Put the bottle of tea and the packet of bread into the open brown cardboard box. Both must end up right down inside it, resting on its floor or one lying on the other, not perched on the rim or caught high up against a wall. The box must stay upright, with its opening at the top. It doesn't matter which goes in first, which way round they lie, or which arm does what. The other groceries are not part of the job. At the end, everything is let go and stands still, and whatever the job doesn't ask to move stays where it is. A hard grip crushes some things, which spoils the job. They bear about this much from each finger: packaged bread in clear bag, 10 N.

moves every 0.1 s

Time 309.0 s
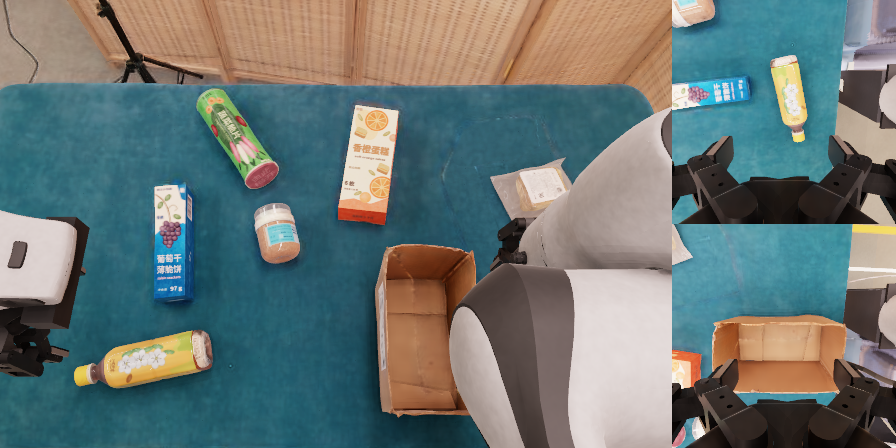C568 R547636279499600498502498400085e550551162 L425635278499600499501499400085e425550161

R501501502 L499503500500500500473
R503503505 L497505500500499500473
R507507511500499500500 L493513500500498500477
R511511517 L489520499500497500486
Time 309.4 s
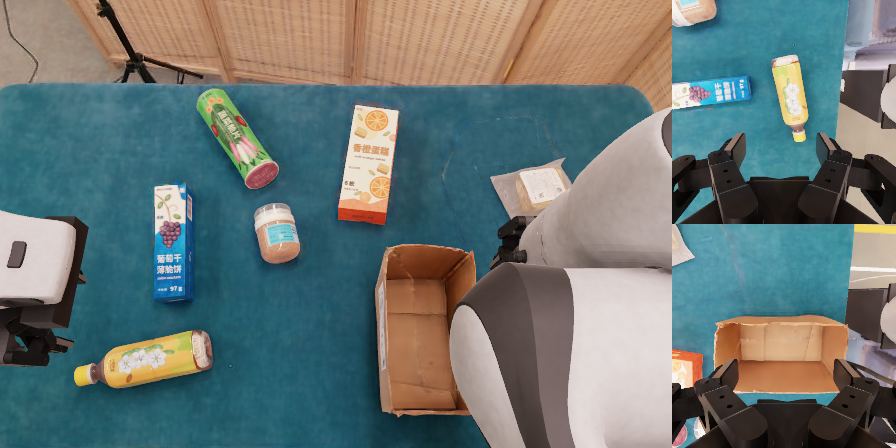C568 R547636280499600499502499400085e550551163 L425636279499600500501500400061e426550161

R517517524500497500500 L483532498500496500494
R523521530499496499500 L479540497499495500500
R526524535499495499500 L475546496499495500500
R528525538498495499500 L473548496499495500500
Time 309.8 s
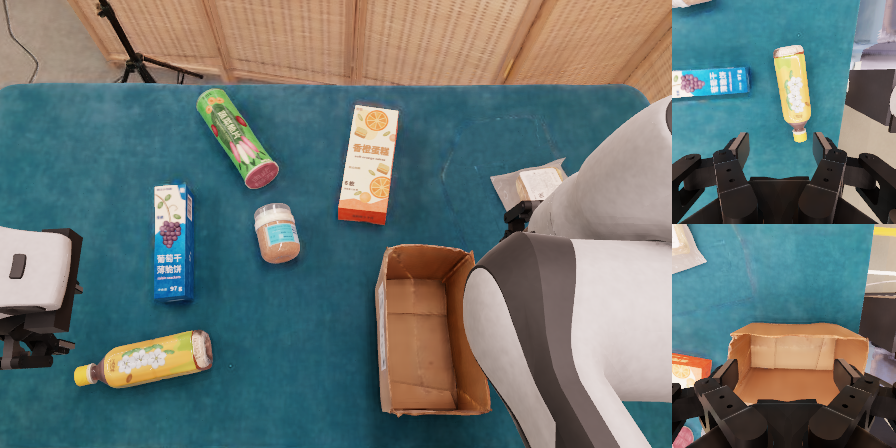C568 R552641288498600500505500400085e551547172 L419645278500600500507500400058e426549163

R528526540498495499500 L473548496499495500500
R528527541498494499500 L473548495499495501500
R528527541498494498500 L473547493499496501500
R528527541498494498500 L474547491499496501500
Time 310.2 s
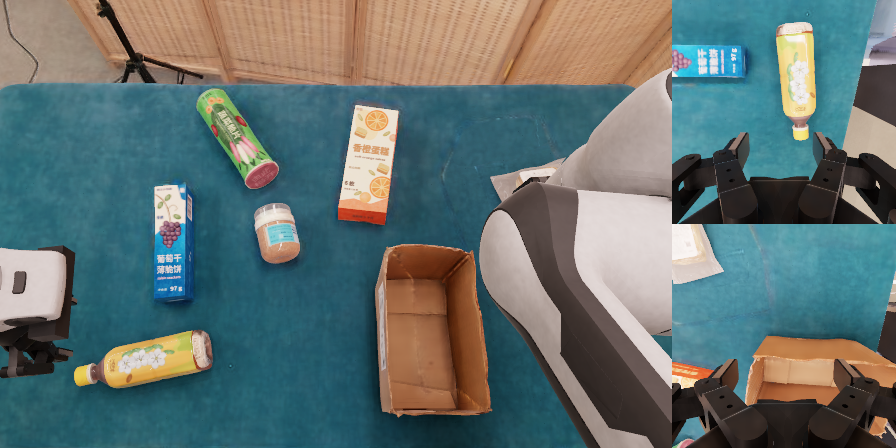C568 R559648298498600500509500400085e551543186 L412658278500600501513501401058e427547169

R528527540498495498500 L475546487499496500500
R528527540499495499500 L476546483499496500500
R529527541499494499500 L478545479499497500500
R529527541499494499500 L479543477499497500500
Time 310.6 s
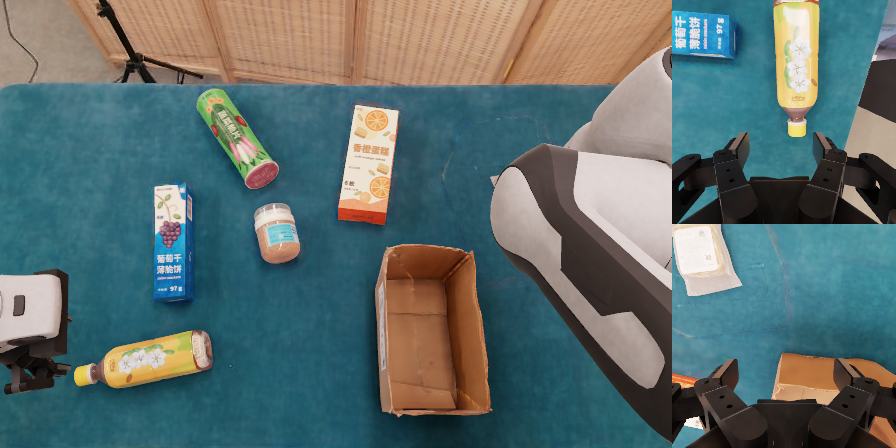C568 R566655309499600500513500401085e552542201 L406670274500600501519501402058e426545175

R528527541499494499500 L483538477
R526528541499495499500 L485533479499498500500
R525528541499495500500 L489525484
R525529541499495500500 L491519488
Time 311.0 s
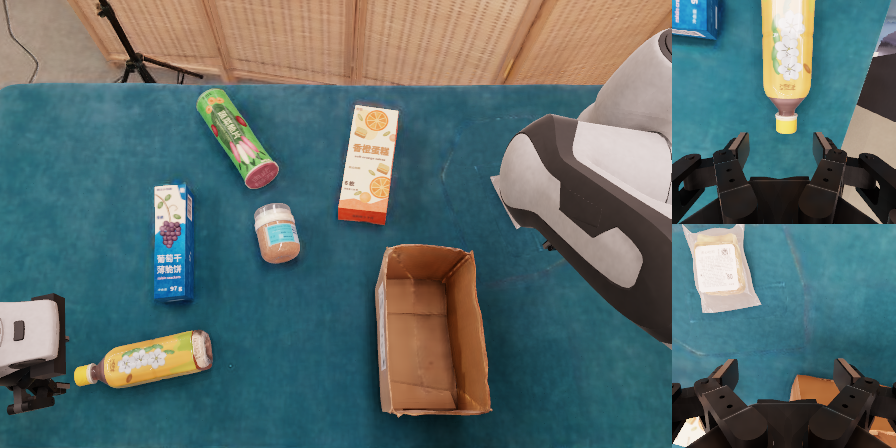C568 R573661319501600500518500402085e554544215 L402678269500600501522500403058e426544178

R525529542499495501500 L494513492
R525529542499495501500 L495509494
R525529542499495501500 L496507495
R525529543500495501500 L497506495
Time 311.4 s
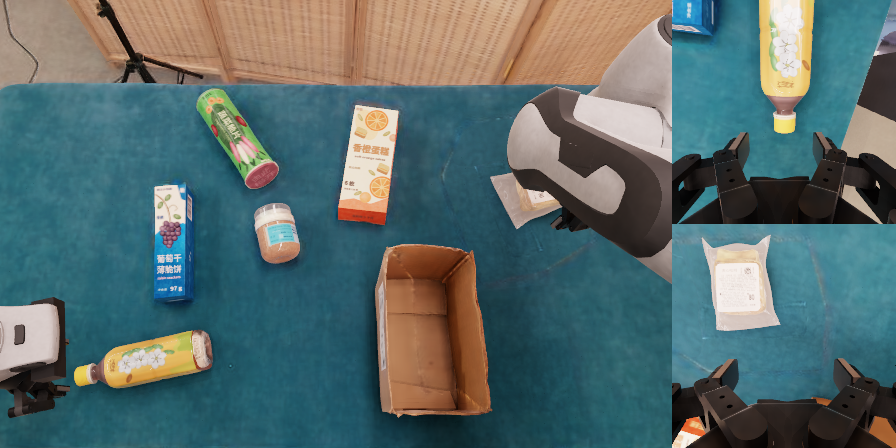C568 R580668330501600499522499402085e555548229 L402679268500600501523500403058e426544180

R525529543500495501500 L497506495
R525529542500496501500 L497506495
R518523532500497501500 L497506495
R516521529500497501500 L498504497
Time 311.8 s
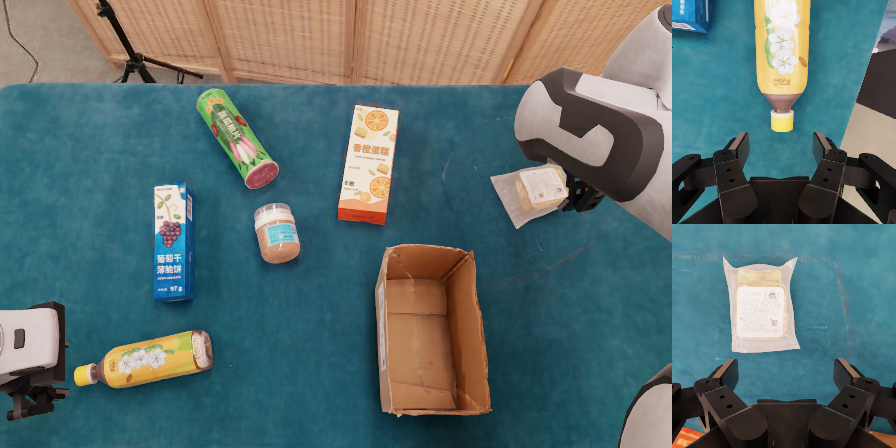C568 R587674339501600499525499403085e557554240 L401680267500600500521500402058e425544180

R514518526500497501500 L499502499
R513517525500497501500
R510514521
R508514518
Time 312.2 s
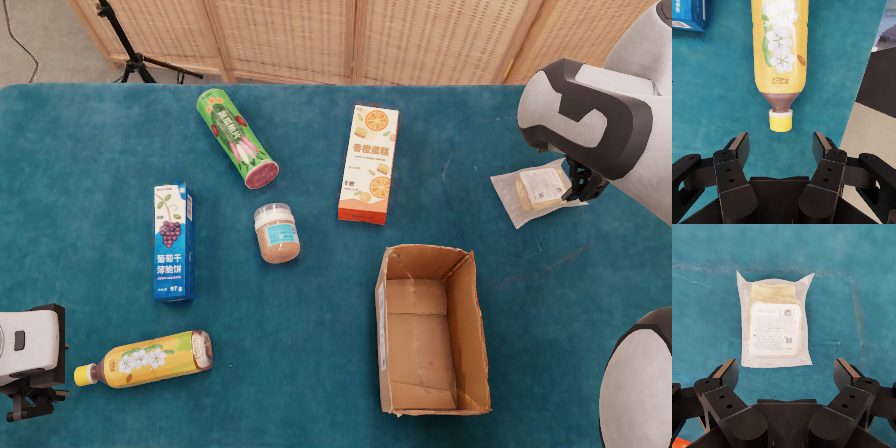C568 R590678345501600500527499404085e558558246 L401681267500600500521500402058e425544181

R506512515500498501500
R505511513
R505510512
R505510511500498502500
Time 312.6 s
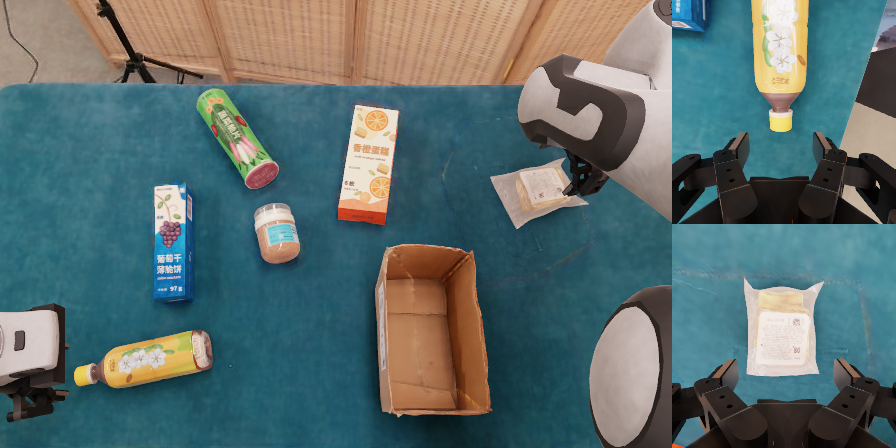C568 R592679348502600500528499404085e558560249 L401681267500600500521500402058e425544181

R505510511500498502500
R504510511500498502500
R502509509
R501508507
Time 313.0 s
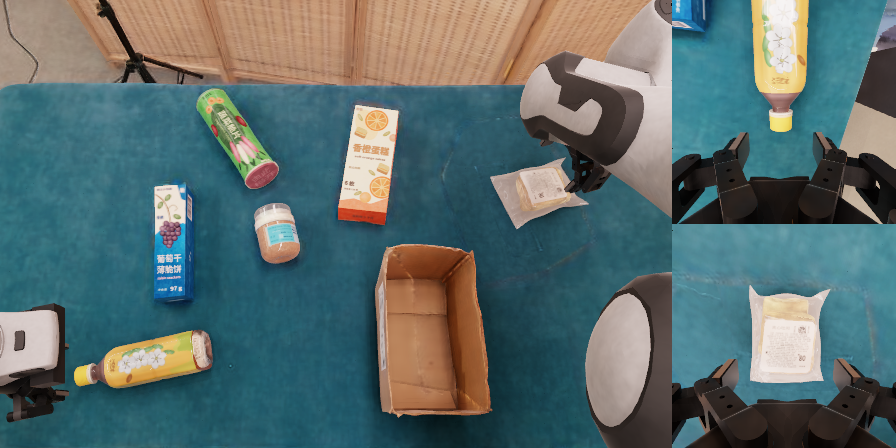C568 R594681350502600500529500404085e559561251 L401681267500600500521500402058e425544181

R499507505
R499506504
R499505503
R499505503
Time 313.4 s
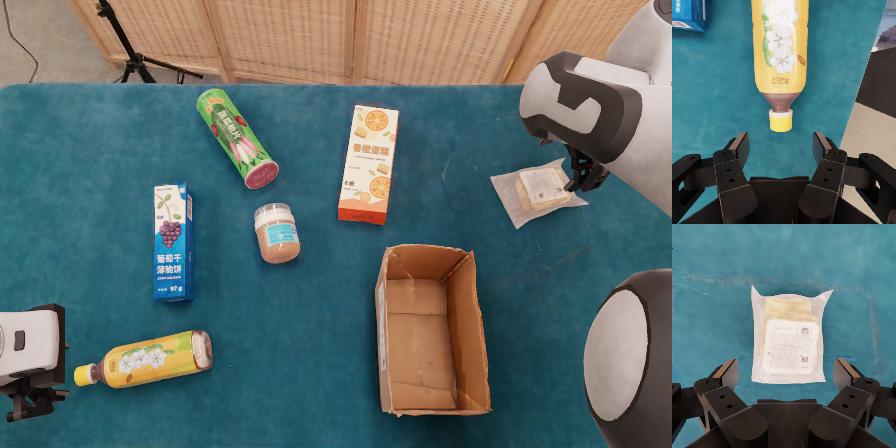C568 R593681351502600500529500404085e559562252 L401681267500600500521500402058e425544181

R499504502
R500503501
hold
hold
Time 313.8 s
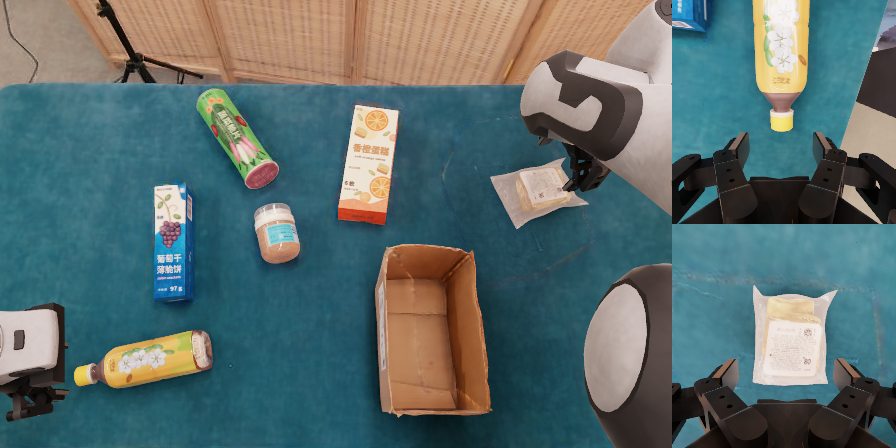C568 R594683352500600500530500404085e560563252 L401681267500600500521500402058e425544181

hold
R499499499
R499499498
R499499498
hold
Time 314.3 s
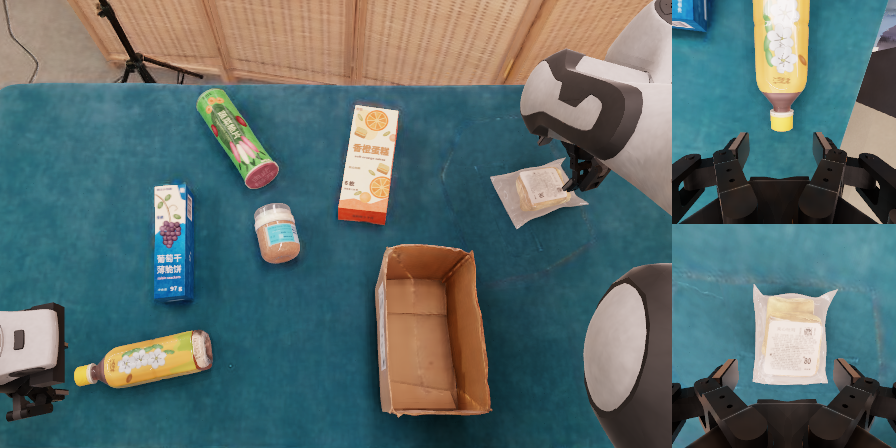C568 R593682351500600500530500405085e560563253 L401681267500600500521500402058e425544181

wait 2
L501505499
L501510499
L501523499
L501535499
L502546498
L502552497
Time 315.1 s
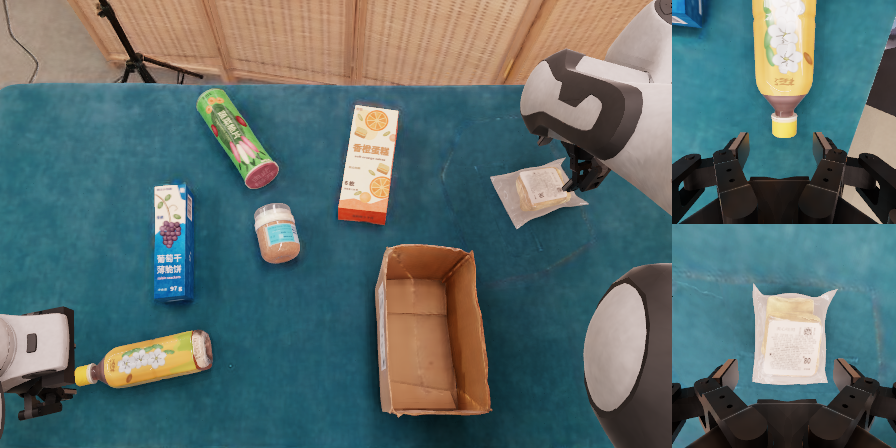C568 R593683351500600500530500405085e560563253 L401688268499600501521501402058e423543190

L502550497
L501545497
L501534498
L500524500
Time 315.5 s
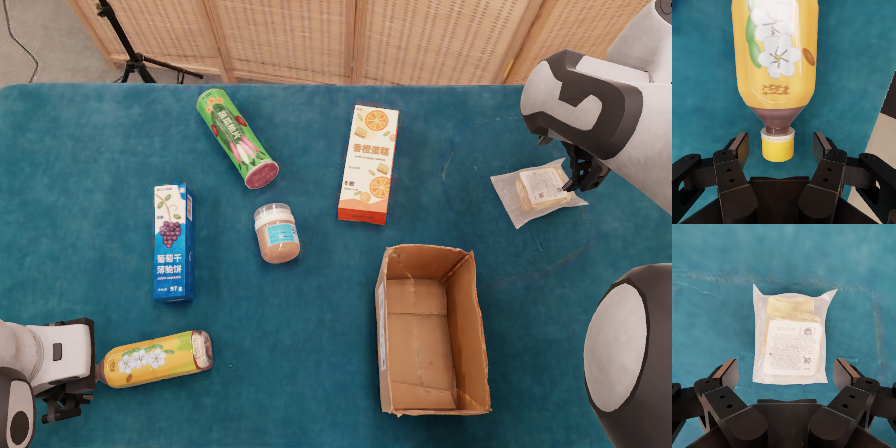C568 R593682351500600500530500405085e560563252 L401699266500600500521500402058e419543206

L498514502500499500460
L498508503501499500460
L498505503501499500460
L499503502501499500460
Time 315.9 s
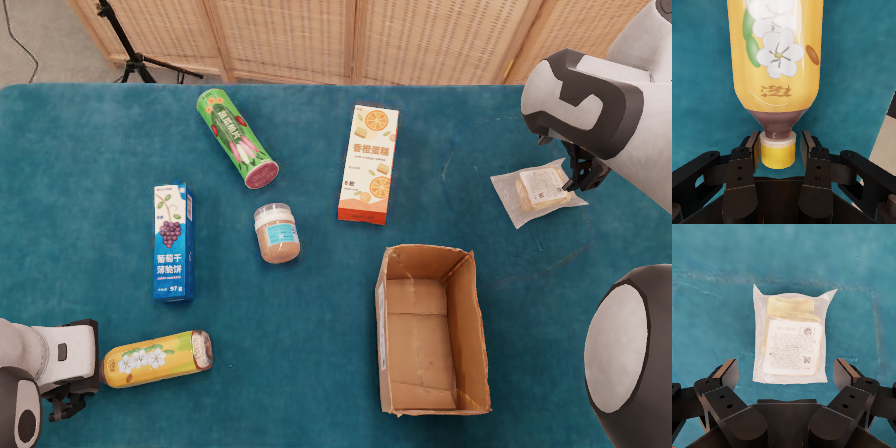C568 R593682351500600500530500405085e560563252 L401701267499600500521500402032e419544210

L499503502500499500464
L499503501500499499472
L499503501500499499472
L499503501500500500472
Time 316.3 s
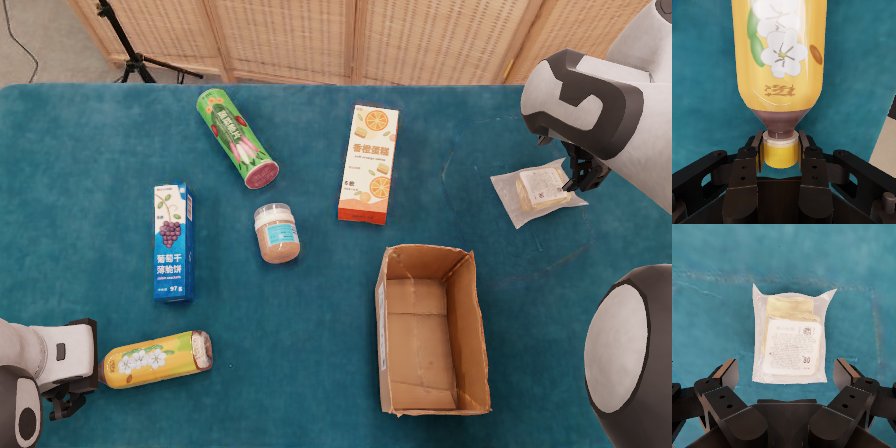C568 R593682351500600500530500405085e560563252 L401701267500600500521500402028e419544211

L499503501
L499503501
L499503501
L499503501
L500499501499500502490
L501496501499500504490
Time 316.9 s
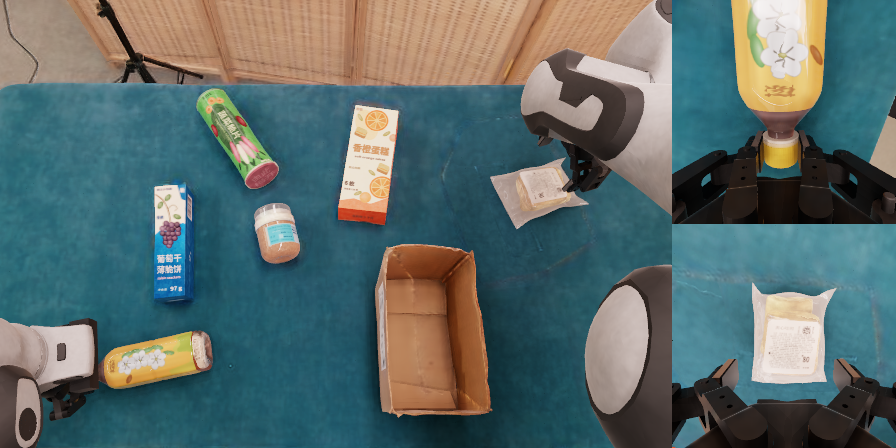C568 R593682351500600500530500405085e560563252 L401701267499600500520500402028e419544210

L504485501498499510490
L506476501497498515490
L510463502495498521490
L511452502495498525490
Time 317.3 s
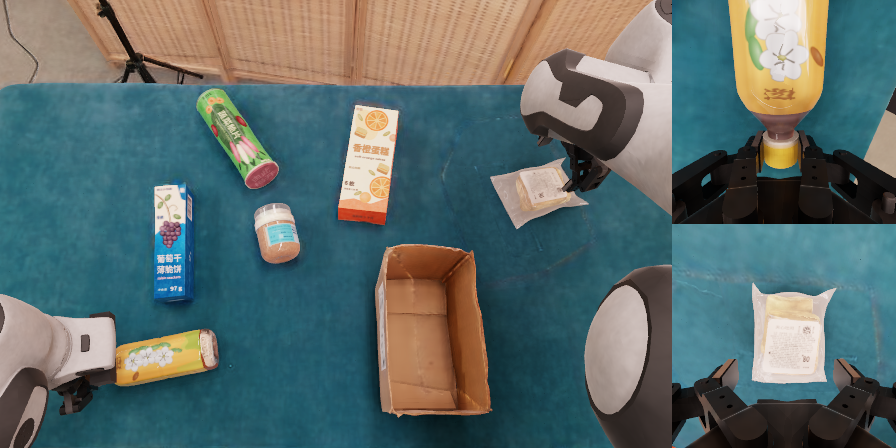C568 R593682351500600500530500405085e560563252 L405698268488599496520498402028e421543206

L512444502496498528490
L512440501497499530490
L513438500498499531490
L514437501498499531490
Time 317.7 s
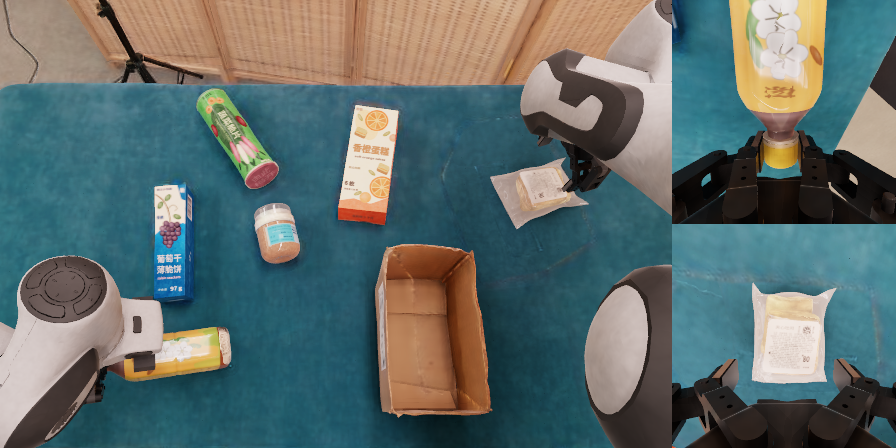C568 R593682351500600500530500405085e560563252 L412685269464593489519496402028e429542194

L509432502499498526490
L505427503500498522490
L498419502502497515490
L494412500503496511490
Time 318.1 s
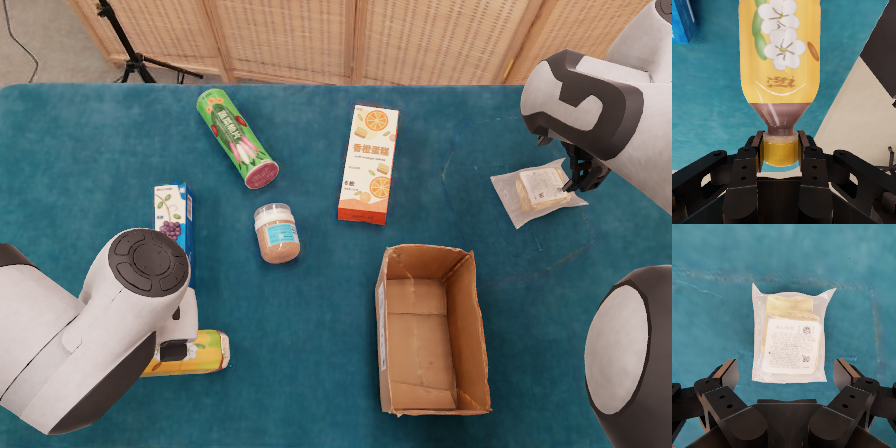C568 R593682351500600500530500405085e560563252 L417668271448584487519496402028e432543185

L491430497503497507490
L490432494503498505490
L490433492502498504490
L490440491502498503490e496513456
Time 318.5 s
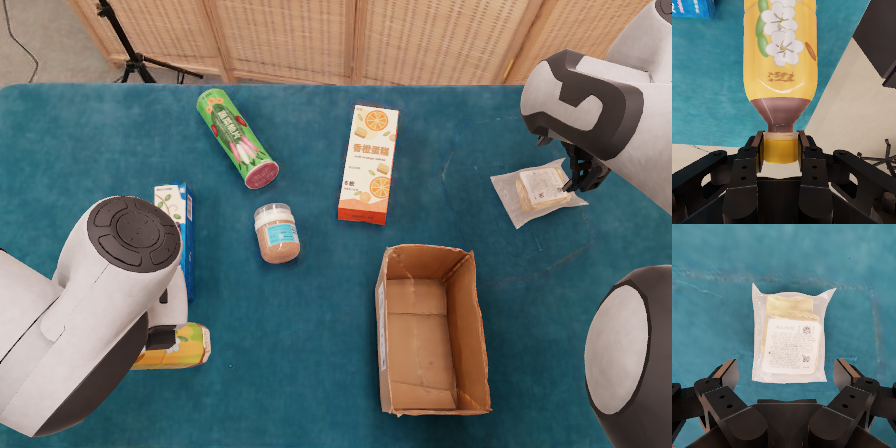C568 R593682351500600500530500405085e560563252 L417653272446583487520498402028e433545175

L491447492502498503490e496512462
L491461492502498503490
L492472491501498503490
L492479491501498502490
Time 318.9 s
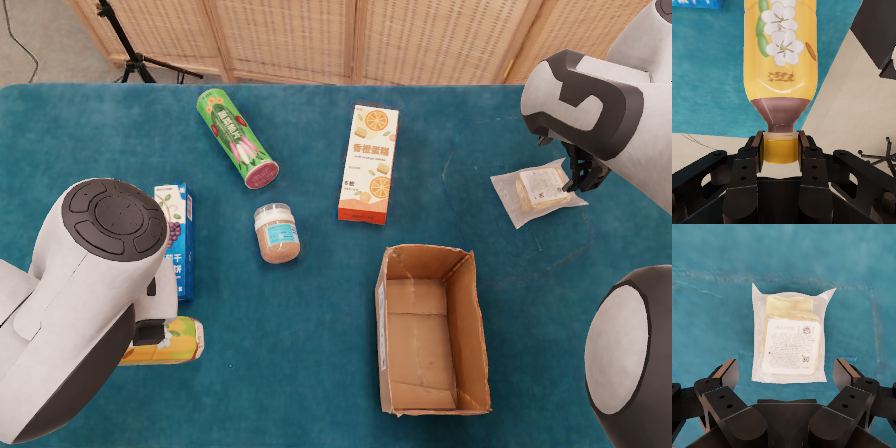C568 R593682351500600500530500405085e560563252 L416646272445583488520499402028e431546171

L492482491
L492482491501498502490
L491482491501498503490
L493483493
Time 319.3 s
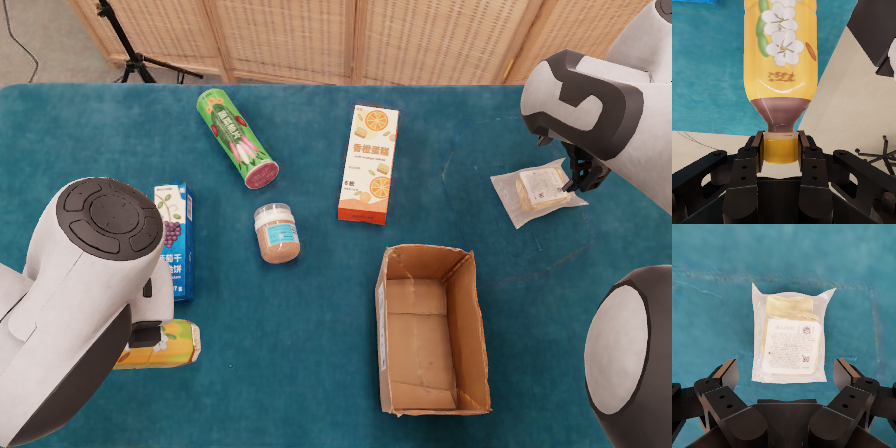C568 R593682351500600500530500404085e560563252 L415644271445582487521499402028e431547169

L495486496
L496491498
L498496499
hold
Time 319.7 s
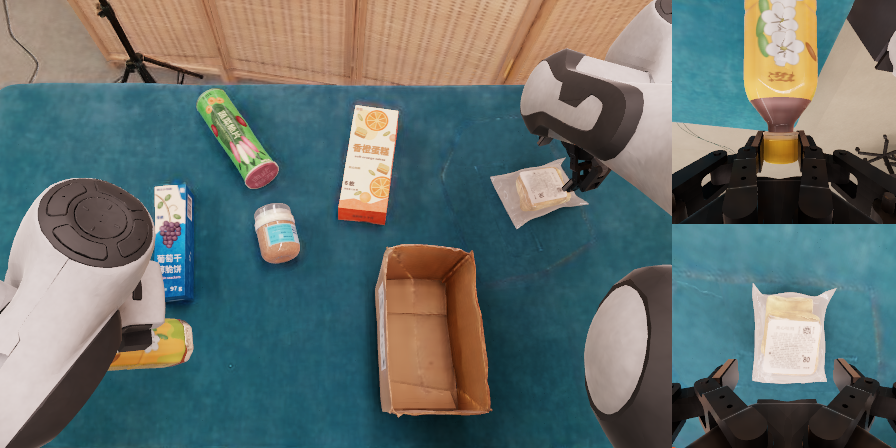C568 R593682351500600500530500404085e560563252 L415641270444582488521501402028e432548166

L499503501
L499504501
L499504501
L499504501
L499504501
L499503501
L499502501
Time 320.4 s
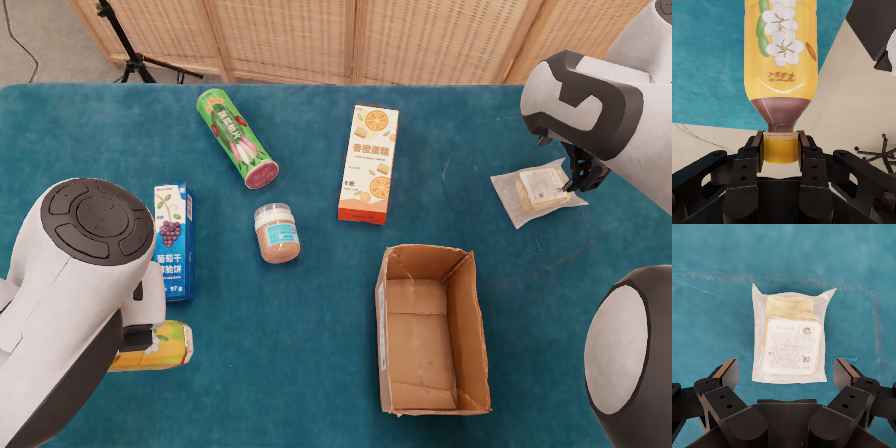C568 R593682351500600500530500404085e560563252 L414641269444582487521500402028e432548166

hold
hold
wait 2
L503498502
L506497503501499500490
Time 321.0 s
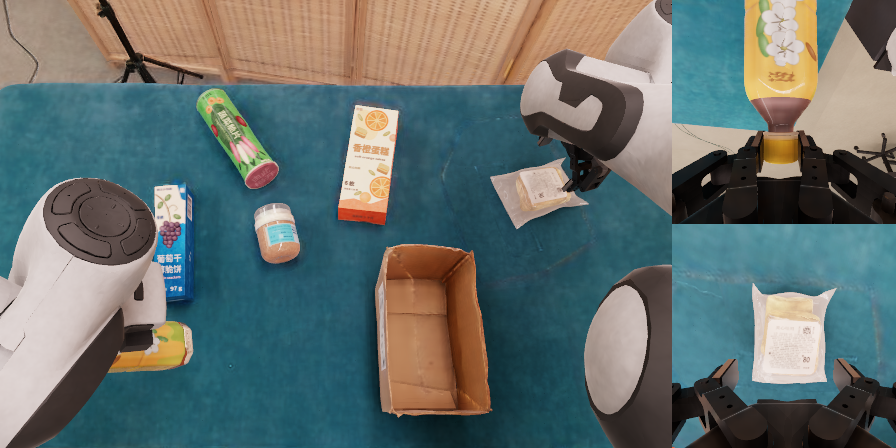C568 R593682351500600500530500404085e560563252 L415642269444582487521499402028e432548167

L514493504501496500490
L521490506501493500490
L533484507500489499490
L541481508499487499490
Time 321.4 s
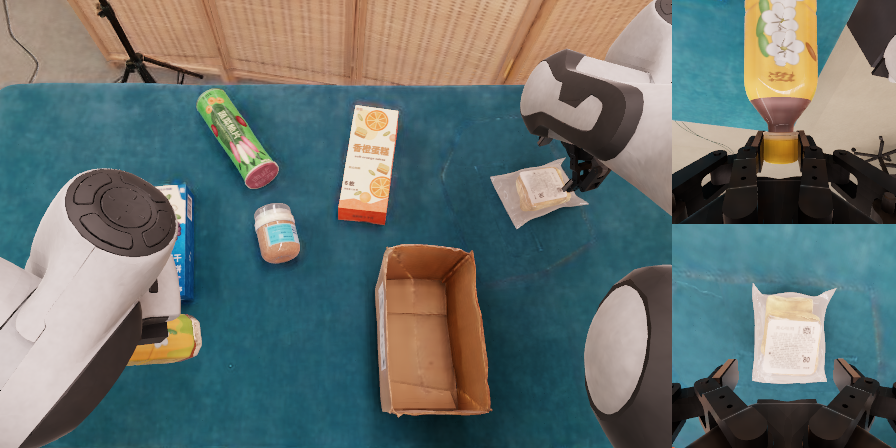C568 R593682351500600500530500404085e560563252 L419639271444582487525502403028e433547168

L547478509499485499490
L549478510498484499490
L538483508498487499490
L538484508498486499490
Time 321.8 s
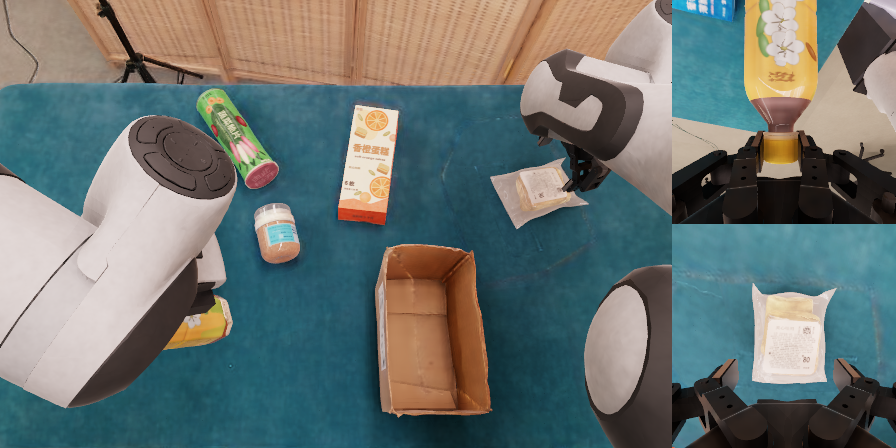C568 R593682351500600500530500404085e560563252 L431634273445582482535503406028e434545176

L540483507498485499490
L533485505497487499490
L537483506497487499490
L541481506498485499490
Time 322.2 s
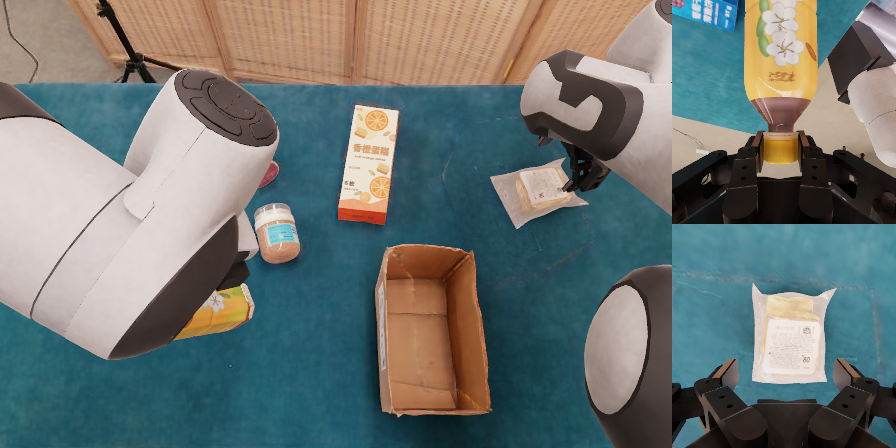C568 R593682351500600500530500404085e560563252 L440630275448582476544502410028e435544183

L534484505498487499490
L538483505498487499490
L542482505497485499490
L534485503497487499490
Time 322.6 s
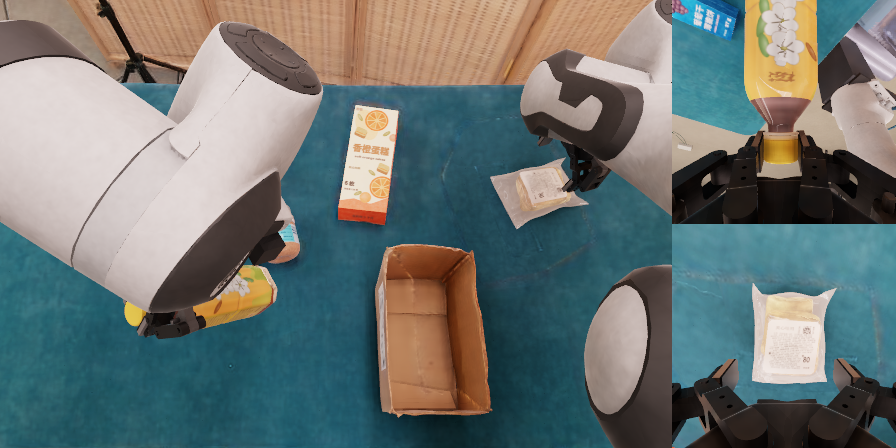C568 R593682351500600500530500404085e560563252 L450626277451582471553503415028e435543190

L538486501497486499490
L542487499497485499490
L547489494497482499490
L551490492498481499490
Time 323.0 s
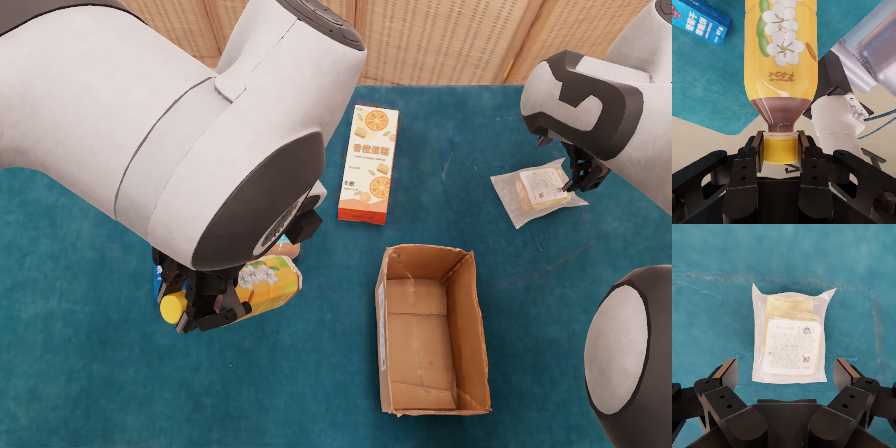C568 R593682351500600500530500404085e560563252 L461624276456583465564502423028e436543197

L553492489498481499490
L553493487497481500490
L553494485497481500490
L552494485497480500490
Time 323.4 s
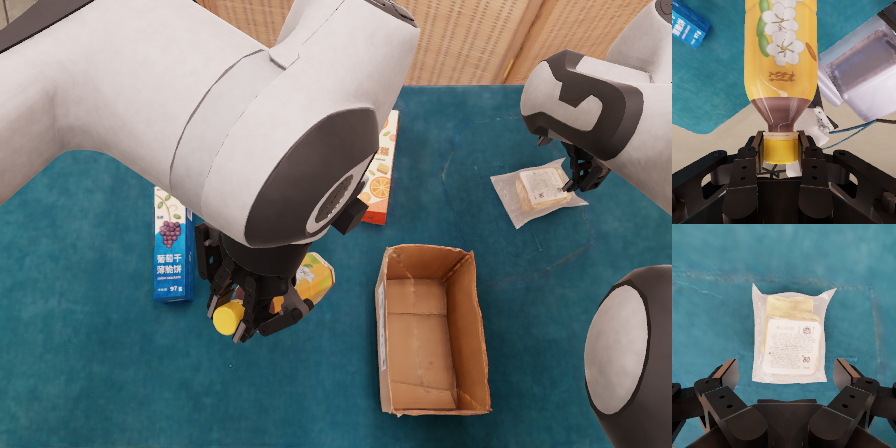C568 R593682351500600500530500404085e560563252 L475624273463583459576502435028e437544203

L553494485497480500490
L553493485497481500490
L553492486496481501490
L553492487496481501490
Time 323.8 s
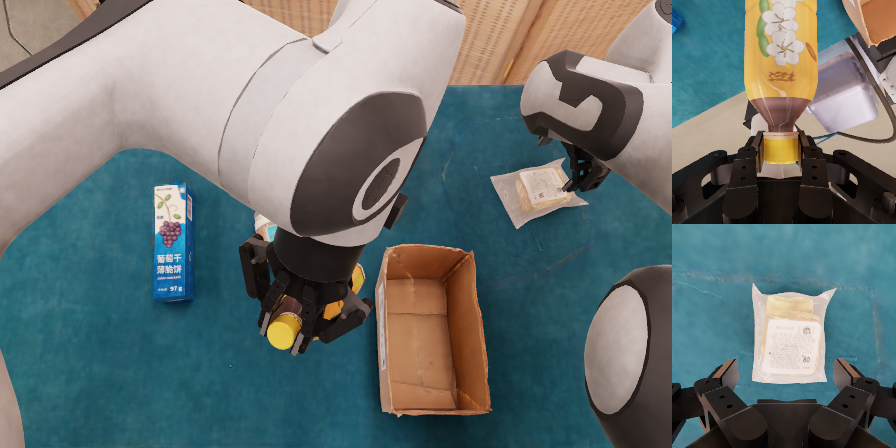C568 R593682351500600500530500404085e560563252 L488624270472584453586501450028e437544209

L554492489496482501490
L554492491496482501490
L555492494496482500490
L557493496497482500490
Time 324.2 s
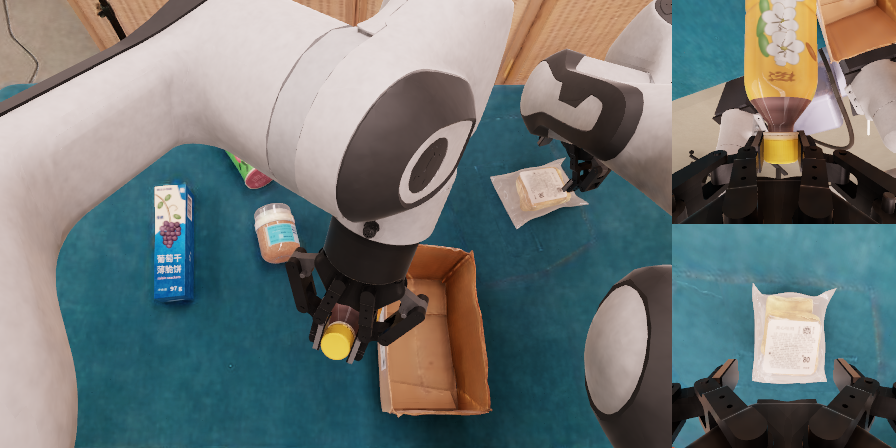C568 R593682351500600500530500404085e560563252 L502623267479583448593501464028e438546215

L558494498497482500490
L559495498497482500490
L559495498497482500490
L559495497497482500490
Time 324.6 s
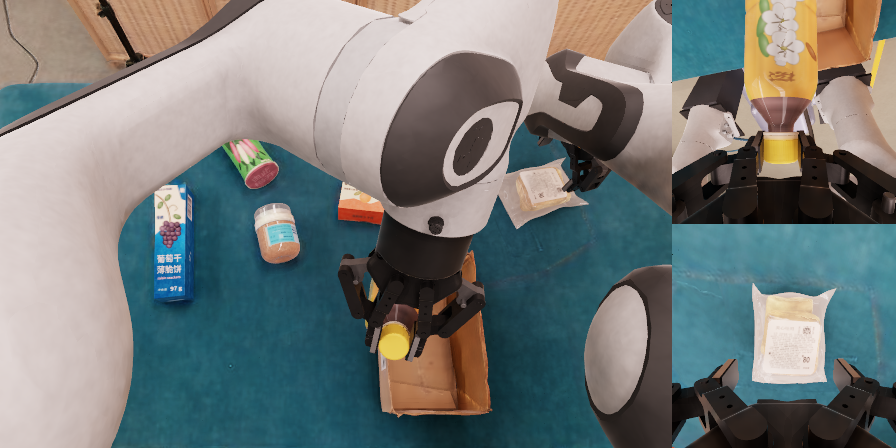C568 R593682351500600500530500404085e560563252 L516623267488583446598501480028e440548221

L556498497497483500490
L552501497497484500490
L544509497497486500490
L537516497497489500490
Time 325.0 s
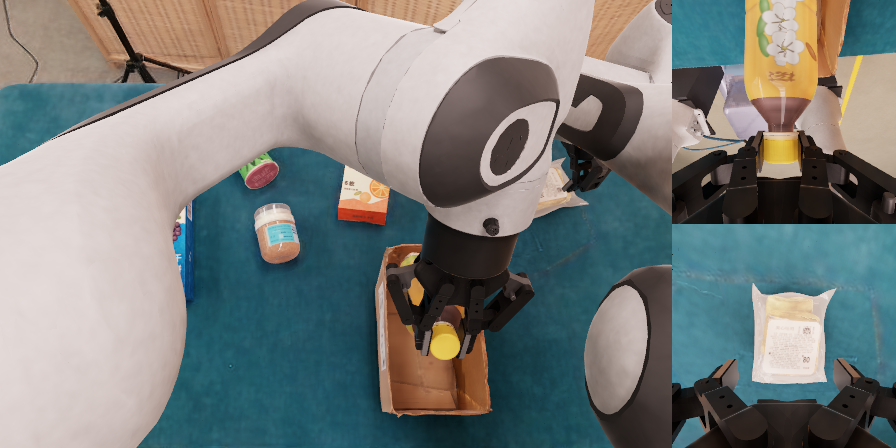C568 R593682351500600500530500404085e560563252 L528625268496583445600500493028e442550227

L528526496497492500490
L521533495497494500490
L514541494497495501490
L509544494497496501490
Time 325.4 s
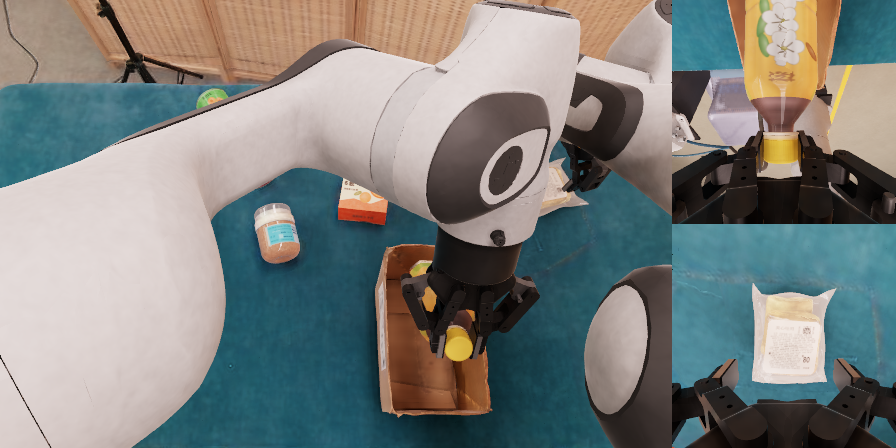C568 R593682351500600500530500404085e560563252 L533635268500582443600498497028e443553231

L506533494498497502490
L505530495499498502490
L504526496
L504524496
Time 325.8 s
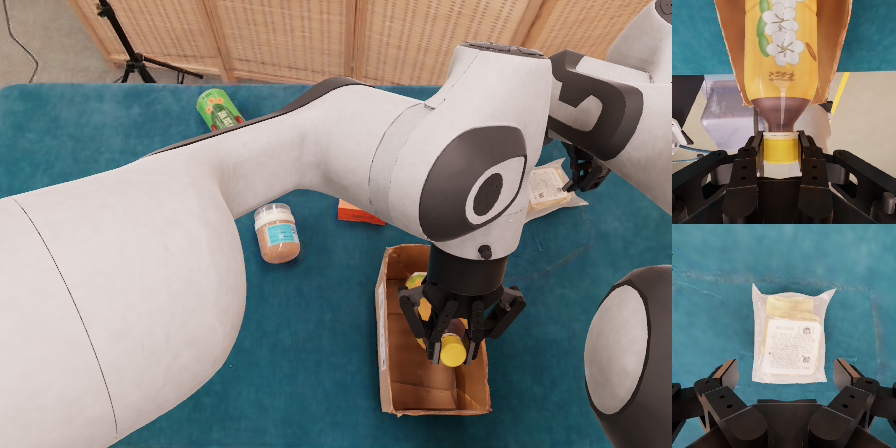C568 R593682351500600500530500404085e560563252 L533644268500581442600499499028e444554234

L503520495
L503518495
L502516496
L502515497
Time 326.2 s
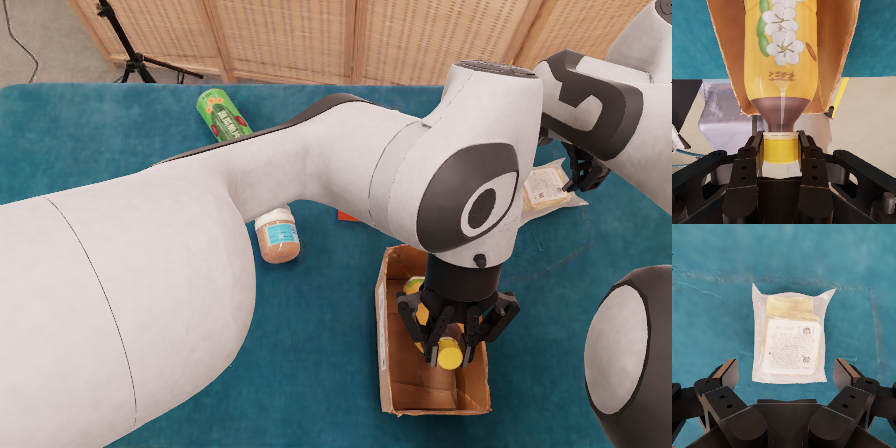C568 R593682351500600500530500404085e560563252 L533648268500582442600499499028e444555235

L502514497
L503513496
L503513496
L503513496
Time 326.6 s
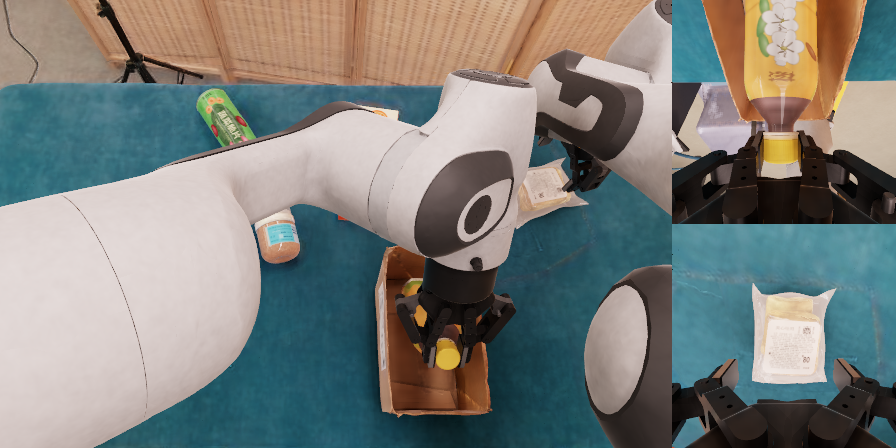C568 R593682351500600500530500404085e560563252 L534651268500582442600499500028e445556236

L502510496
L502508496
L502505496
L502504496
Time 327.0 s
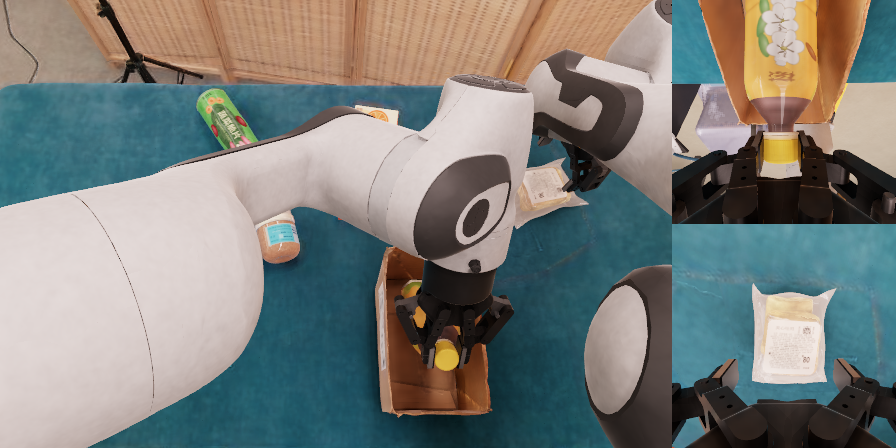C568 R593682351500600500530500404085e560563252 L534653268500581442600499500028e445556237

L502504496
L502504496
L502503496
L501502497
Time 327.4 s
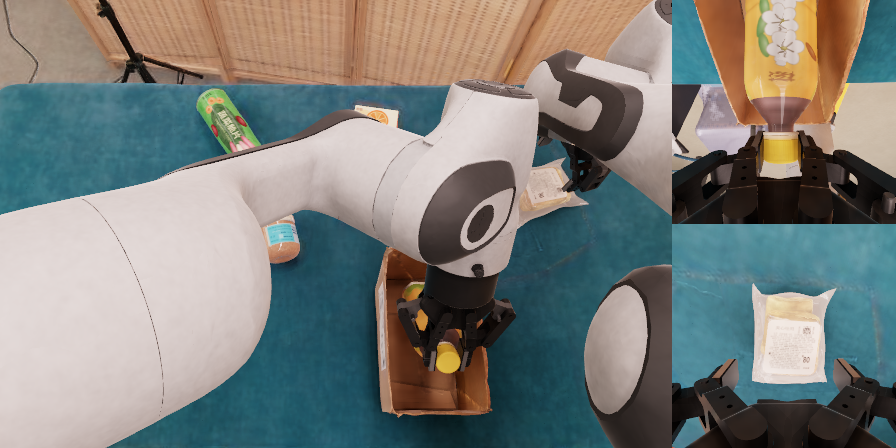C568 R593682351500600500530500404085e560563252 L534653267500582442600500499028e446556236

hold
hold
hold
hold
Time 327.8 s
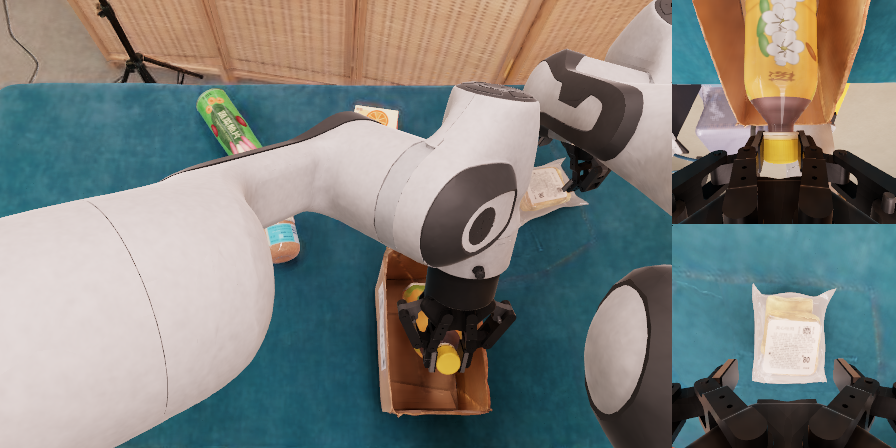C568 R593682351500600500530500404085e560563252 L534654267499582442600500499028e446556236

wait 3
L501502503
L501505506
L502512513
L503519518
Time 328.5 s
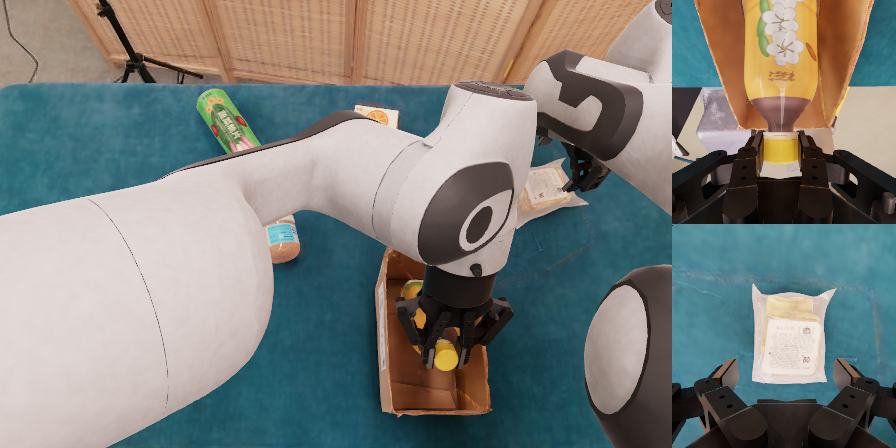C568 R593682351500600500530500404085e560563252 L534655268499582443600500499028e446557237

L504524516
L507526512
L508523500
L508519490
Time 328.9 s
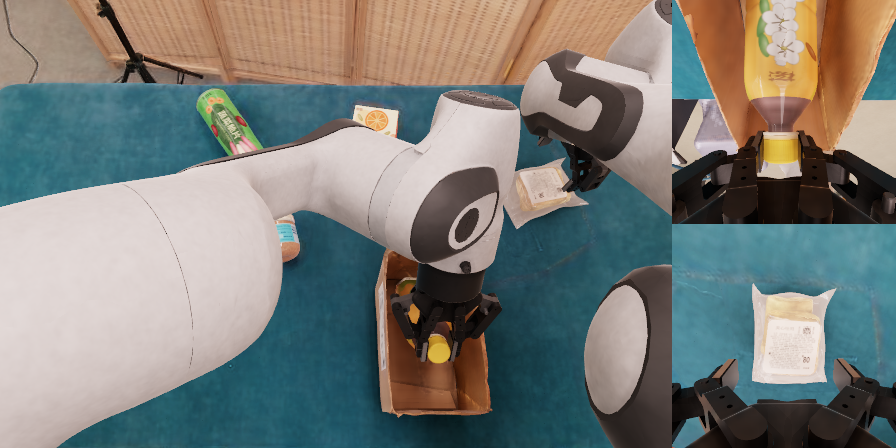C568 R593682351500600500530500404085e560563252 L534662270500582443600501500028e447559240

L507516480
L504516473
L502520471503500499490
L501525468506499499490
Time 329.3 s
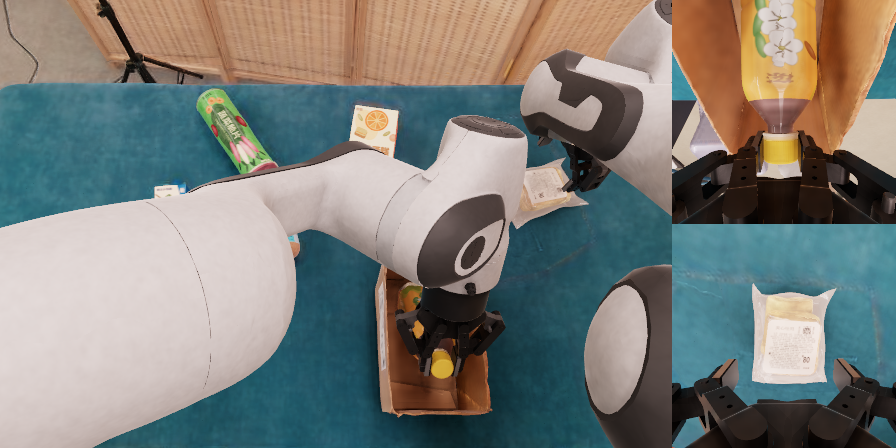C568 R593682351500600500530500404085e560563252 L535666265498583445600501498028e448559239

L501531472512499499490
L500535477517498499490
L499538487521499499490
L497538496522499499490
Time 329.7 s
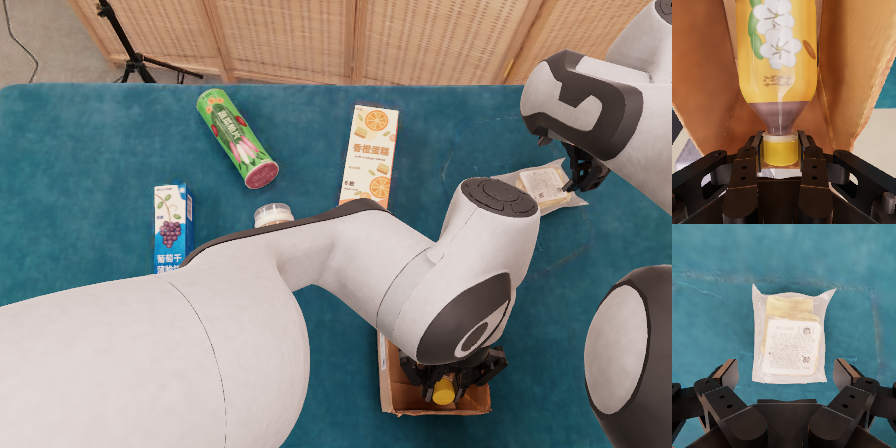C568 R593682351500600500530500404085e560563252 L536673258499591458600500499028e448555232

L496531502518499499490
L494527506515499500490
L493524508513498501490
L493522509512498501490
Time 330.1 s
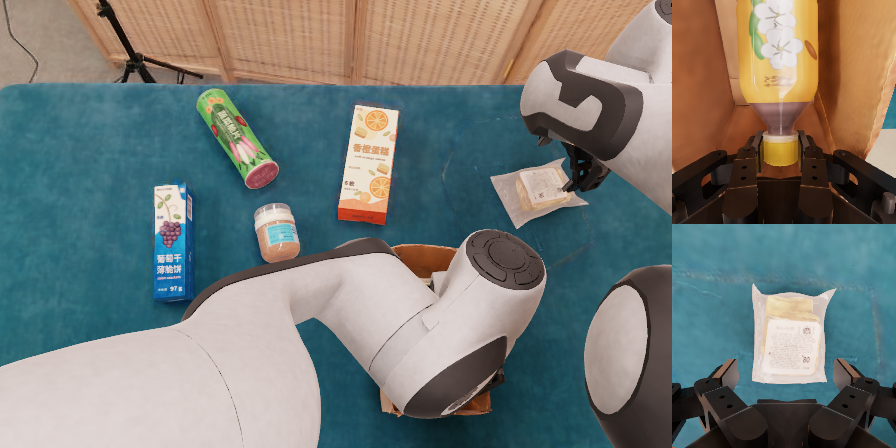C568 R593682351500600500530500404085e560563252 L537680258500596473600499498028e449553228

L492520507510498501490
L492518506509498501490
L492517506509498501490
L492515505508498501490
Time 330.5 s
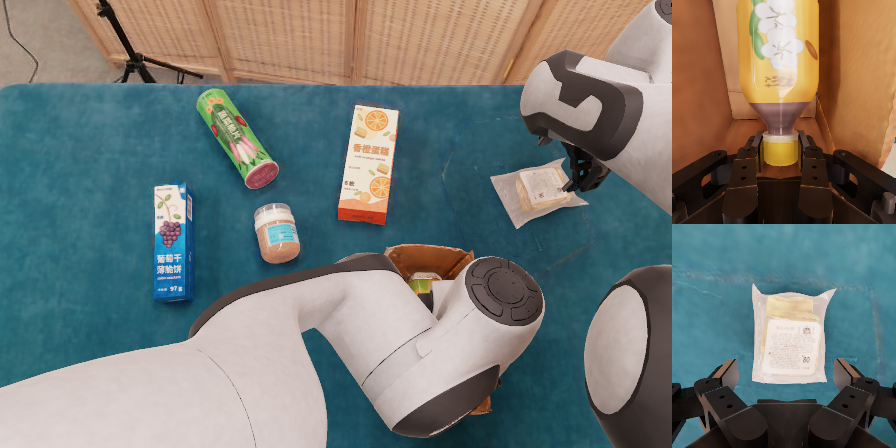C568 R593682351500600500530500404085e560563252 L537684259501598481600499497028e450553227

L492514504507497501490
L493512504506497501490
L493510503505497502514
L493509502503498502511
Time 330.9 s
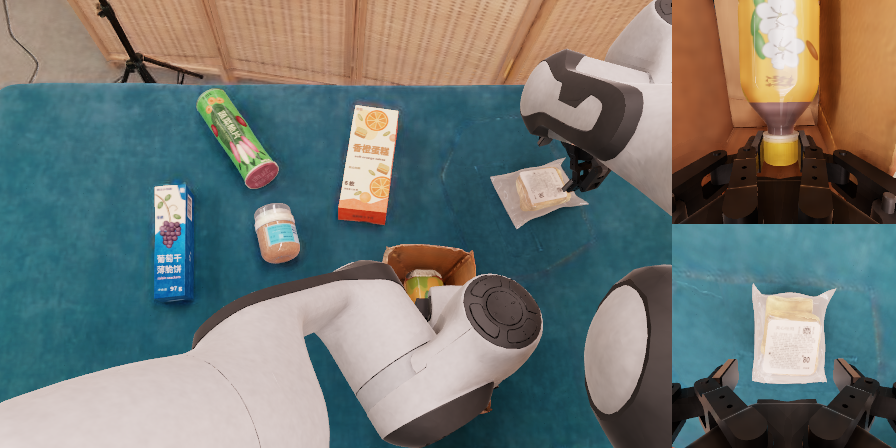C568 R593682351500600500530500404085e560563252 L536686260500599486600499498031e451553227

L494507501502498501511
L495507500
L495507498
L494507497
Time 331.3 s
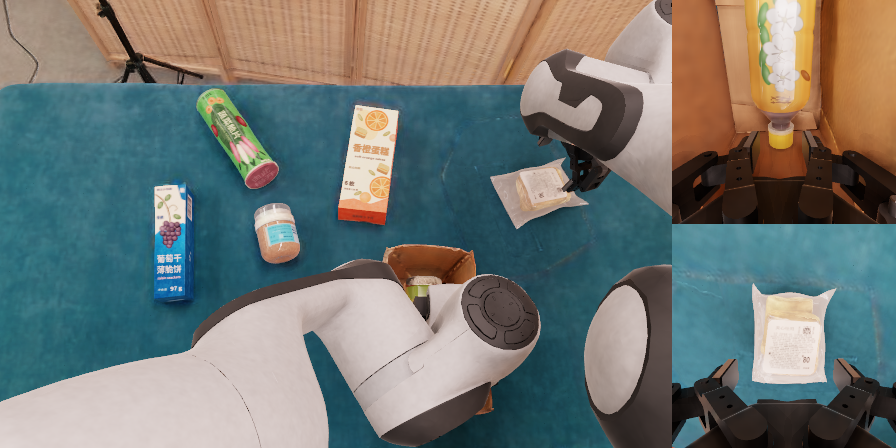C568 R593682351500600500530500404085e560563252 L536686261501599488600499498039e451553227

L495506497
L497504497
L499502499
hold
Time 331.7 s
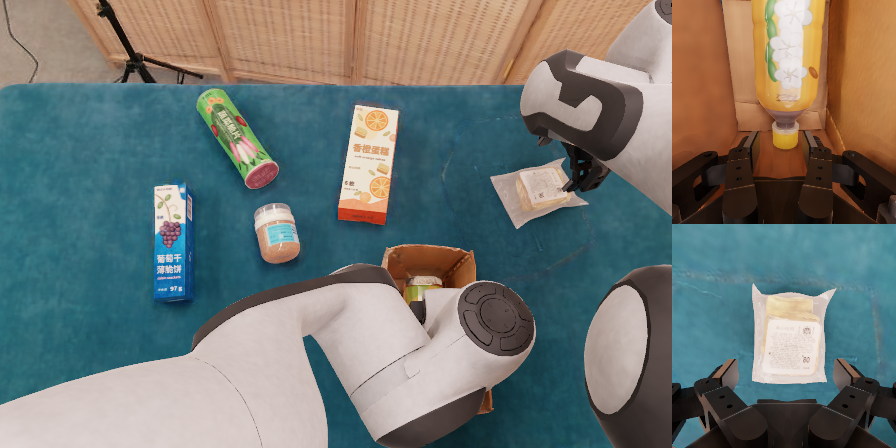C568 R593682351500600500530500404085e560563252 L535687260500599488600500499039e451553227

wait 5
L500495501
L500490502
L500476505
L500463508501500500500
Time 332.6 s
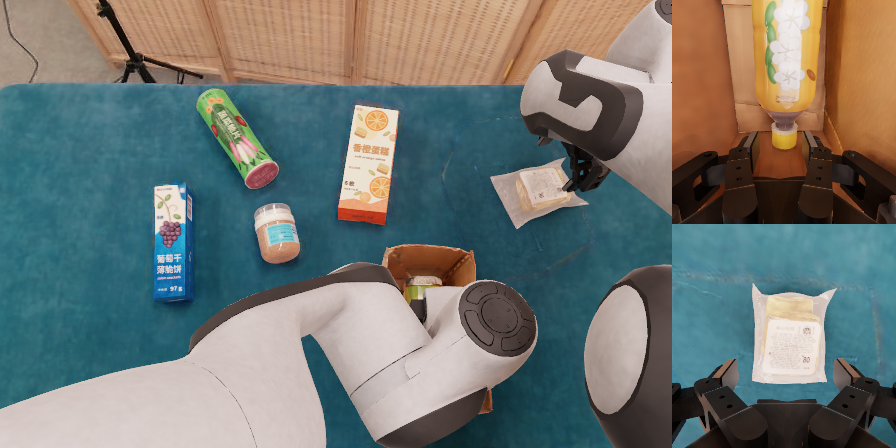C568 R593682351500600500530500404085e560563252 L535685261500599489600500500039e450552225

L496453510501500501500
L492446510501500501500
L492453507
L484458505500502500500
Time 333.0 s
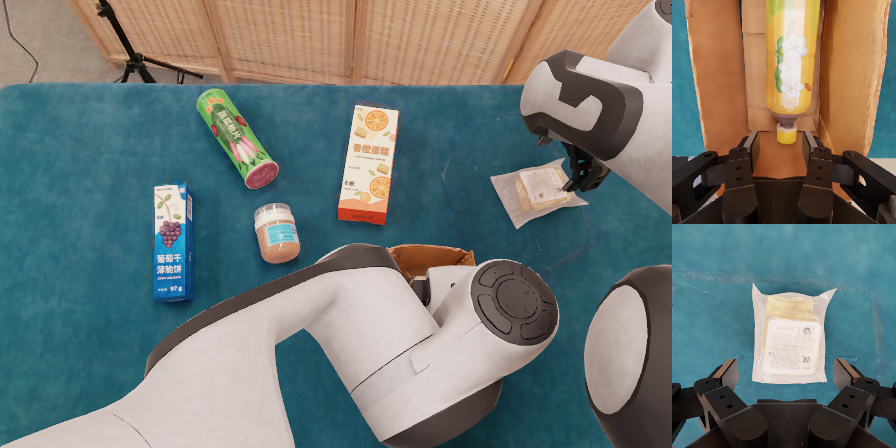C568 R593682351500600500530500404085e560563252 L534672266500600494600500502039e446548217

L477462504500502500500
L466470502
L455476501498503501500
L448482499497503501500
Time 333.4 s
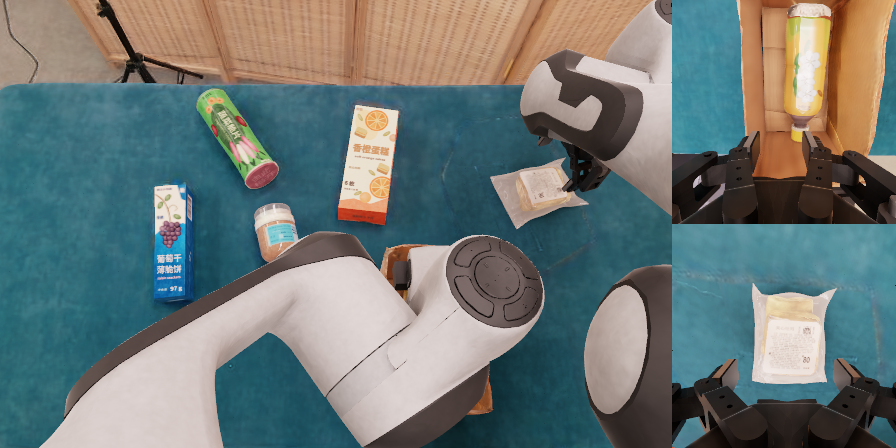C568 R593682351500600500530500404085e560563252 L526664269500600496600500502039e442545209

L445485499497502500500
L459489497497502500500
L460489496497502500500
L459489496497503500500
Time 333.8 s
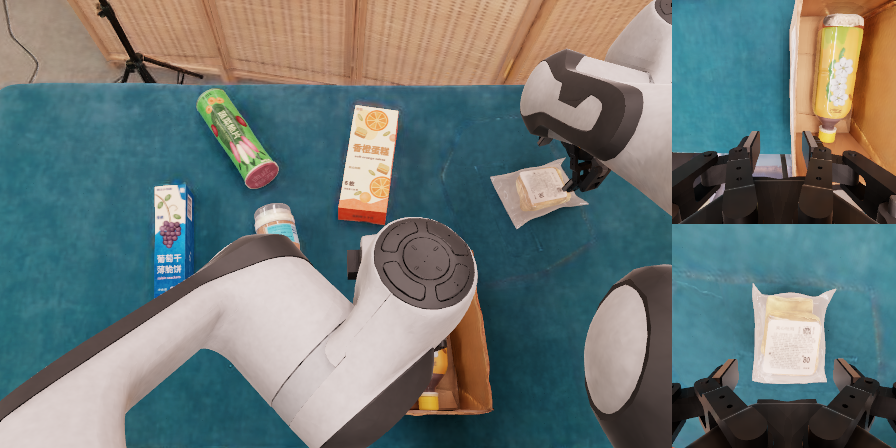C568 R593682351500600500530500404085e560563252 L513660271499600495600501502039e437543200

L468491495497503500500
L463490497497502500500
L460489497497502499500
L468491496497502499500
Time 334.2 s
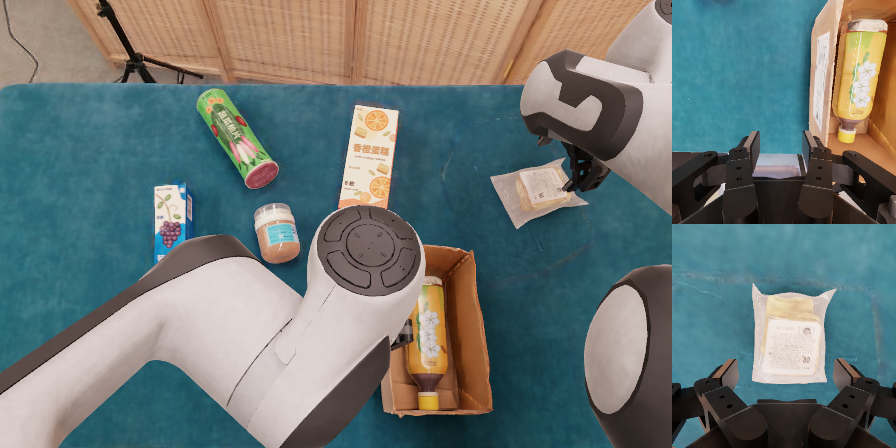C568 R593682351500600500530500404085e560563252 L503658272499600495600501502039e434543194

R501504500 L464490497497503499500
R501507499500501500500 L461489497497503499500
R501507499 L469492495496503499500
R501515498500502500500 L465491496496502499500
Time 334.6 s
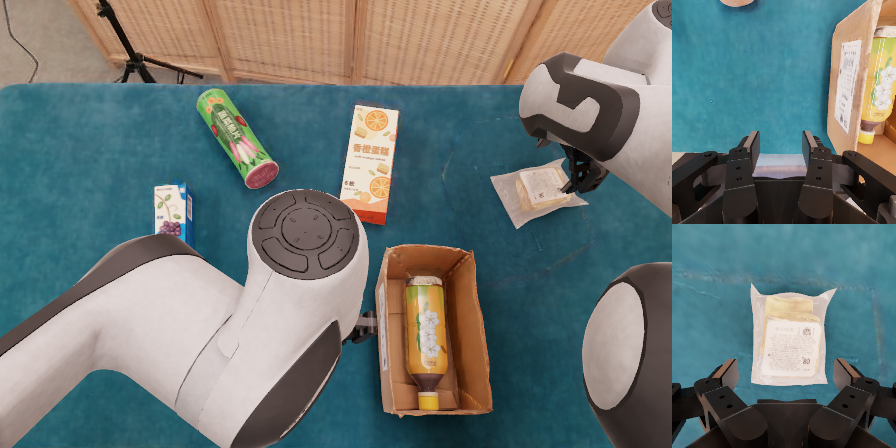C568 R593684351500600500529500404085e560563253 L493656274499600495600501501039e431543188

R501522497500503500500 L462490496497502499500
R501519497500503500500 L470492495497502499500
R500523497 L466490496497502498500
R500525497 L463489496497503498500
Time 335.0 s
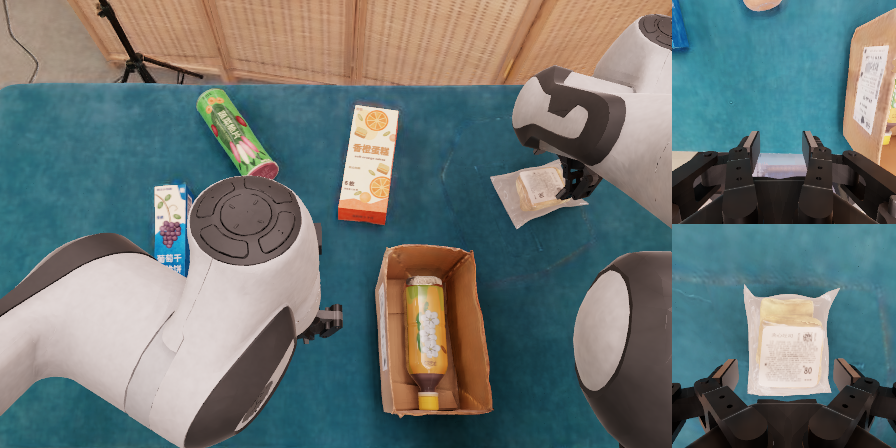C568 R594690351501600499527499404085e560566256 L484653275498600495600502501039e429543184

R499519497 L471492495497503498500
R499519497 L466491496497503499500
R498519498 L463490495497503499500
R497514498 L470492495497503499500
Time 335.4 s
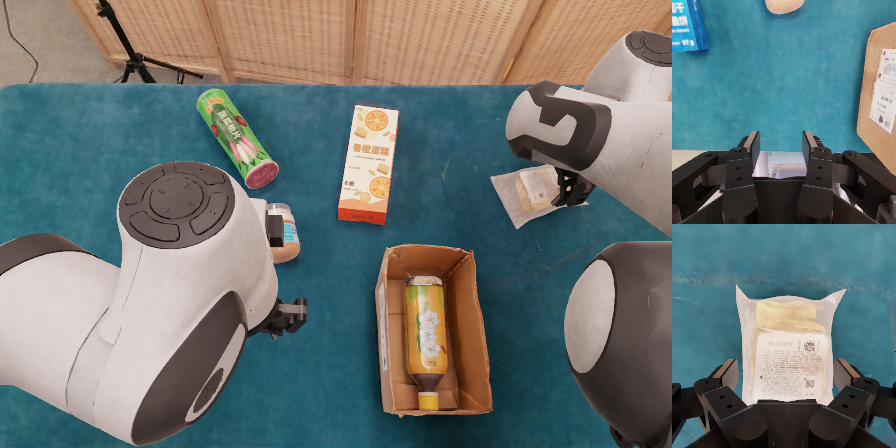C568 R594696350502600499527498404085e561568258 L474651276499600494600501501039e427544179

R497513499 L466491496497502499500
R497513499501502502500 L462491497497503500500
R496511499501502502500 L461491497497503500500
R496509500501502503500 L462491497498503500500
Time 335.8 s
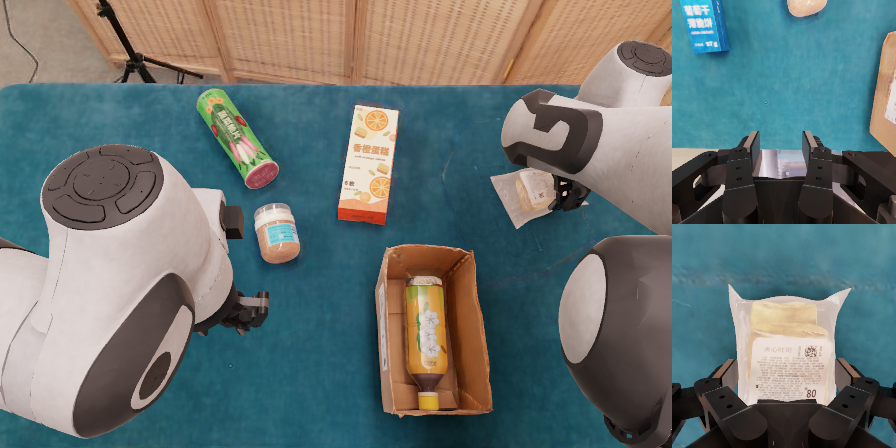C568 R595700350503600498527498404085e561570260 L464649277500600493600500502039e426545176

R496505500502501503500 L471493496498503500500
R497502501502501503500 L478495495498503500500
R497500501502501503483 L487497494498504501500
R497500500501501503483 L492498493498504501500
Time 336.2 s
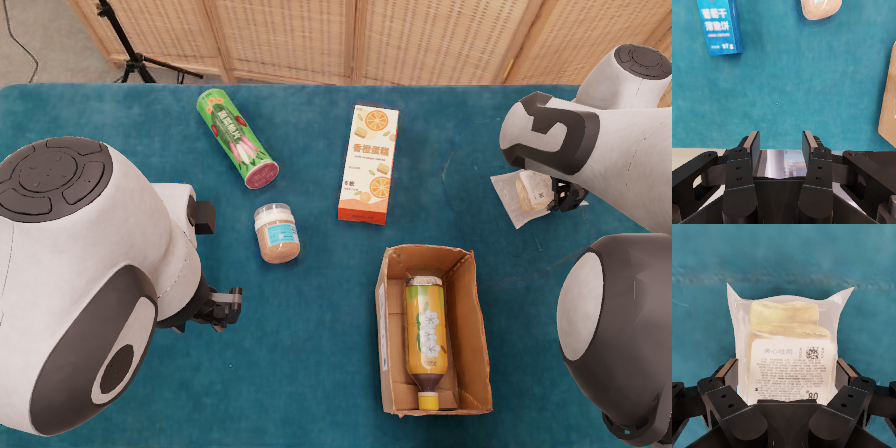C568 R594701350502600499526498404077e561570260 L459647278500600493600500502039e425545173

R497500500501501503487 L494499493498503501500
R497500499 L495499494498503500500
R497500499 L495499494498503500500
R498500499 L496499494498503500500
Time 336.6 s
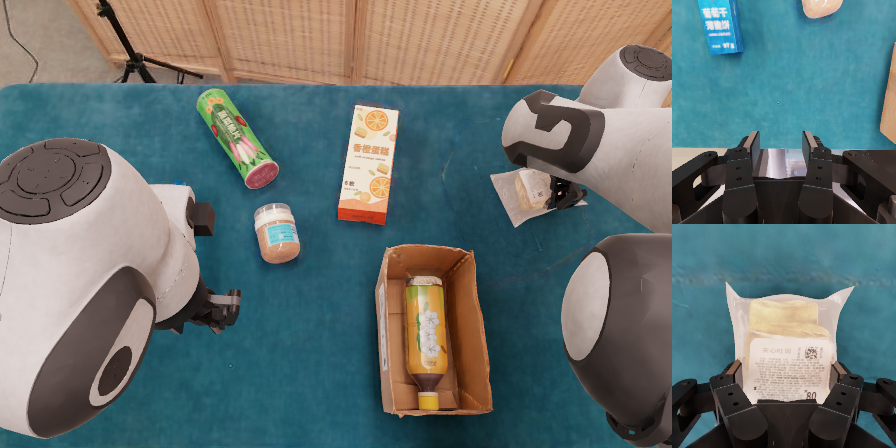C568 R594701350500600499525499403068e561570260 L458647277500600493600500501039e425545173

R498500499 L496499495498502500500
R498500499 L498499497
hold
L502500499
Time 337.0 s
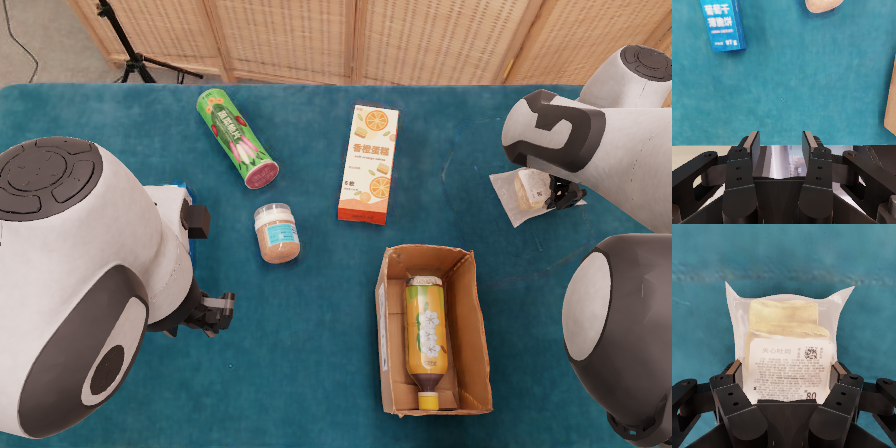C568 R594701351500600500525500403068e562570260 L456647276500600491600500499039e425546172

L503500499
R500498498 L503500500
R500495498 L503500500
R500486498 L502500500
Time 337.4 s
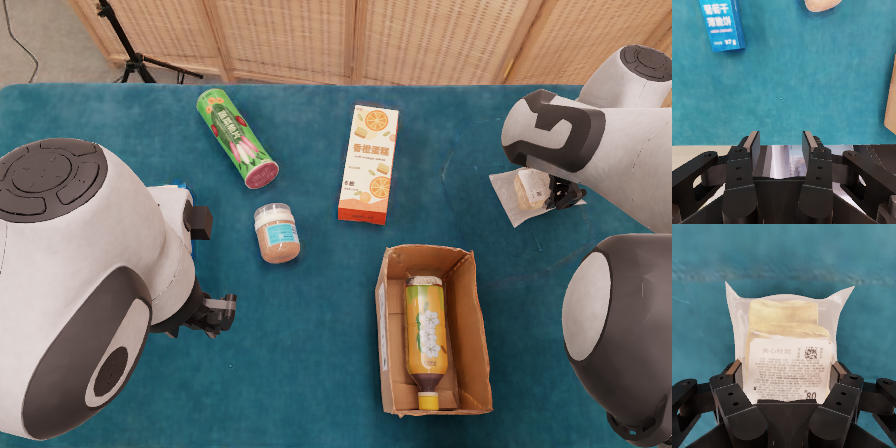C568 R594701351500600500526500403068e561570260 L457647276499600491600500499039e426546172

R500478498
R500465498
R500458496
R500458494
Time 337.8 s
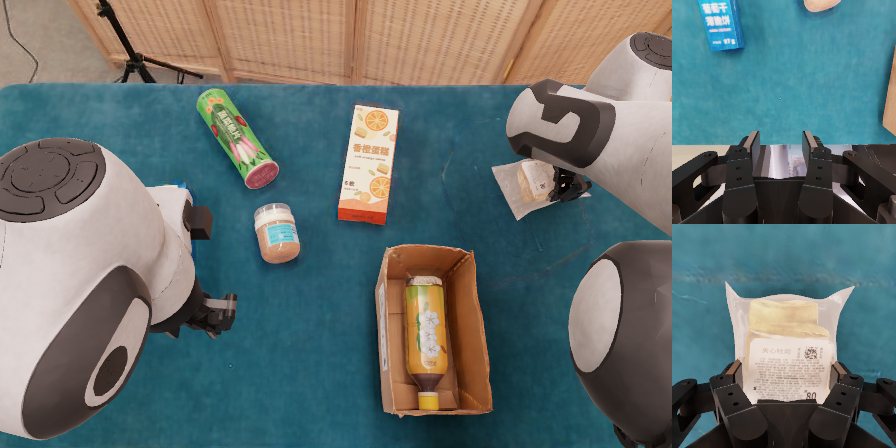C568 R593694352499600502526502403068e561568257 L457647276500600491600500499039e426546172

R501462492
R502469491
R502475490
R503479490497500498500
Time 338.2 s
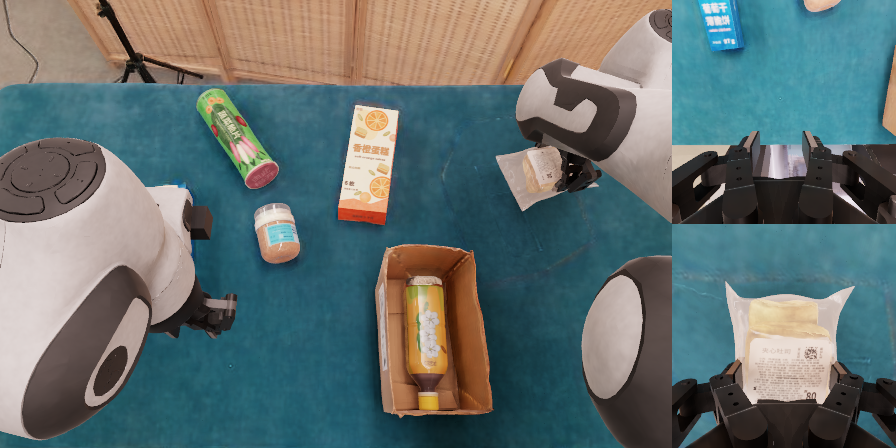C568 R593686352498600502526503403068e561564254 L457647276500600491600500499039e426546172

R504482490497500498500
R504484491497500498500
R505484491497500498500
R505483491497500498500
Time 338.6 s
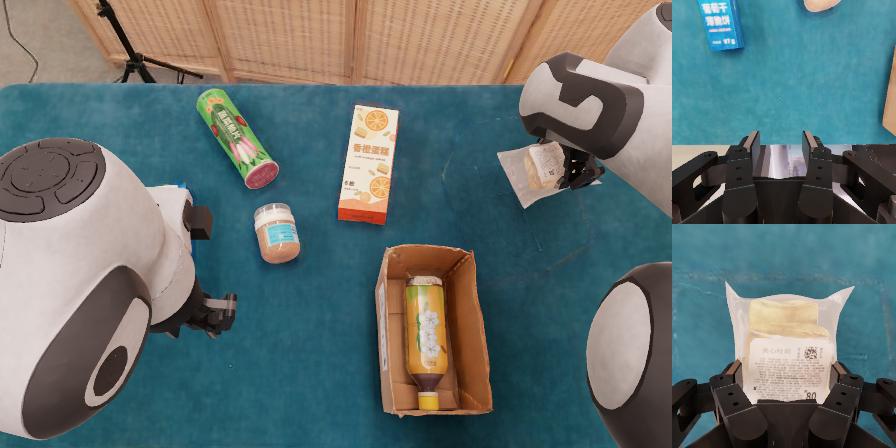C568 R592684352498600503526503403068e560563253 L457647276500600491600500499039e426546172

R505483491497500498500
R505485491497500498500
R506488491497500497500
R506490491497500497500
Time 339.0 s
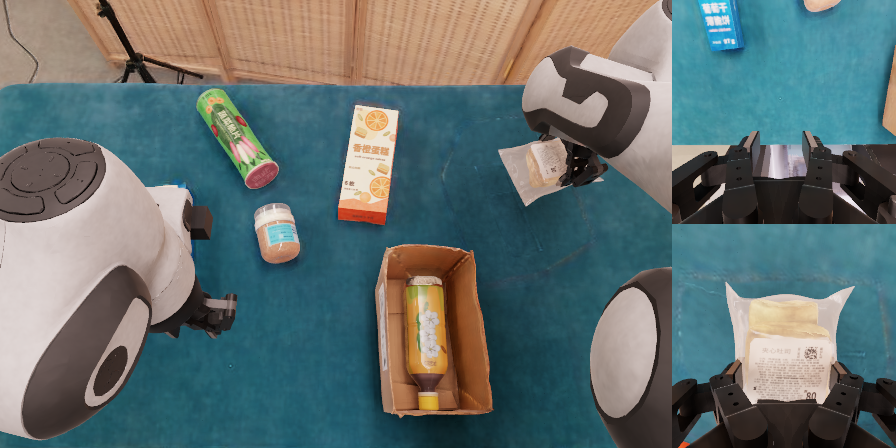C568 R592681353498600503526503403068e560562252 L457647276500600491600500499039e426546172

R506492490496500497500
R506492490496500497500
R506492491497500497500
R504492493498501498500
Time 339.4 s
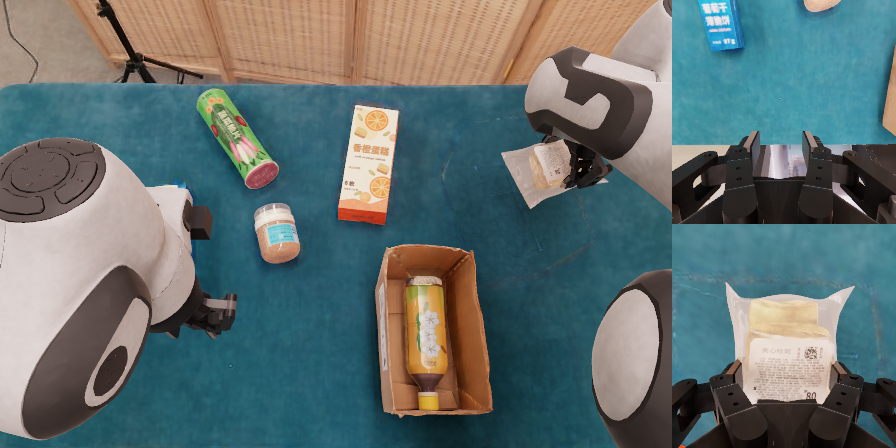C568 R594680351499600501527501404068e560562251 L457647276500600491600500499039e426546172

R501494496
R499497497
hold
R499502500
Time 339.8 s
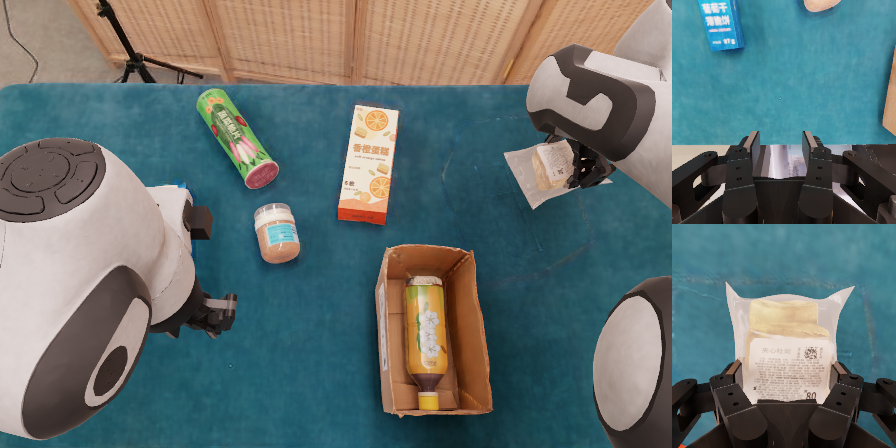C568 R593679350500600500526500403068e560561250 L457647276500600491600500499039e426546172

R500502500
R501502501
R501501502
R501501502
R501501502
R501501502
R501501502
R501501502
R499498500500499500500
R497496498500497500500
R491489491500494500500
R486483485500491500500
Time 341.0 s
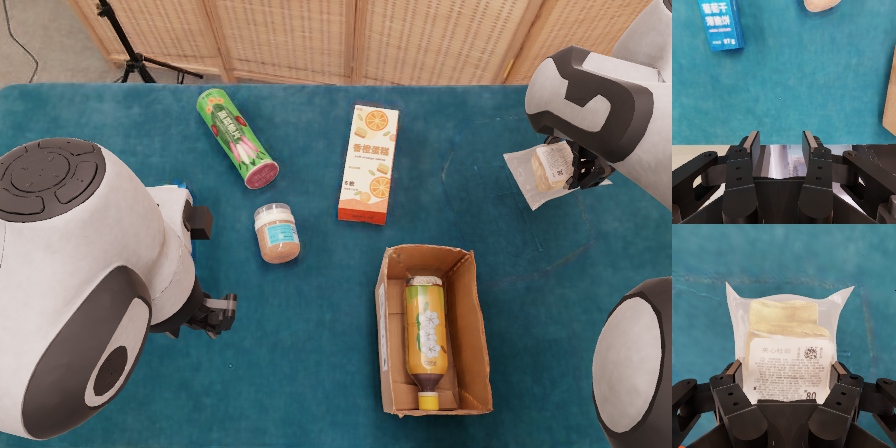C568 R593679349501600500527499404068e559560249 L457647276500600491600500499039e426546172

R477473475500486500500
R470466467500482501500
R466460459500479501500
R464457455500478502500
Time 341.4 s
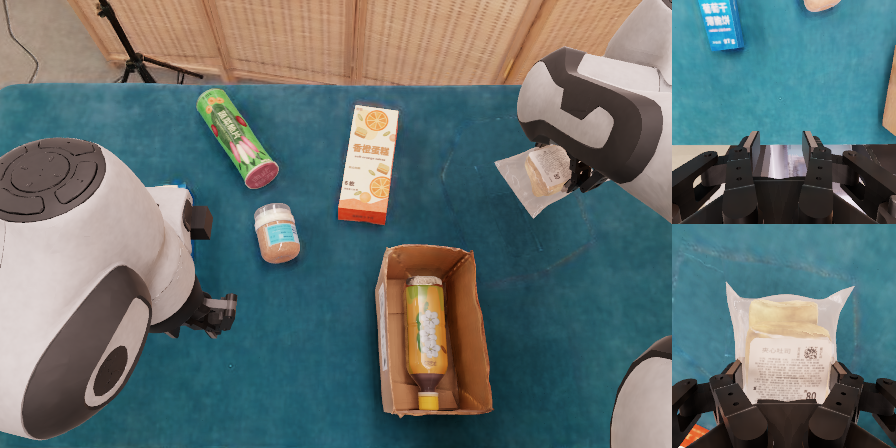C568 R586670343501600500541499409068e557554241 L457647276500600491600500499039e426546172

R464459452500477501500
R464461452500477501500
R464468452500477501500
R465474453499477501500
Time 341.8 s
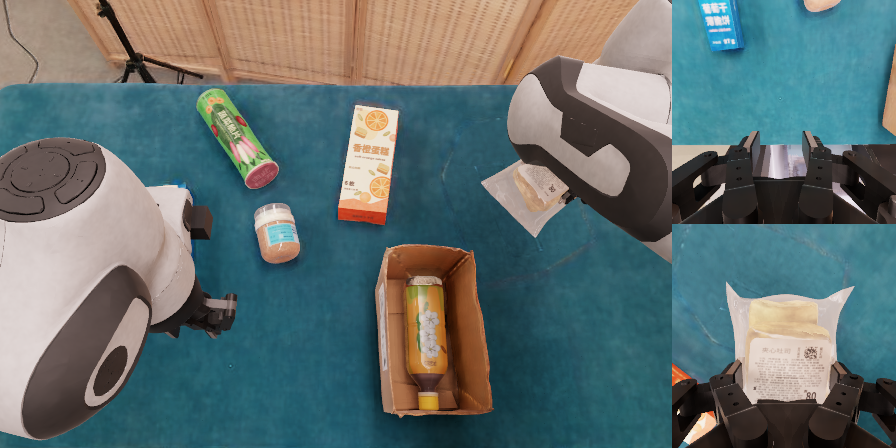C568 R576660332501600500559500419068e554547226 L457647276500600491600500499039e426546172

R475484464499483501500
R475490464500483500500
R474494464500481500500
R470496460500478500500
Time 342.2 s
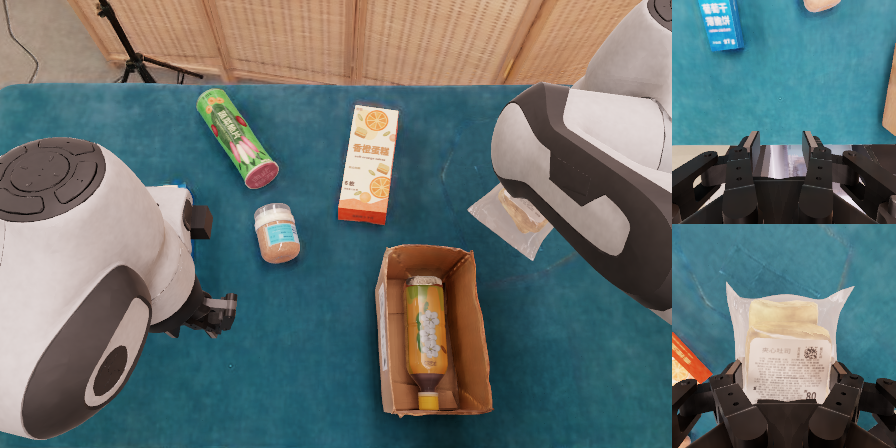C568 R569657323501600499571499430068e553544216 L457647276500600491600500499039e426546172

R467496458500477501500
R466496458501477501500
R467496457502477500500
R467496458502477500500
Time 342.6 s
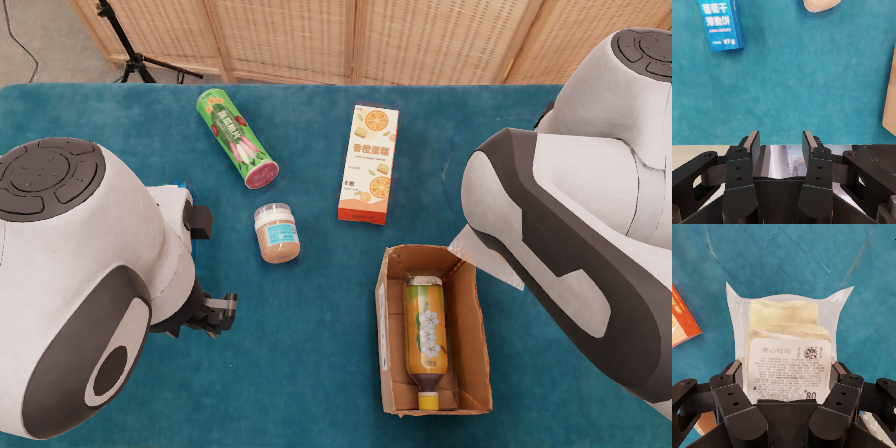C568 R559657312500600498584499446068e551543206 L457647276500600491600500499039e426546172

R468497458502477500500
R468497459502477500500
R469498459503477500500
R469498460503477500500
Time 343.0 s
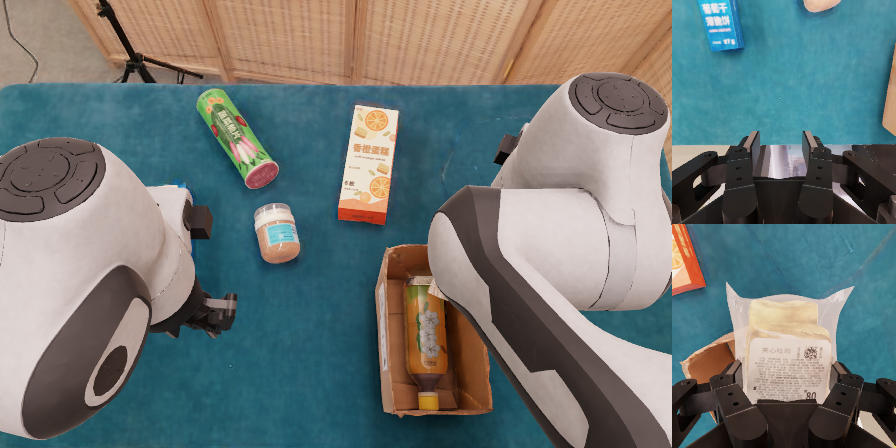C568 R549657300501600498594499465068e551542195 L457647276500600491600500499039e426546172

R470498461503477501500
R478497471503483501500
R481497474502485501500
R483498477502486501500
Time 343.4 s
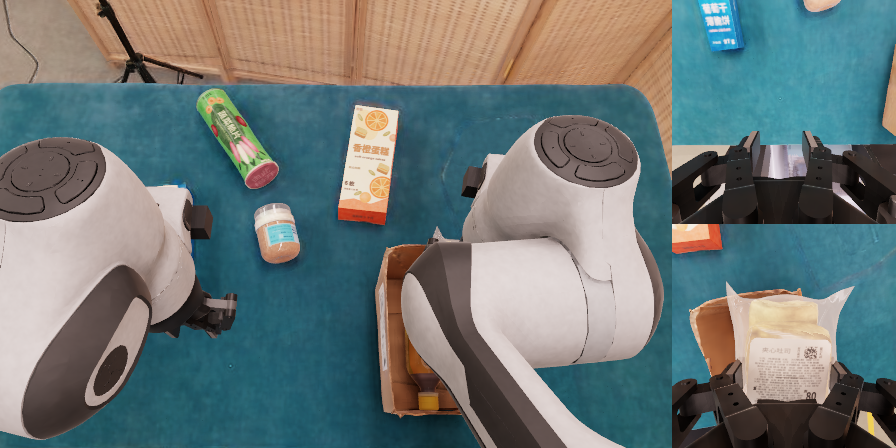C568 R543657292501600499598499481068e552544185 L457647276500600491600500499039e426546172

R483498478502486501500
R486498482501488501500
R487498484501490501500
R489497486501491501500
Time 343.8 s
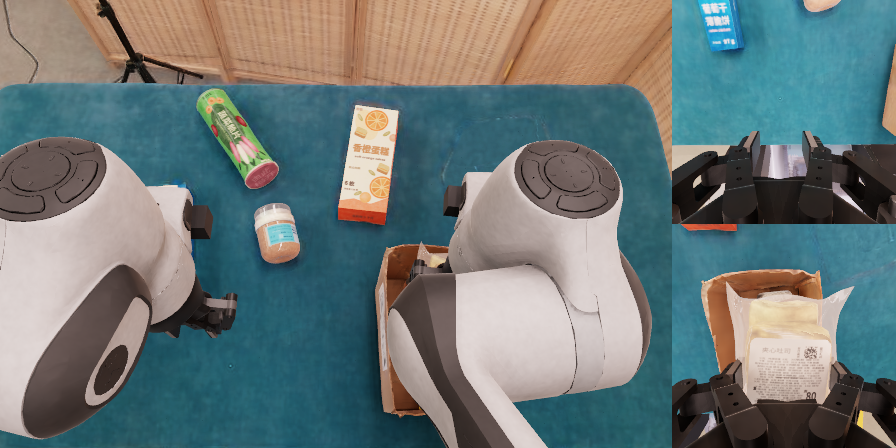C568 R539658288501600499599499490068e553544181 L457647276500600491600500499039e426546172

R490498487501492501500
R490497487501493501500
R490497488501493501500
R490497488500493501500
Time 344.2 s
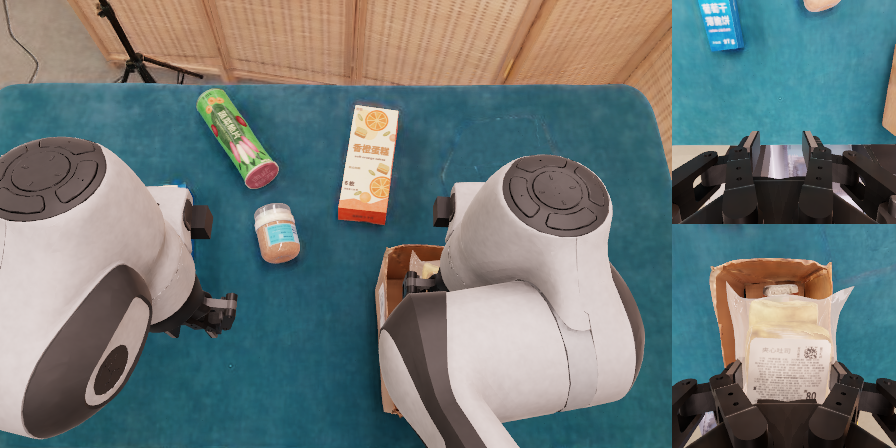C568 R537658285501600500600499495068e553545178 L457647276500600491600500499039e426546172

R491497488500493501500
R493497490500494501500
R494497492500495501500
R496497494500496501500
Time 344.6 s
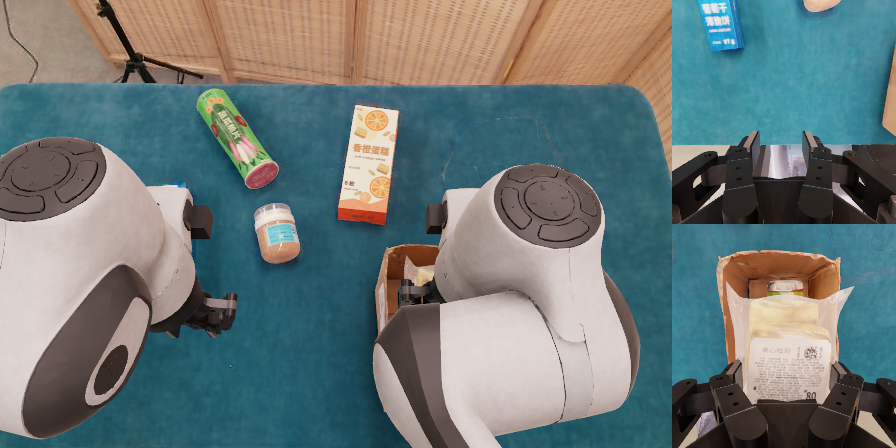C568 R536658284501600500600499498068e554546176 L457647276500600491600500499039e426546172

R496497495500497501500
R497497495500497501500
R497497495500497501500
R497498496
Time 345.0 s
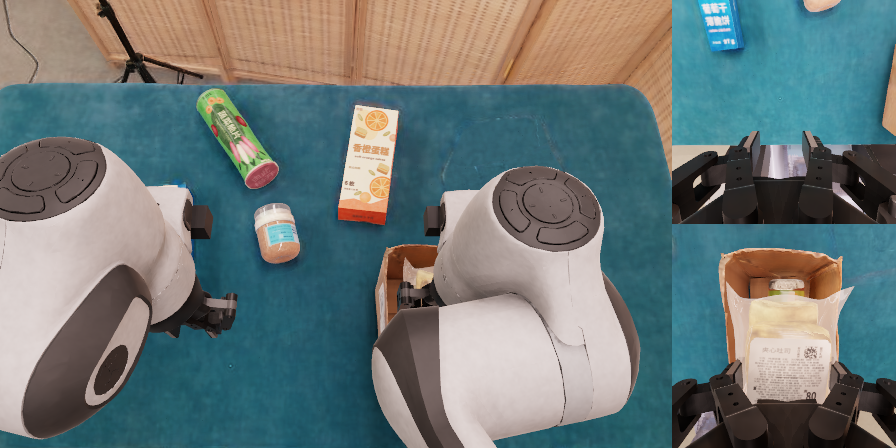C568 R535657283502600500600498500068e554546175 L457647276500600491600500499039e426546172

R497498497
R498499498
hold
hold
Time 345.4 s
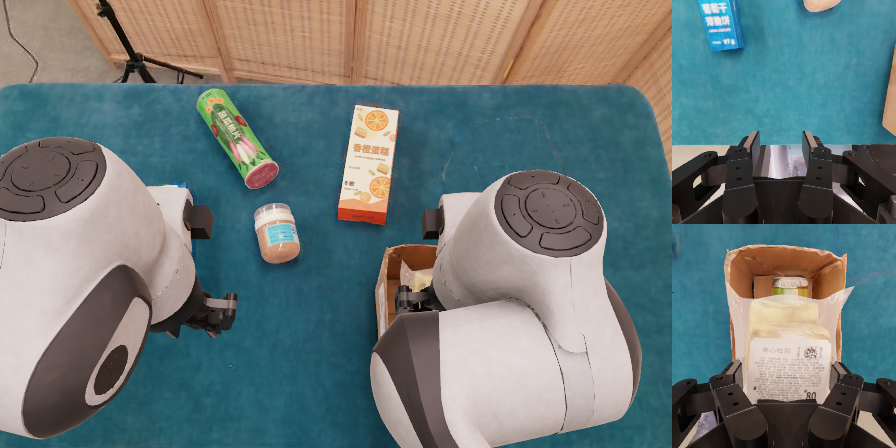C568 R534657282501600501600499501068e554546174 L457647276500600491600500499039e426546172

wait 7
R501505501
R501509501
R500520501
R500530503
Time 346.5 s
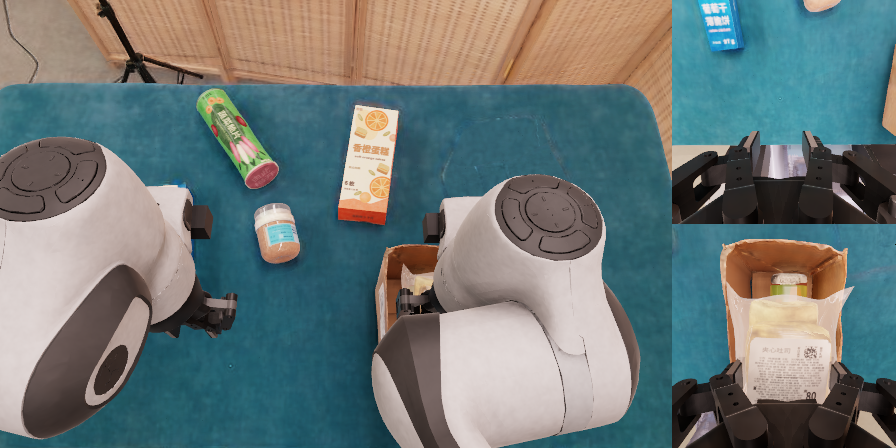C568 R535659281501600500600499500068e554546175 L457647276500600491600500499039e426546172

R500537504501499501500
R500539505
R500531505
R499527506
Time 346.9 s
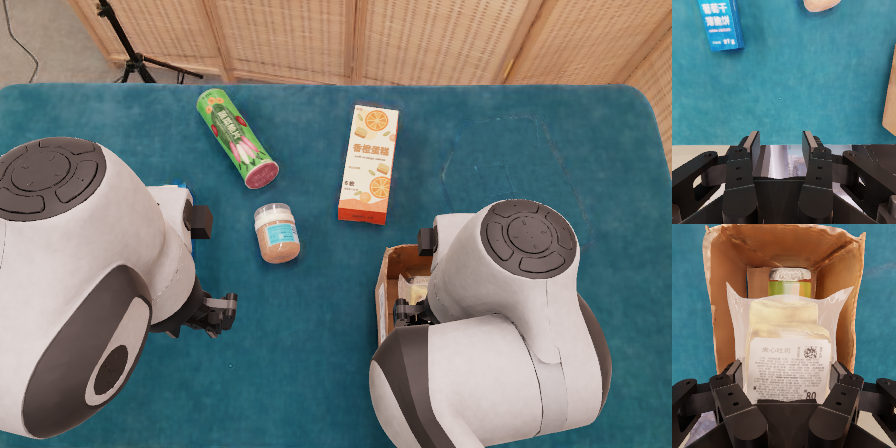C568 R535669281501600499600499501068e553544181 L457647276500600491600500499039e426546172

R499522507
R499520506
R499517506
R499515505
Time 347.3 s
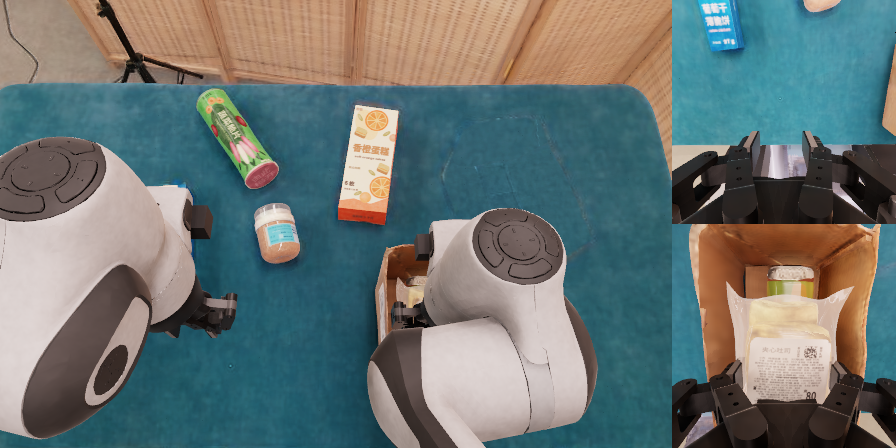C568 R535673281500600499600500501068e552543186 L457647276500600491600500499039e426546172

R499514505
R499514505
R499513505
R499512505
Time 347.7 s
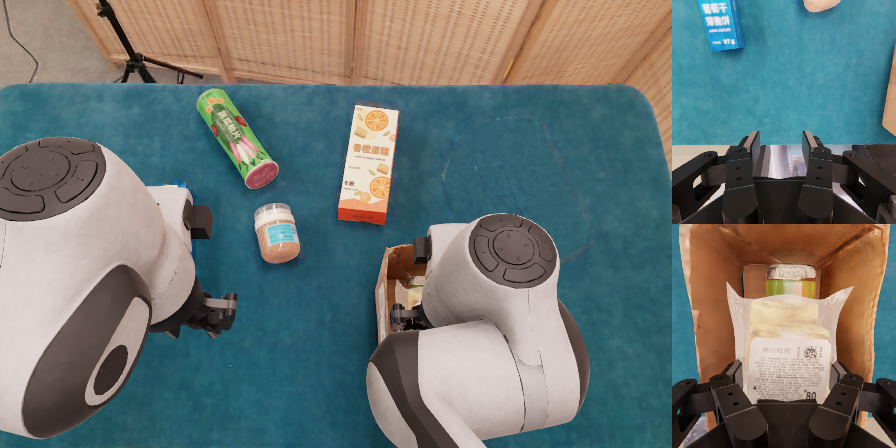C568 R535676281500600499600500501068e551543189 L457647276500600491600500499039e426546172

R499511505
R499508505
R499506505
R499505505
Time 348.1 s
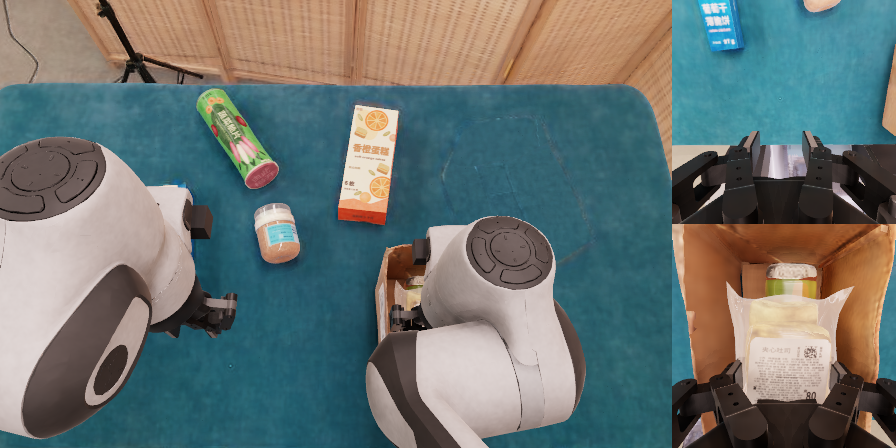C568 R535678281501600499600500501068e551543191 L457647276500600491600500499039e426546172

R499504505
R499504505
R500503504
R500503502
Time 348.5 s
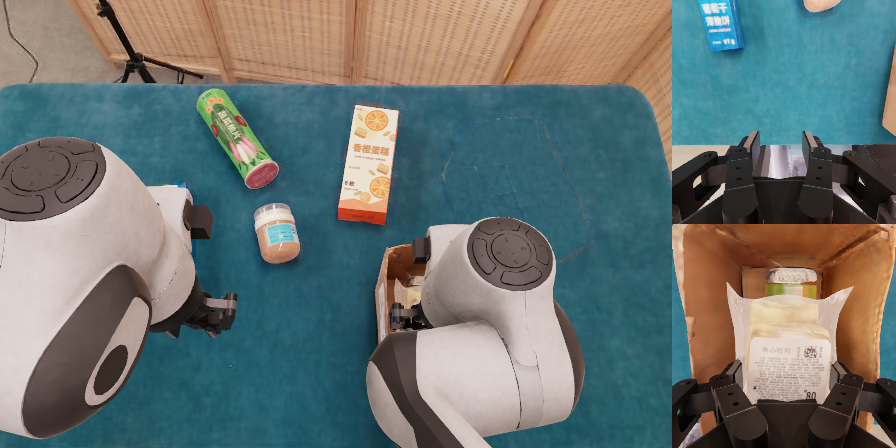C568 R535678282500600500600500501068e551543192 L457647276500600491600500499039e426546172

hold
hold
R498499500
R498499500
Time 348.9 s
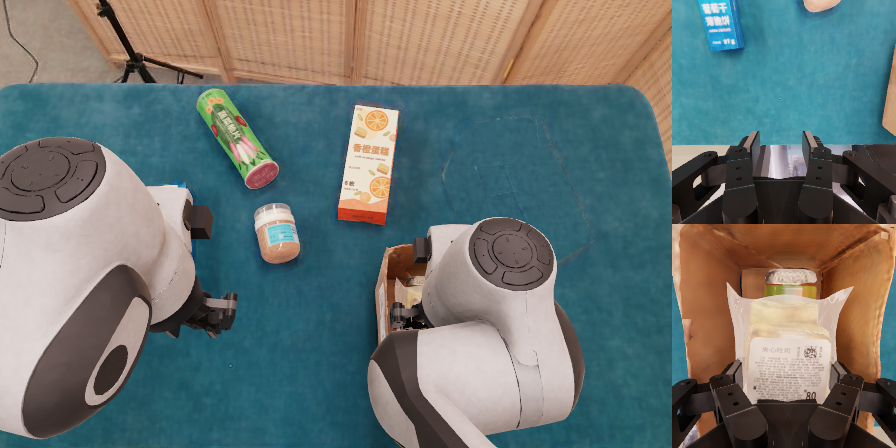C568 R535679282500600500600500501068e551543193 L457647276500600491600500499039e426546172

hold
hold
hold
R500499500500500499508
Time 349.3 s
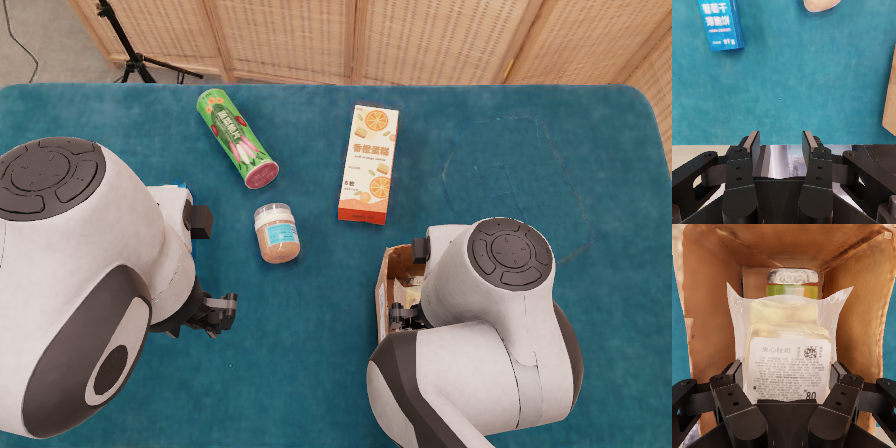C568 R535679282500600500600500502070e551543193 L457647276500600491600500499039e426546172

R500499500500500499508
R500499500500500499506
hold
hold
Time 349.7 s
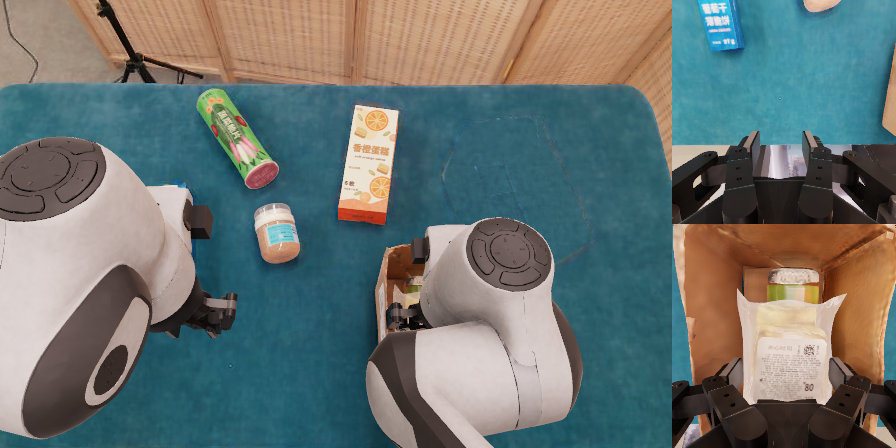C568 R535679282500600500600500502077e551543193 L457647276500600491600500499039e426546172

hold
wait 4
R501494500
R501489500
R502475499
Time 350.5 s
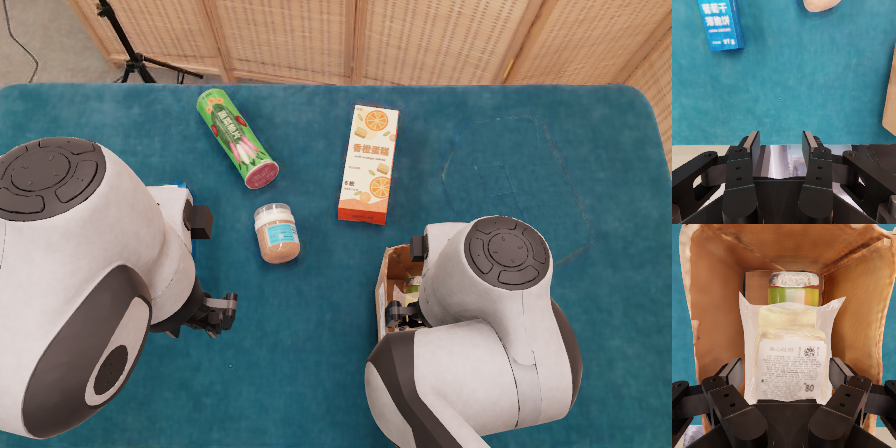C568 R534677283500600501600500502077e551543191 L457647276500600491600500499039e426546172

R502463498
R502447497
R502436497
R502436496
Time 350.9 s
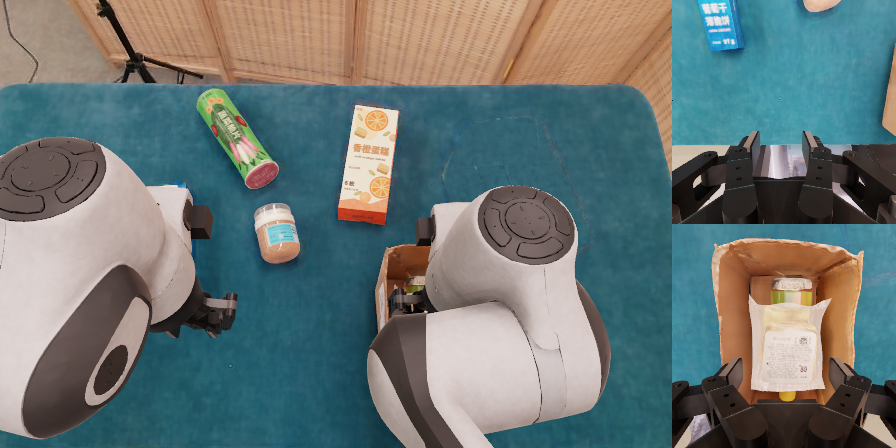C568 R534663284501600500600499502077e553545181 L457647276500600491600500499039e426546172

R502441495
R502456494
R502470494
R501485495
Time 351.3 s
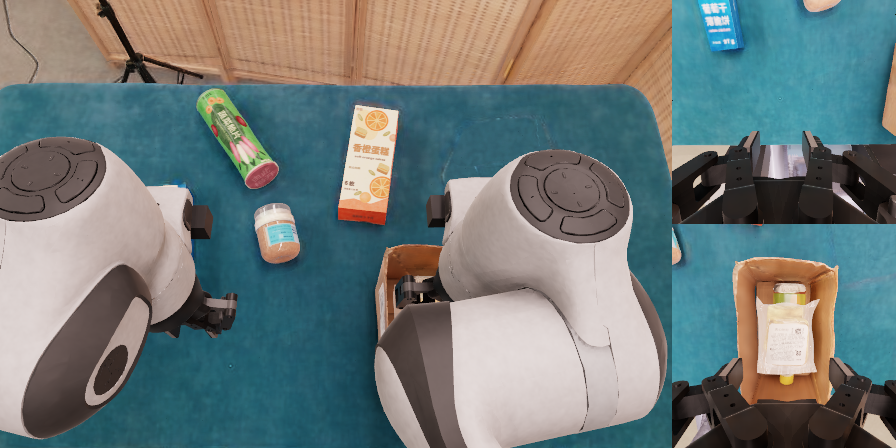C568 R535649283500600502600500501077e555548171 L457647276500600491600500499039e426546172

R501494496
R501499496
R501501496
R501500497
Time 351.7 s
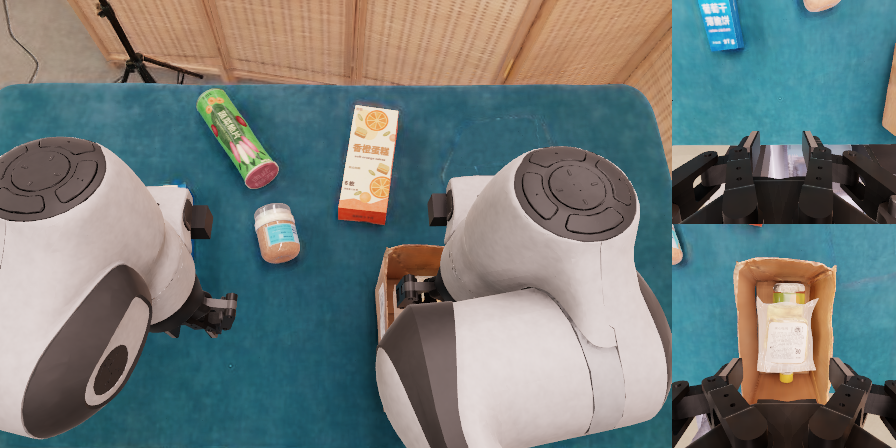C568 R535648283501600502600499501077e555548170 L457647276500600491600500499039e426546172

R501500497
R500500498
hold
hold
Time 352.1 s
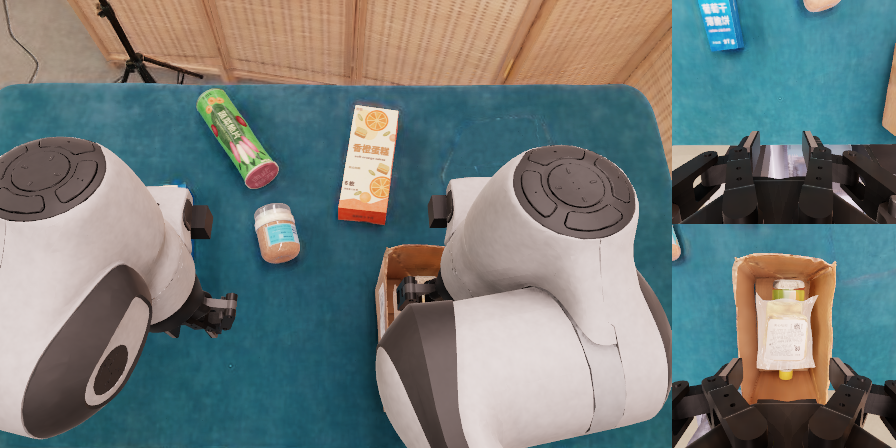C568 R535648282501600501600499501077e555548170 L457647276500600491600500499039e426546172

hold
hold
hold
hold
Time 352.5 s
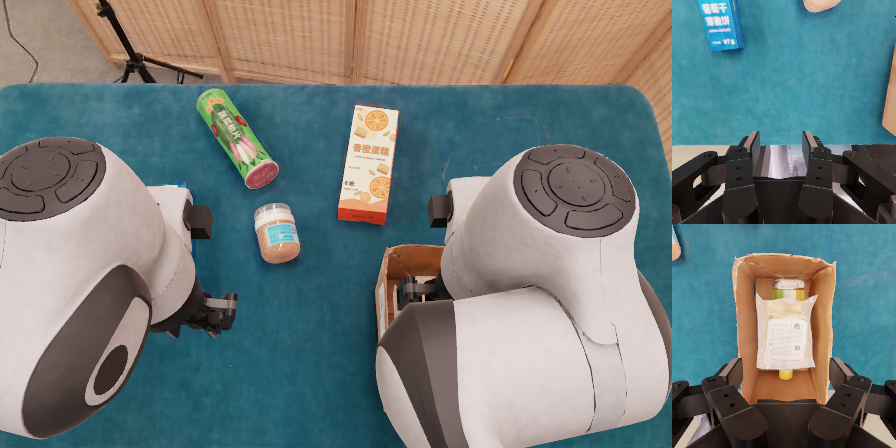C568 R535648282501600501600499501077e555548170 L457647276500600491600500499039e426546172

hold
hold
hold
hold
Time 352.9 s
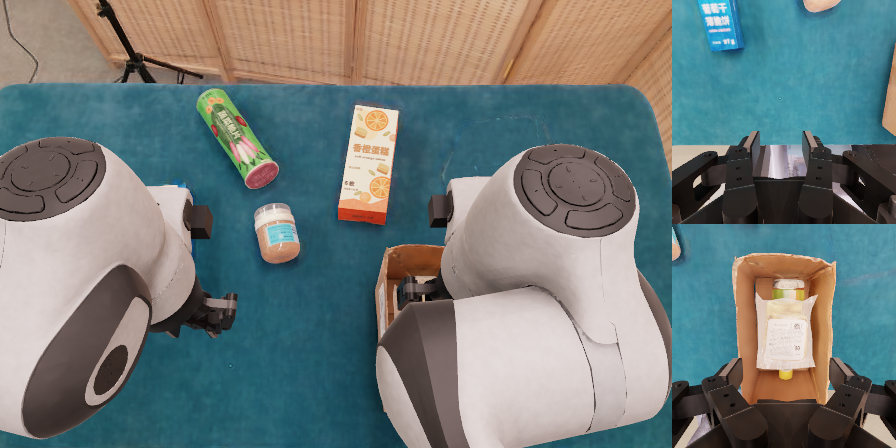C568 R535648282501600501600499501077e555548170 L457647276500600491600500499039e426546172

hold
hold
hold
hold
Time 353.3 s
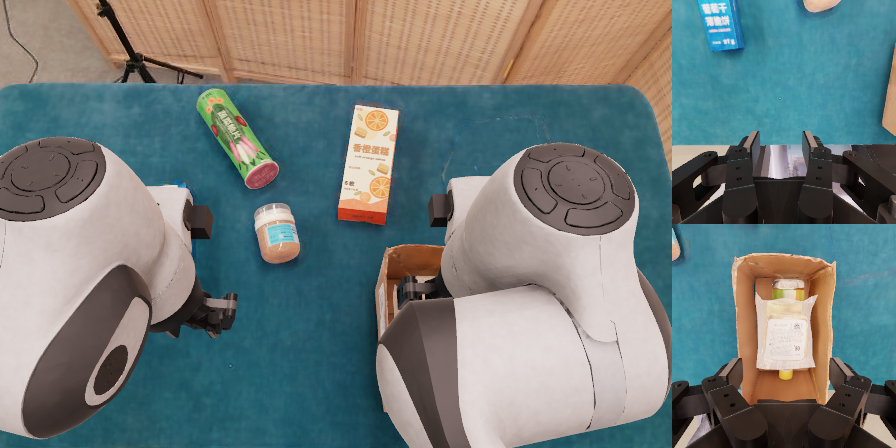C568 R535649282501600500600499501077e555548170 L457647276500600491600500499039e426546172

done
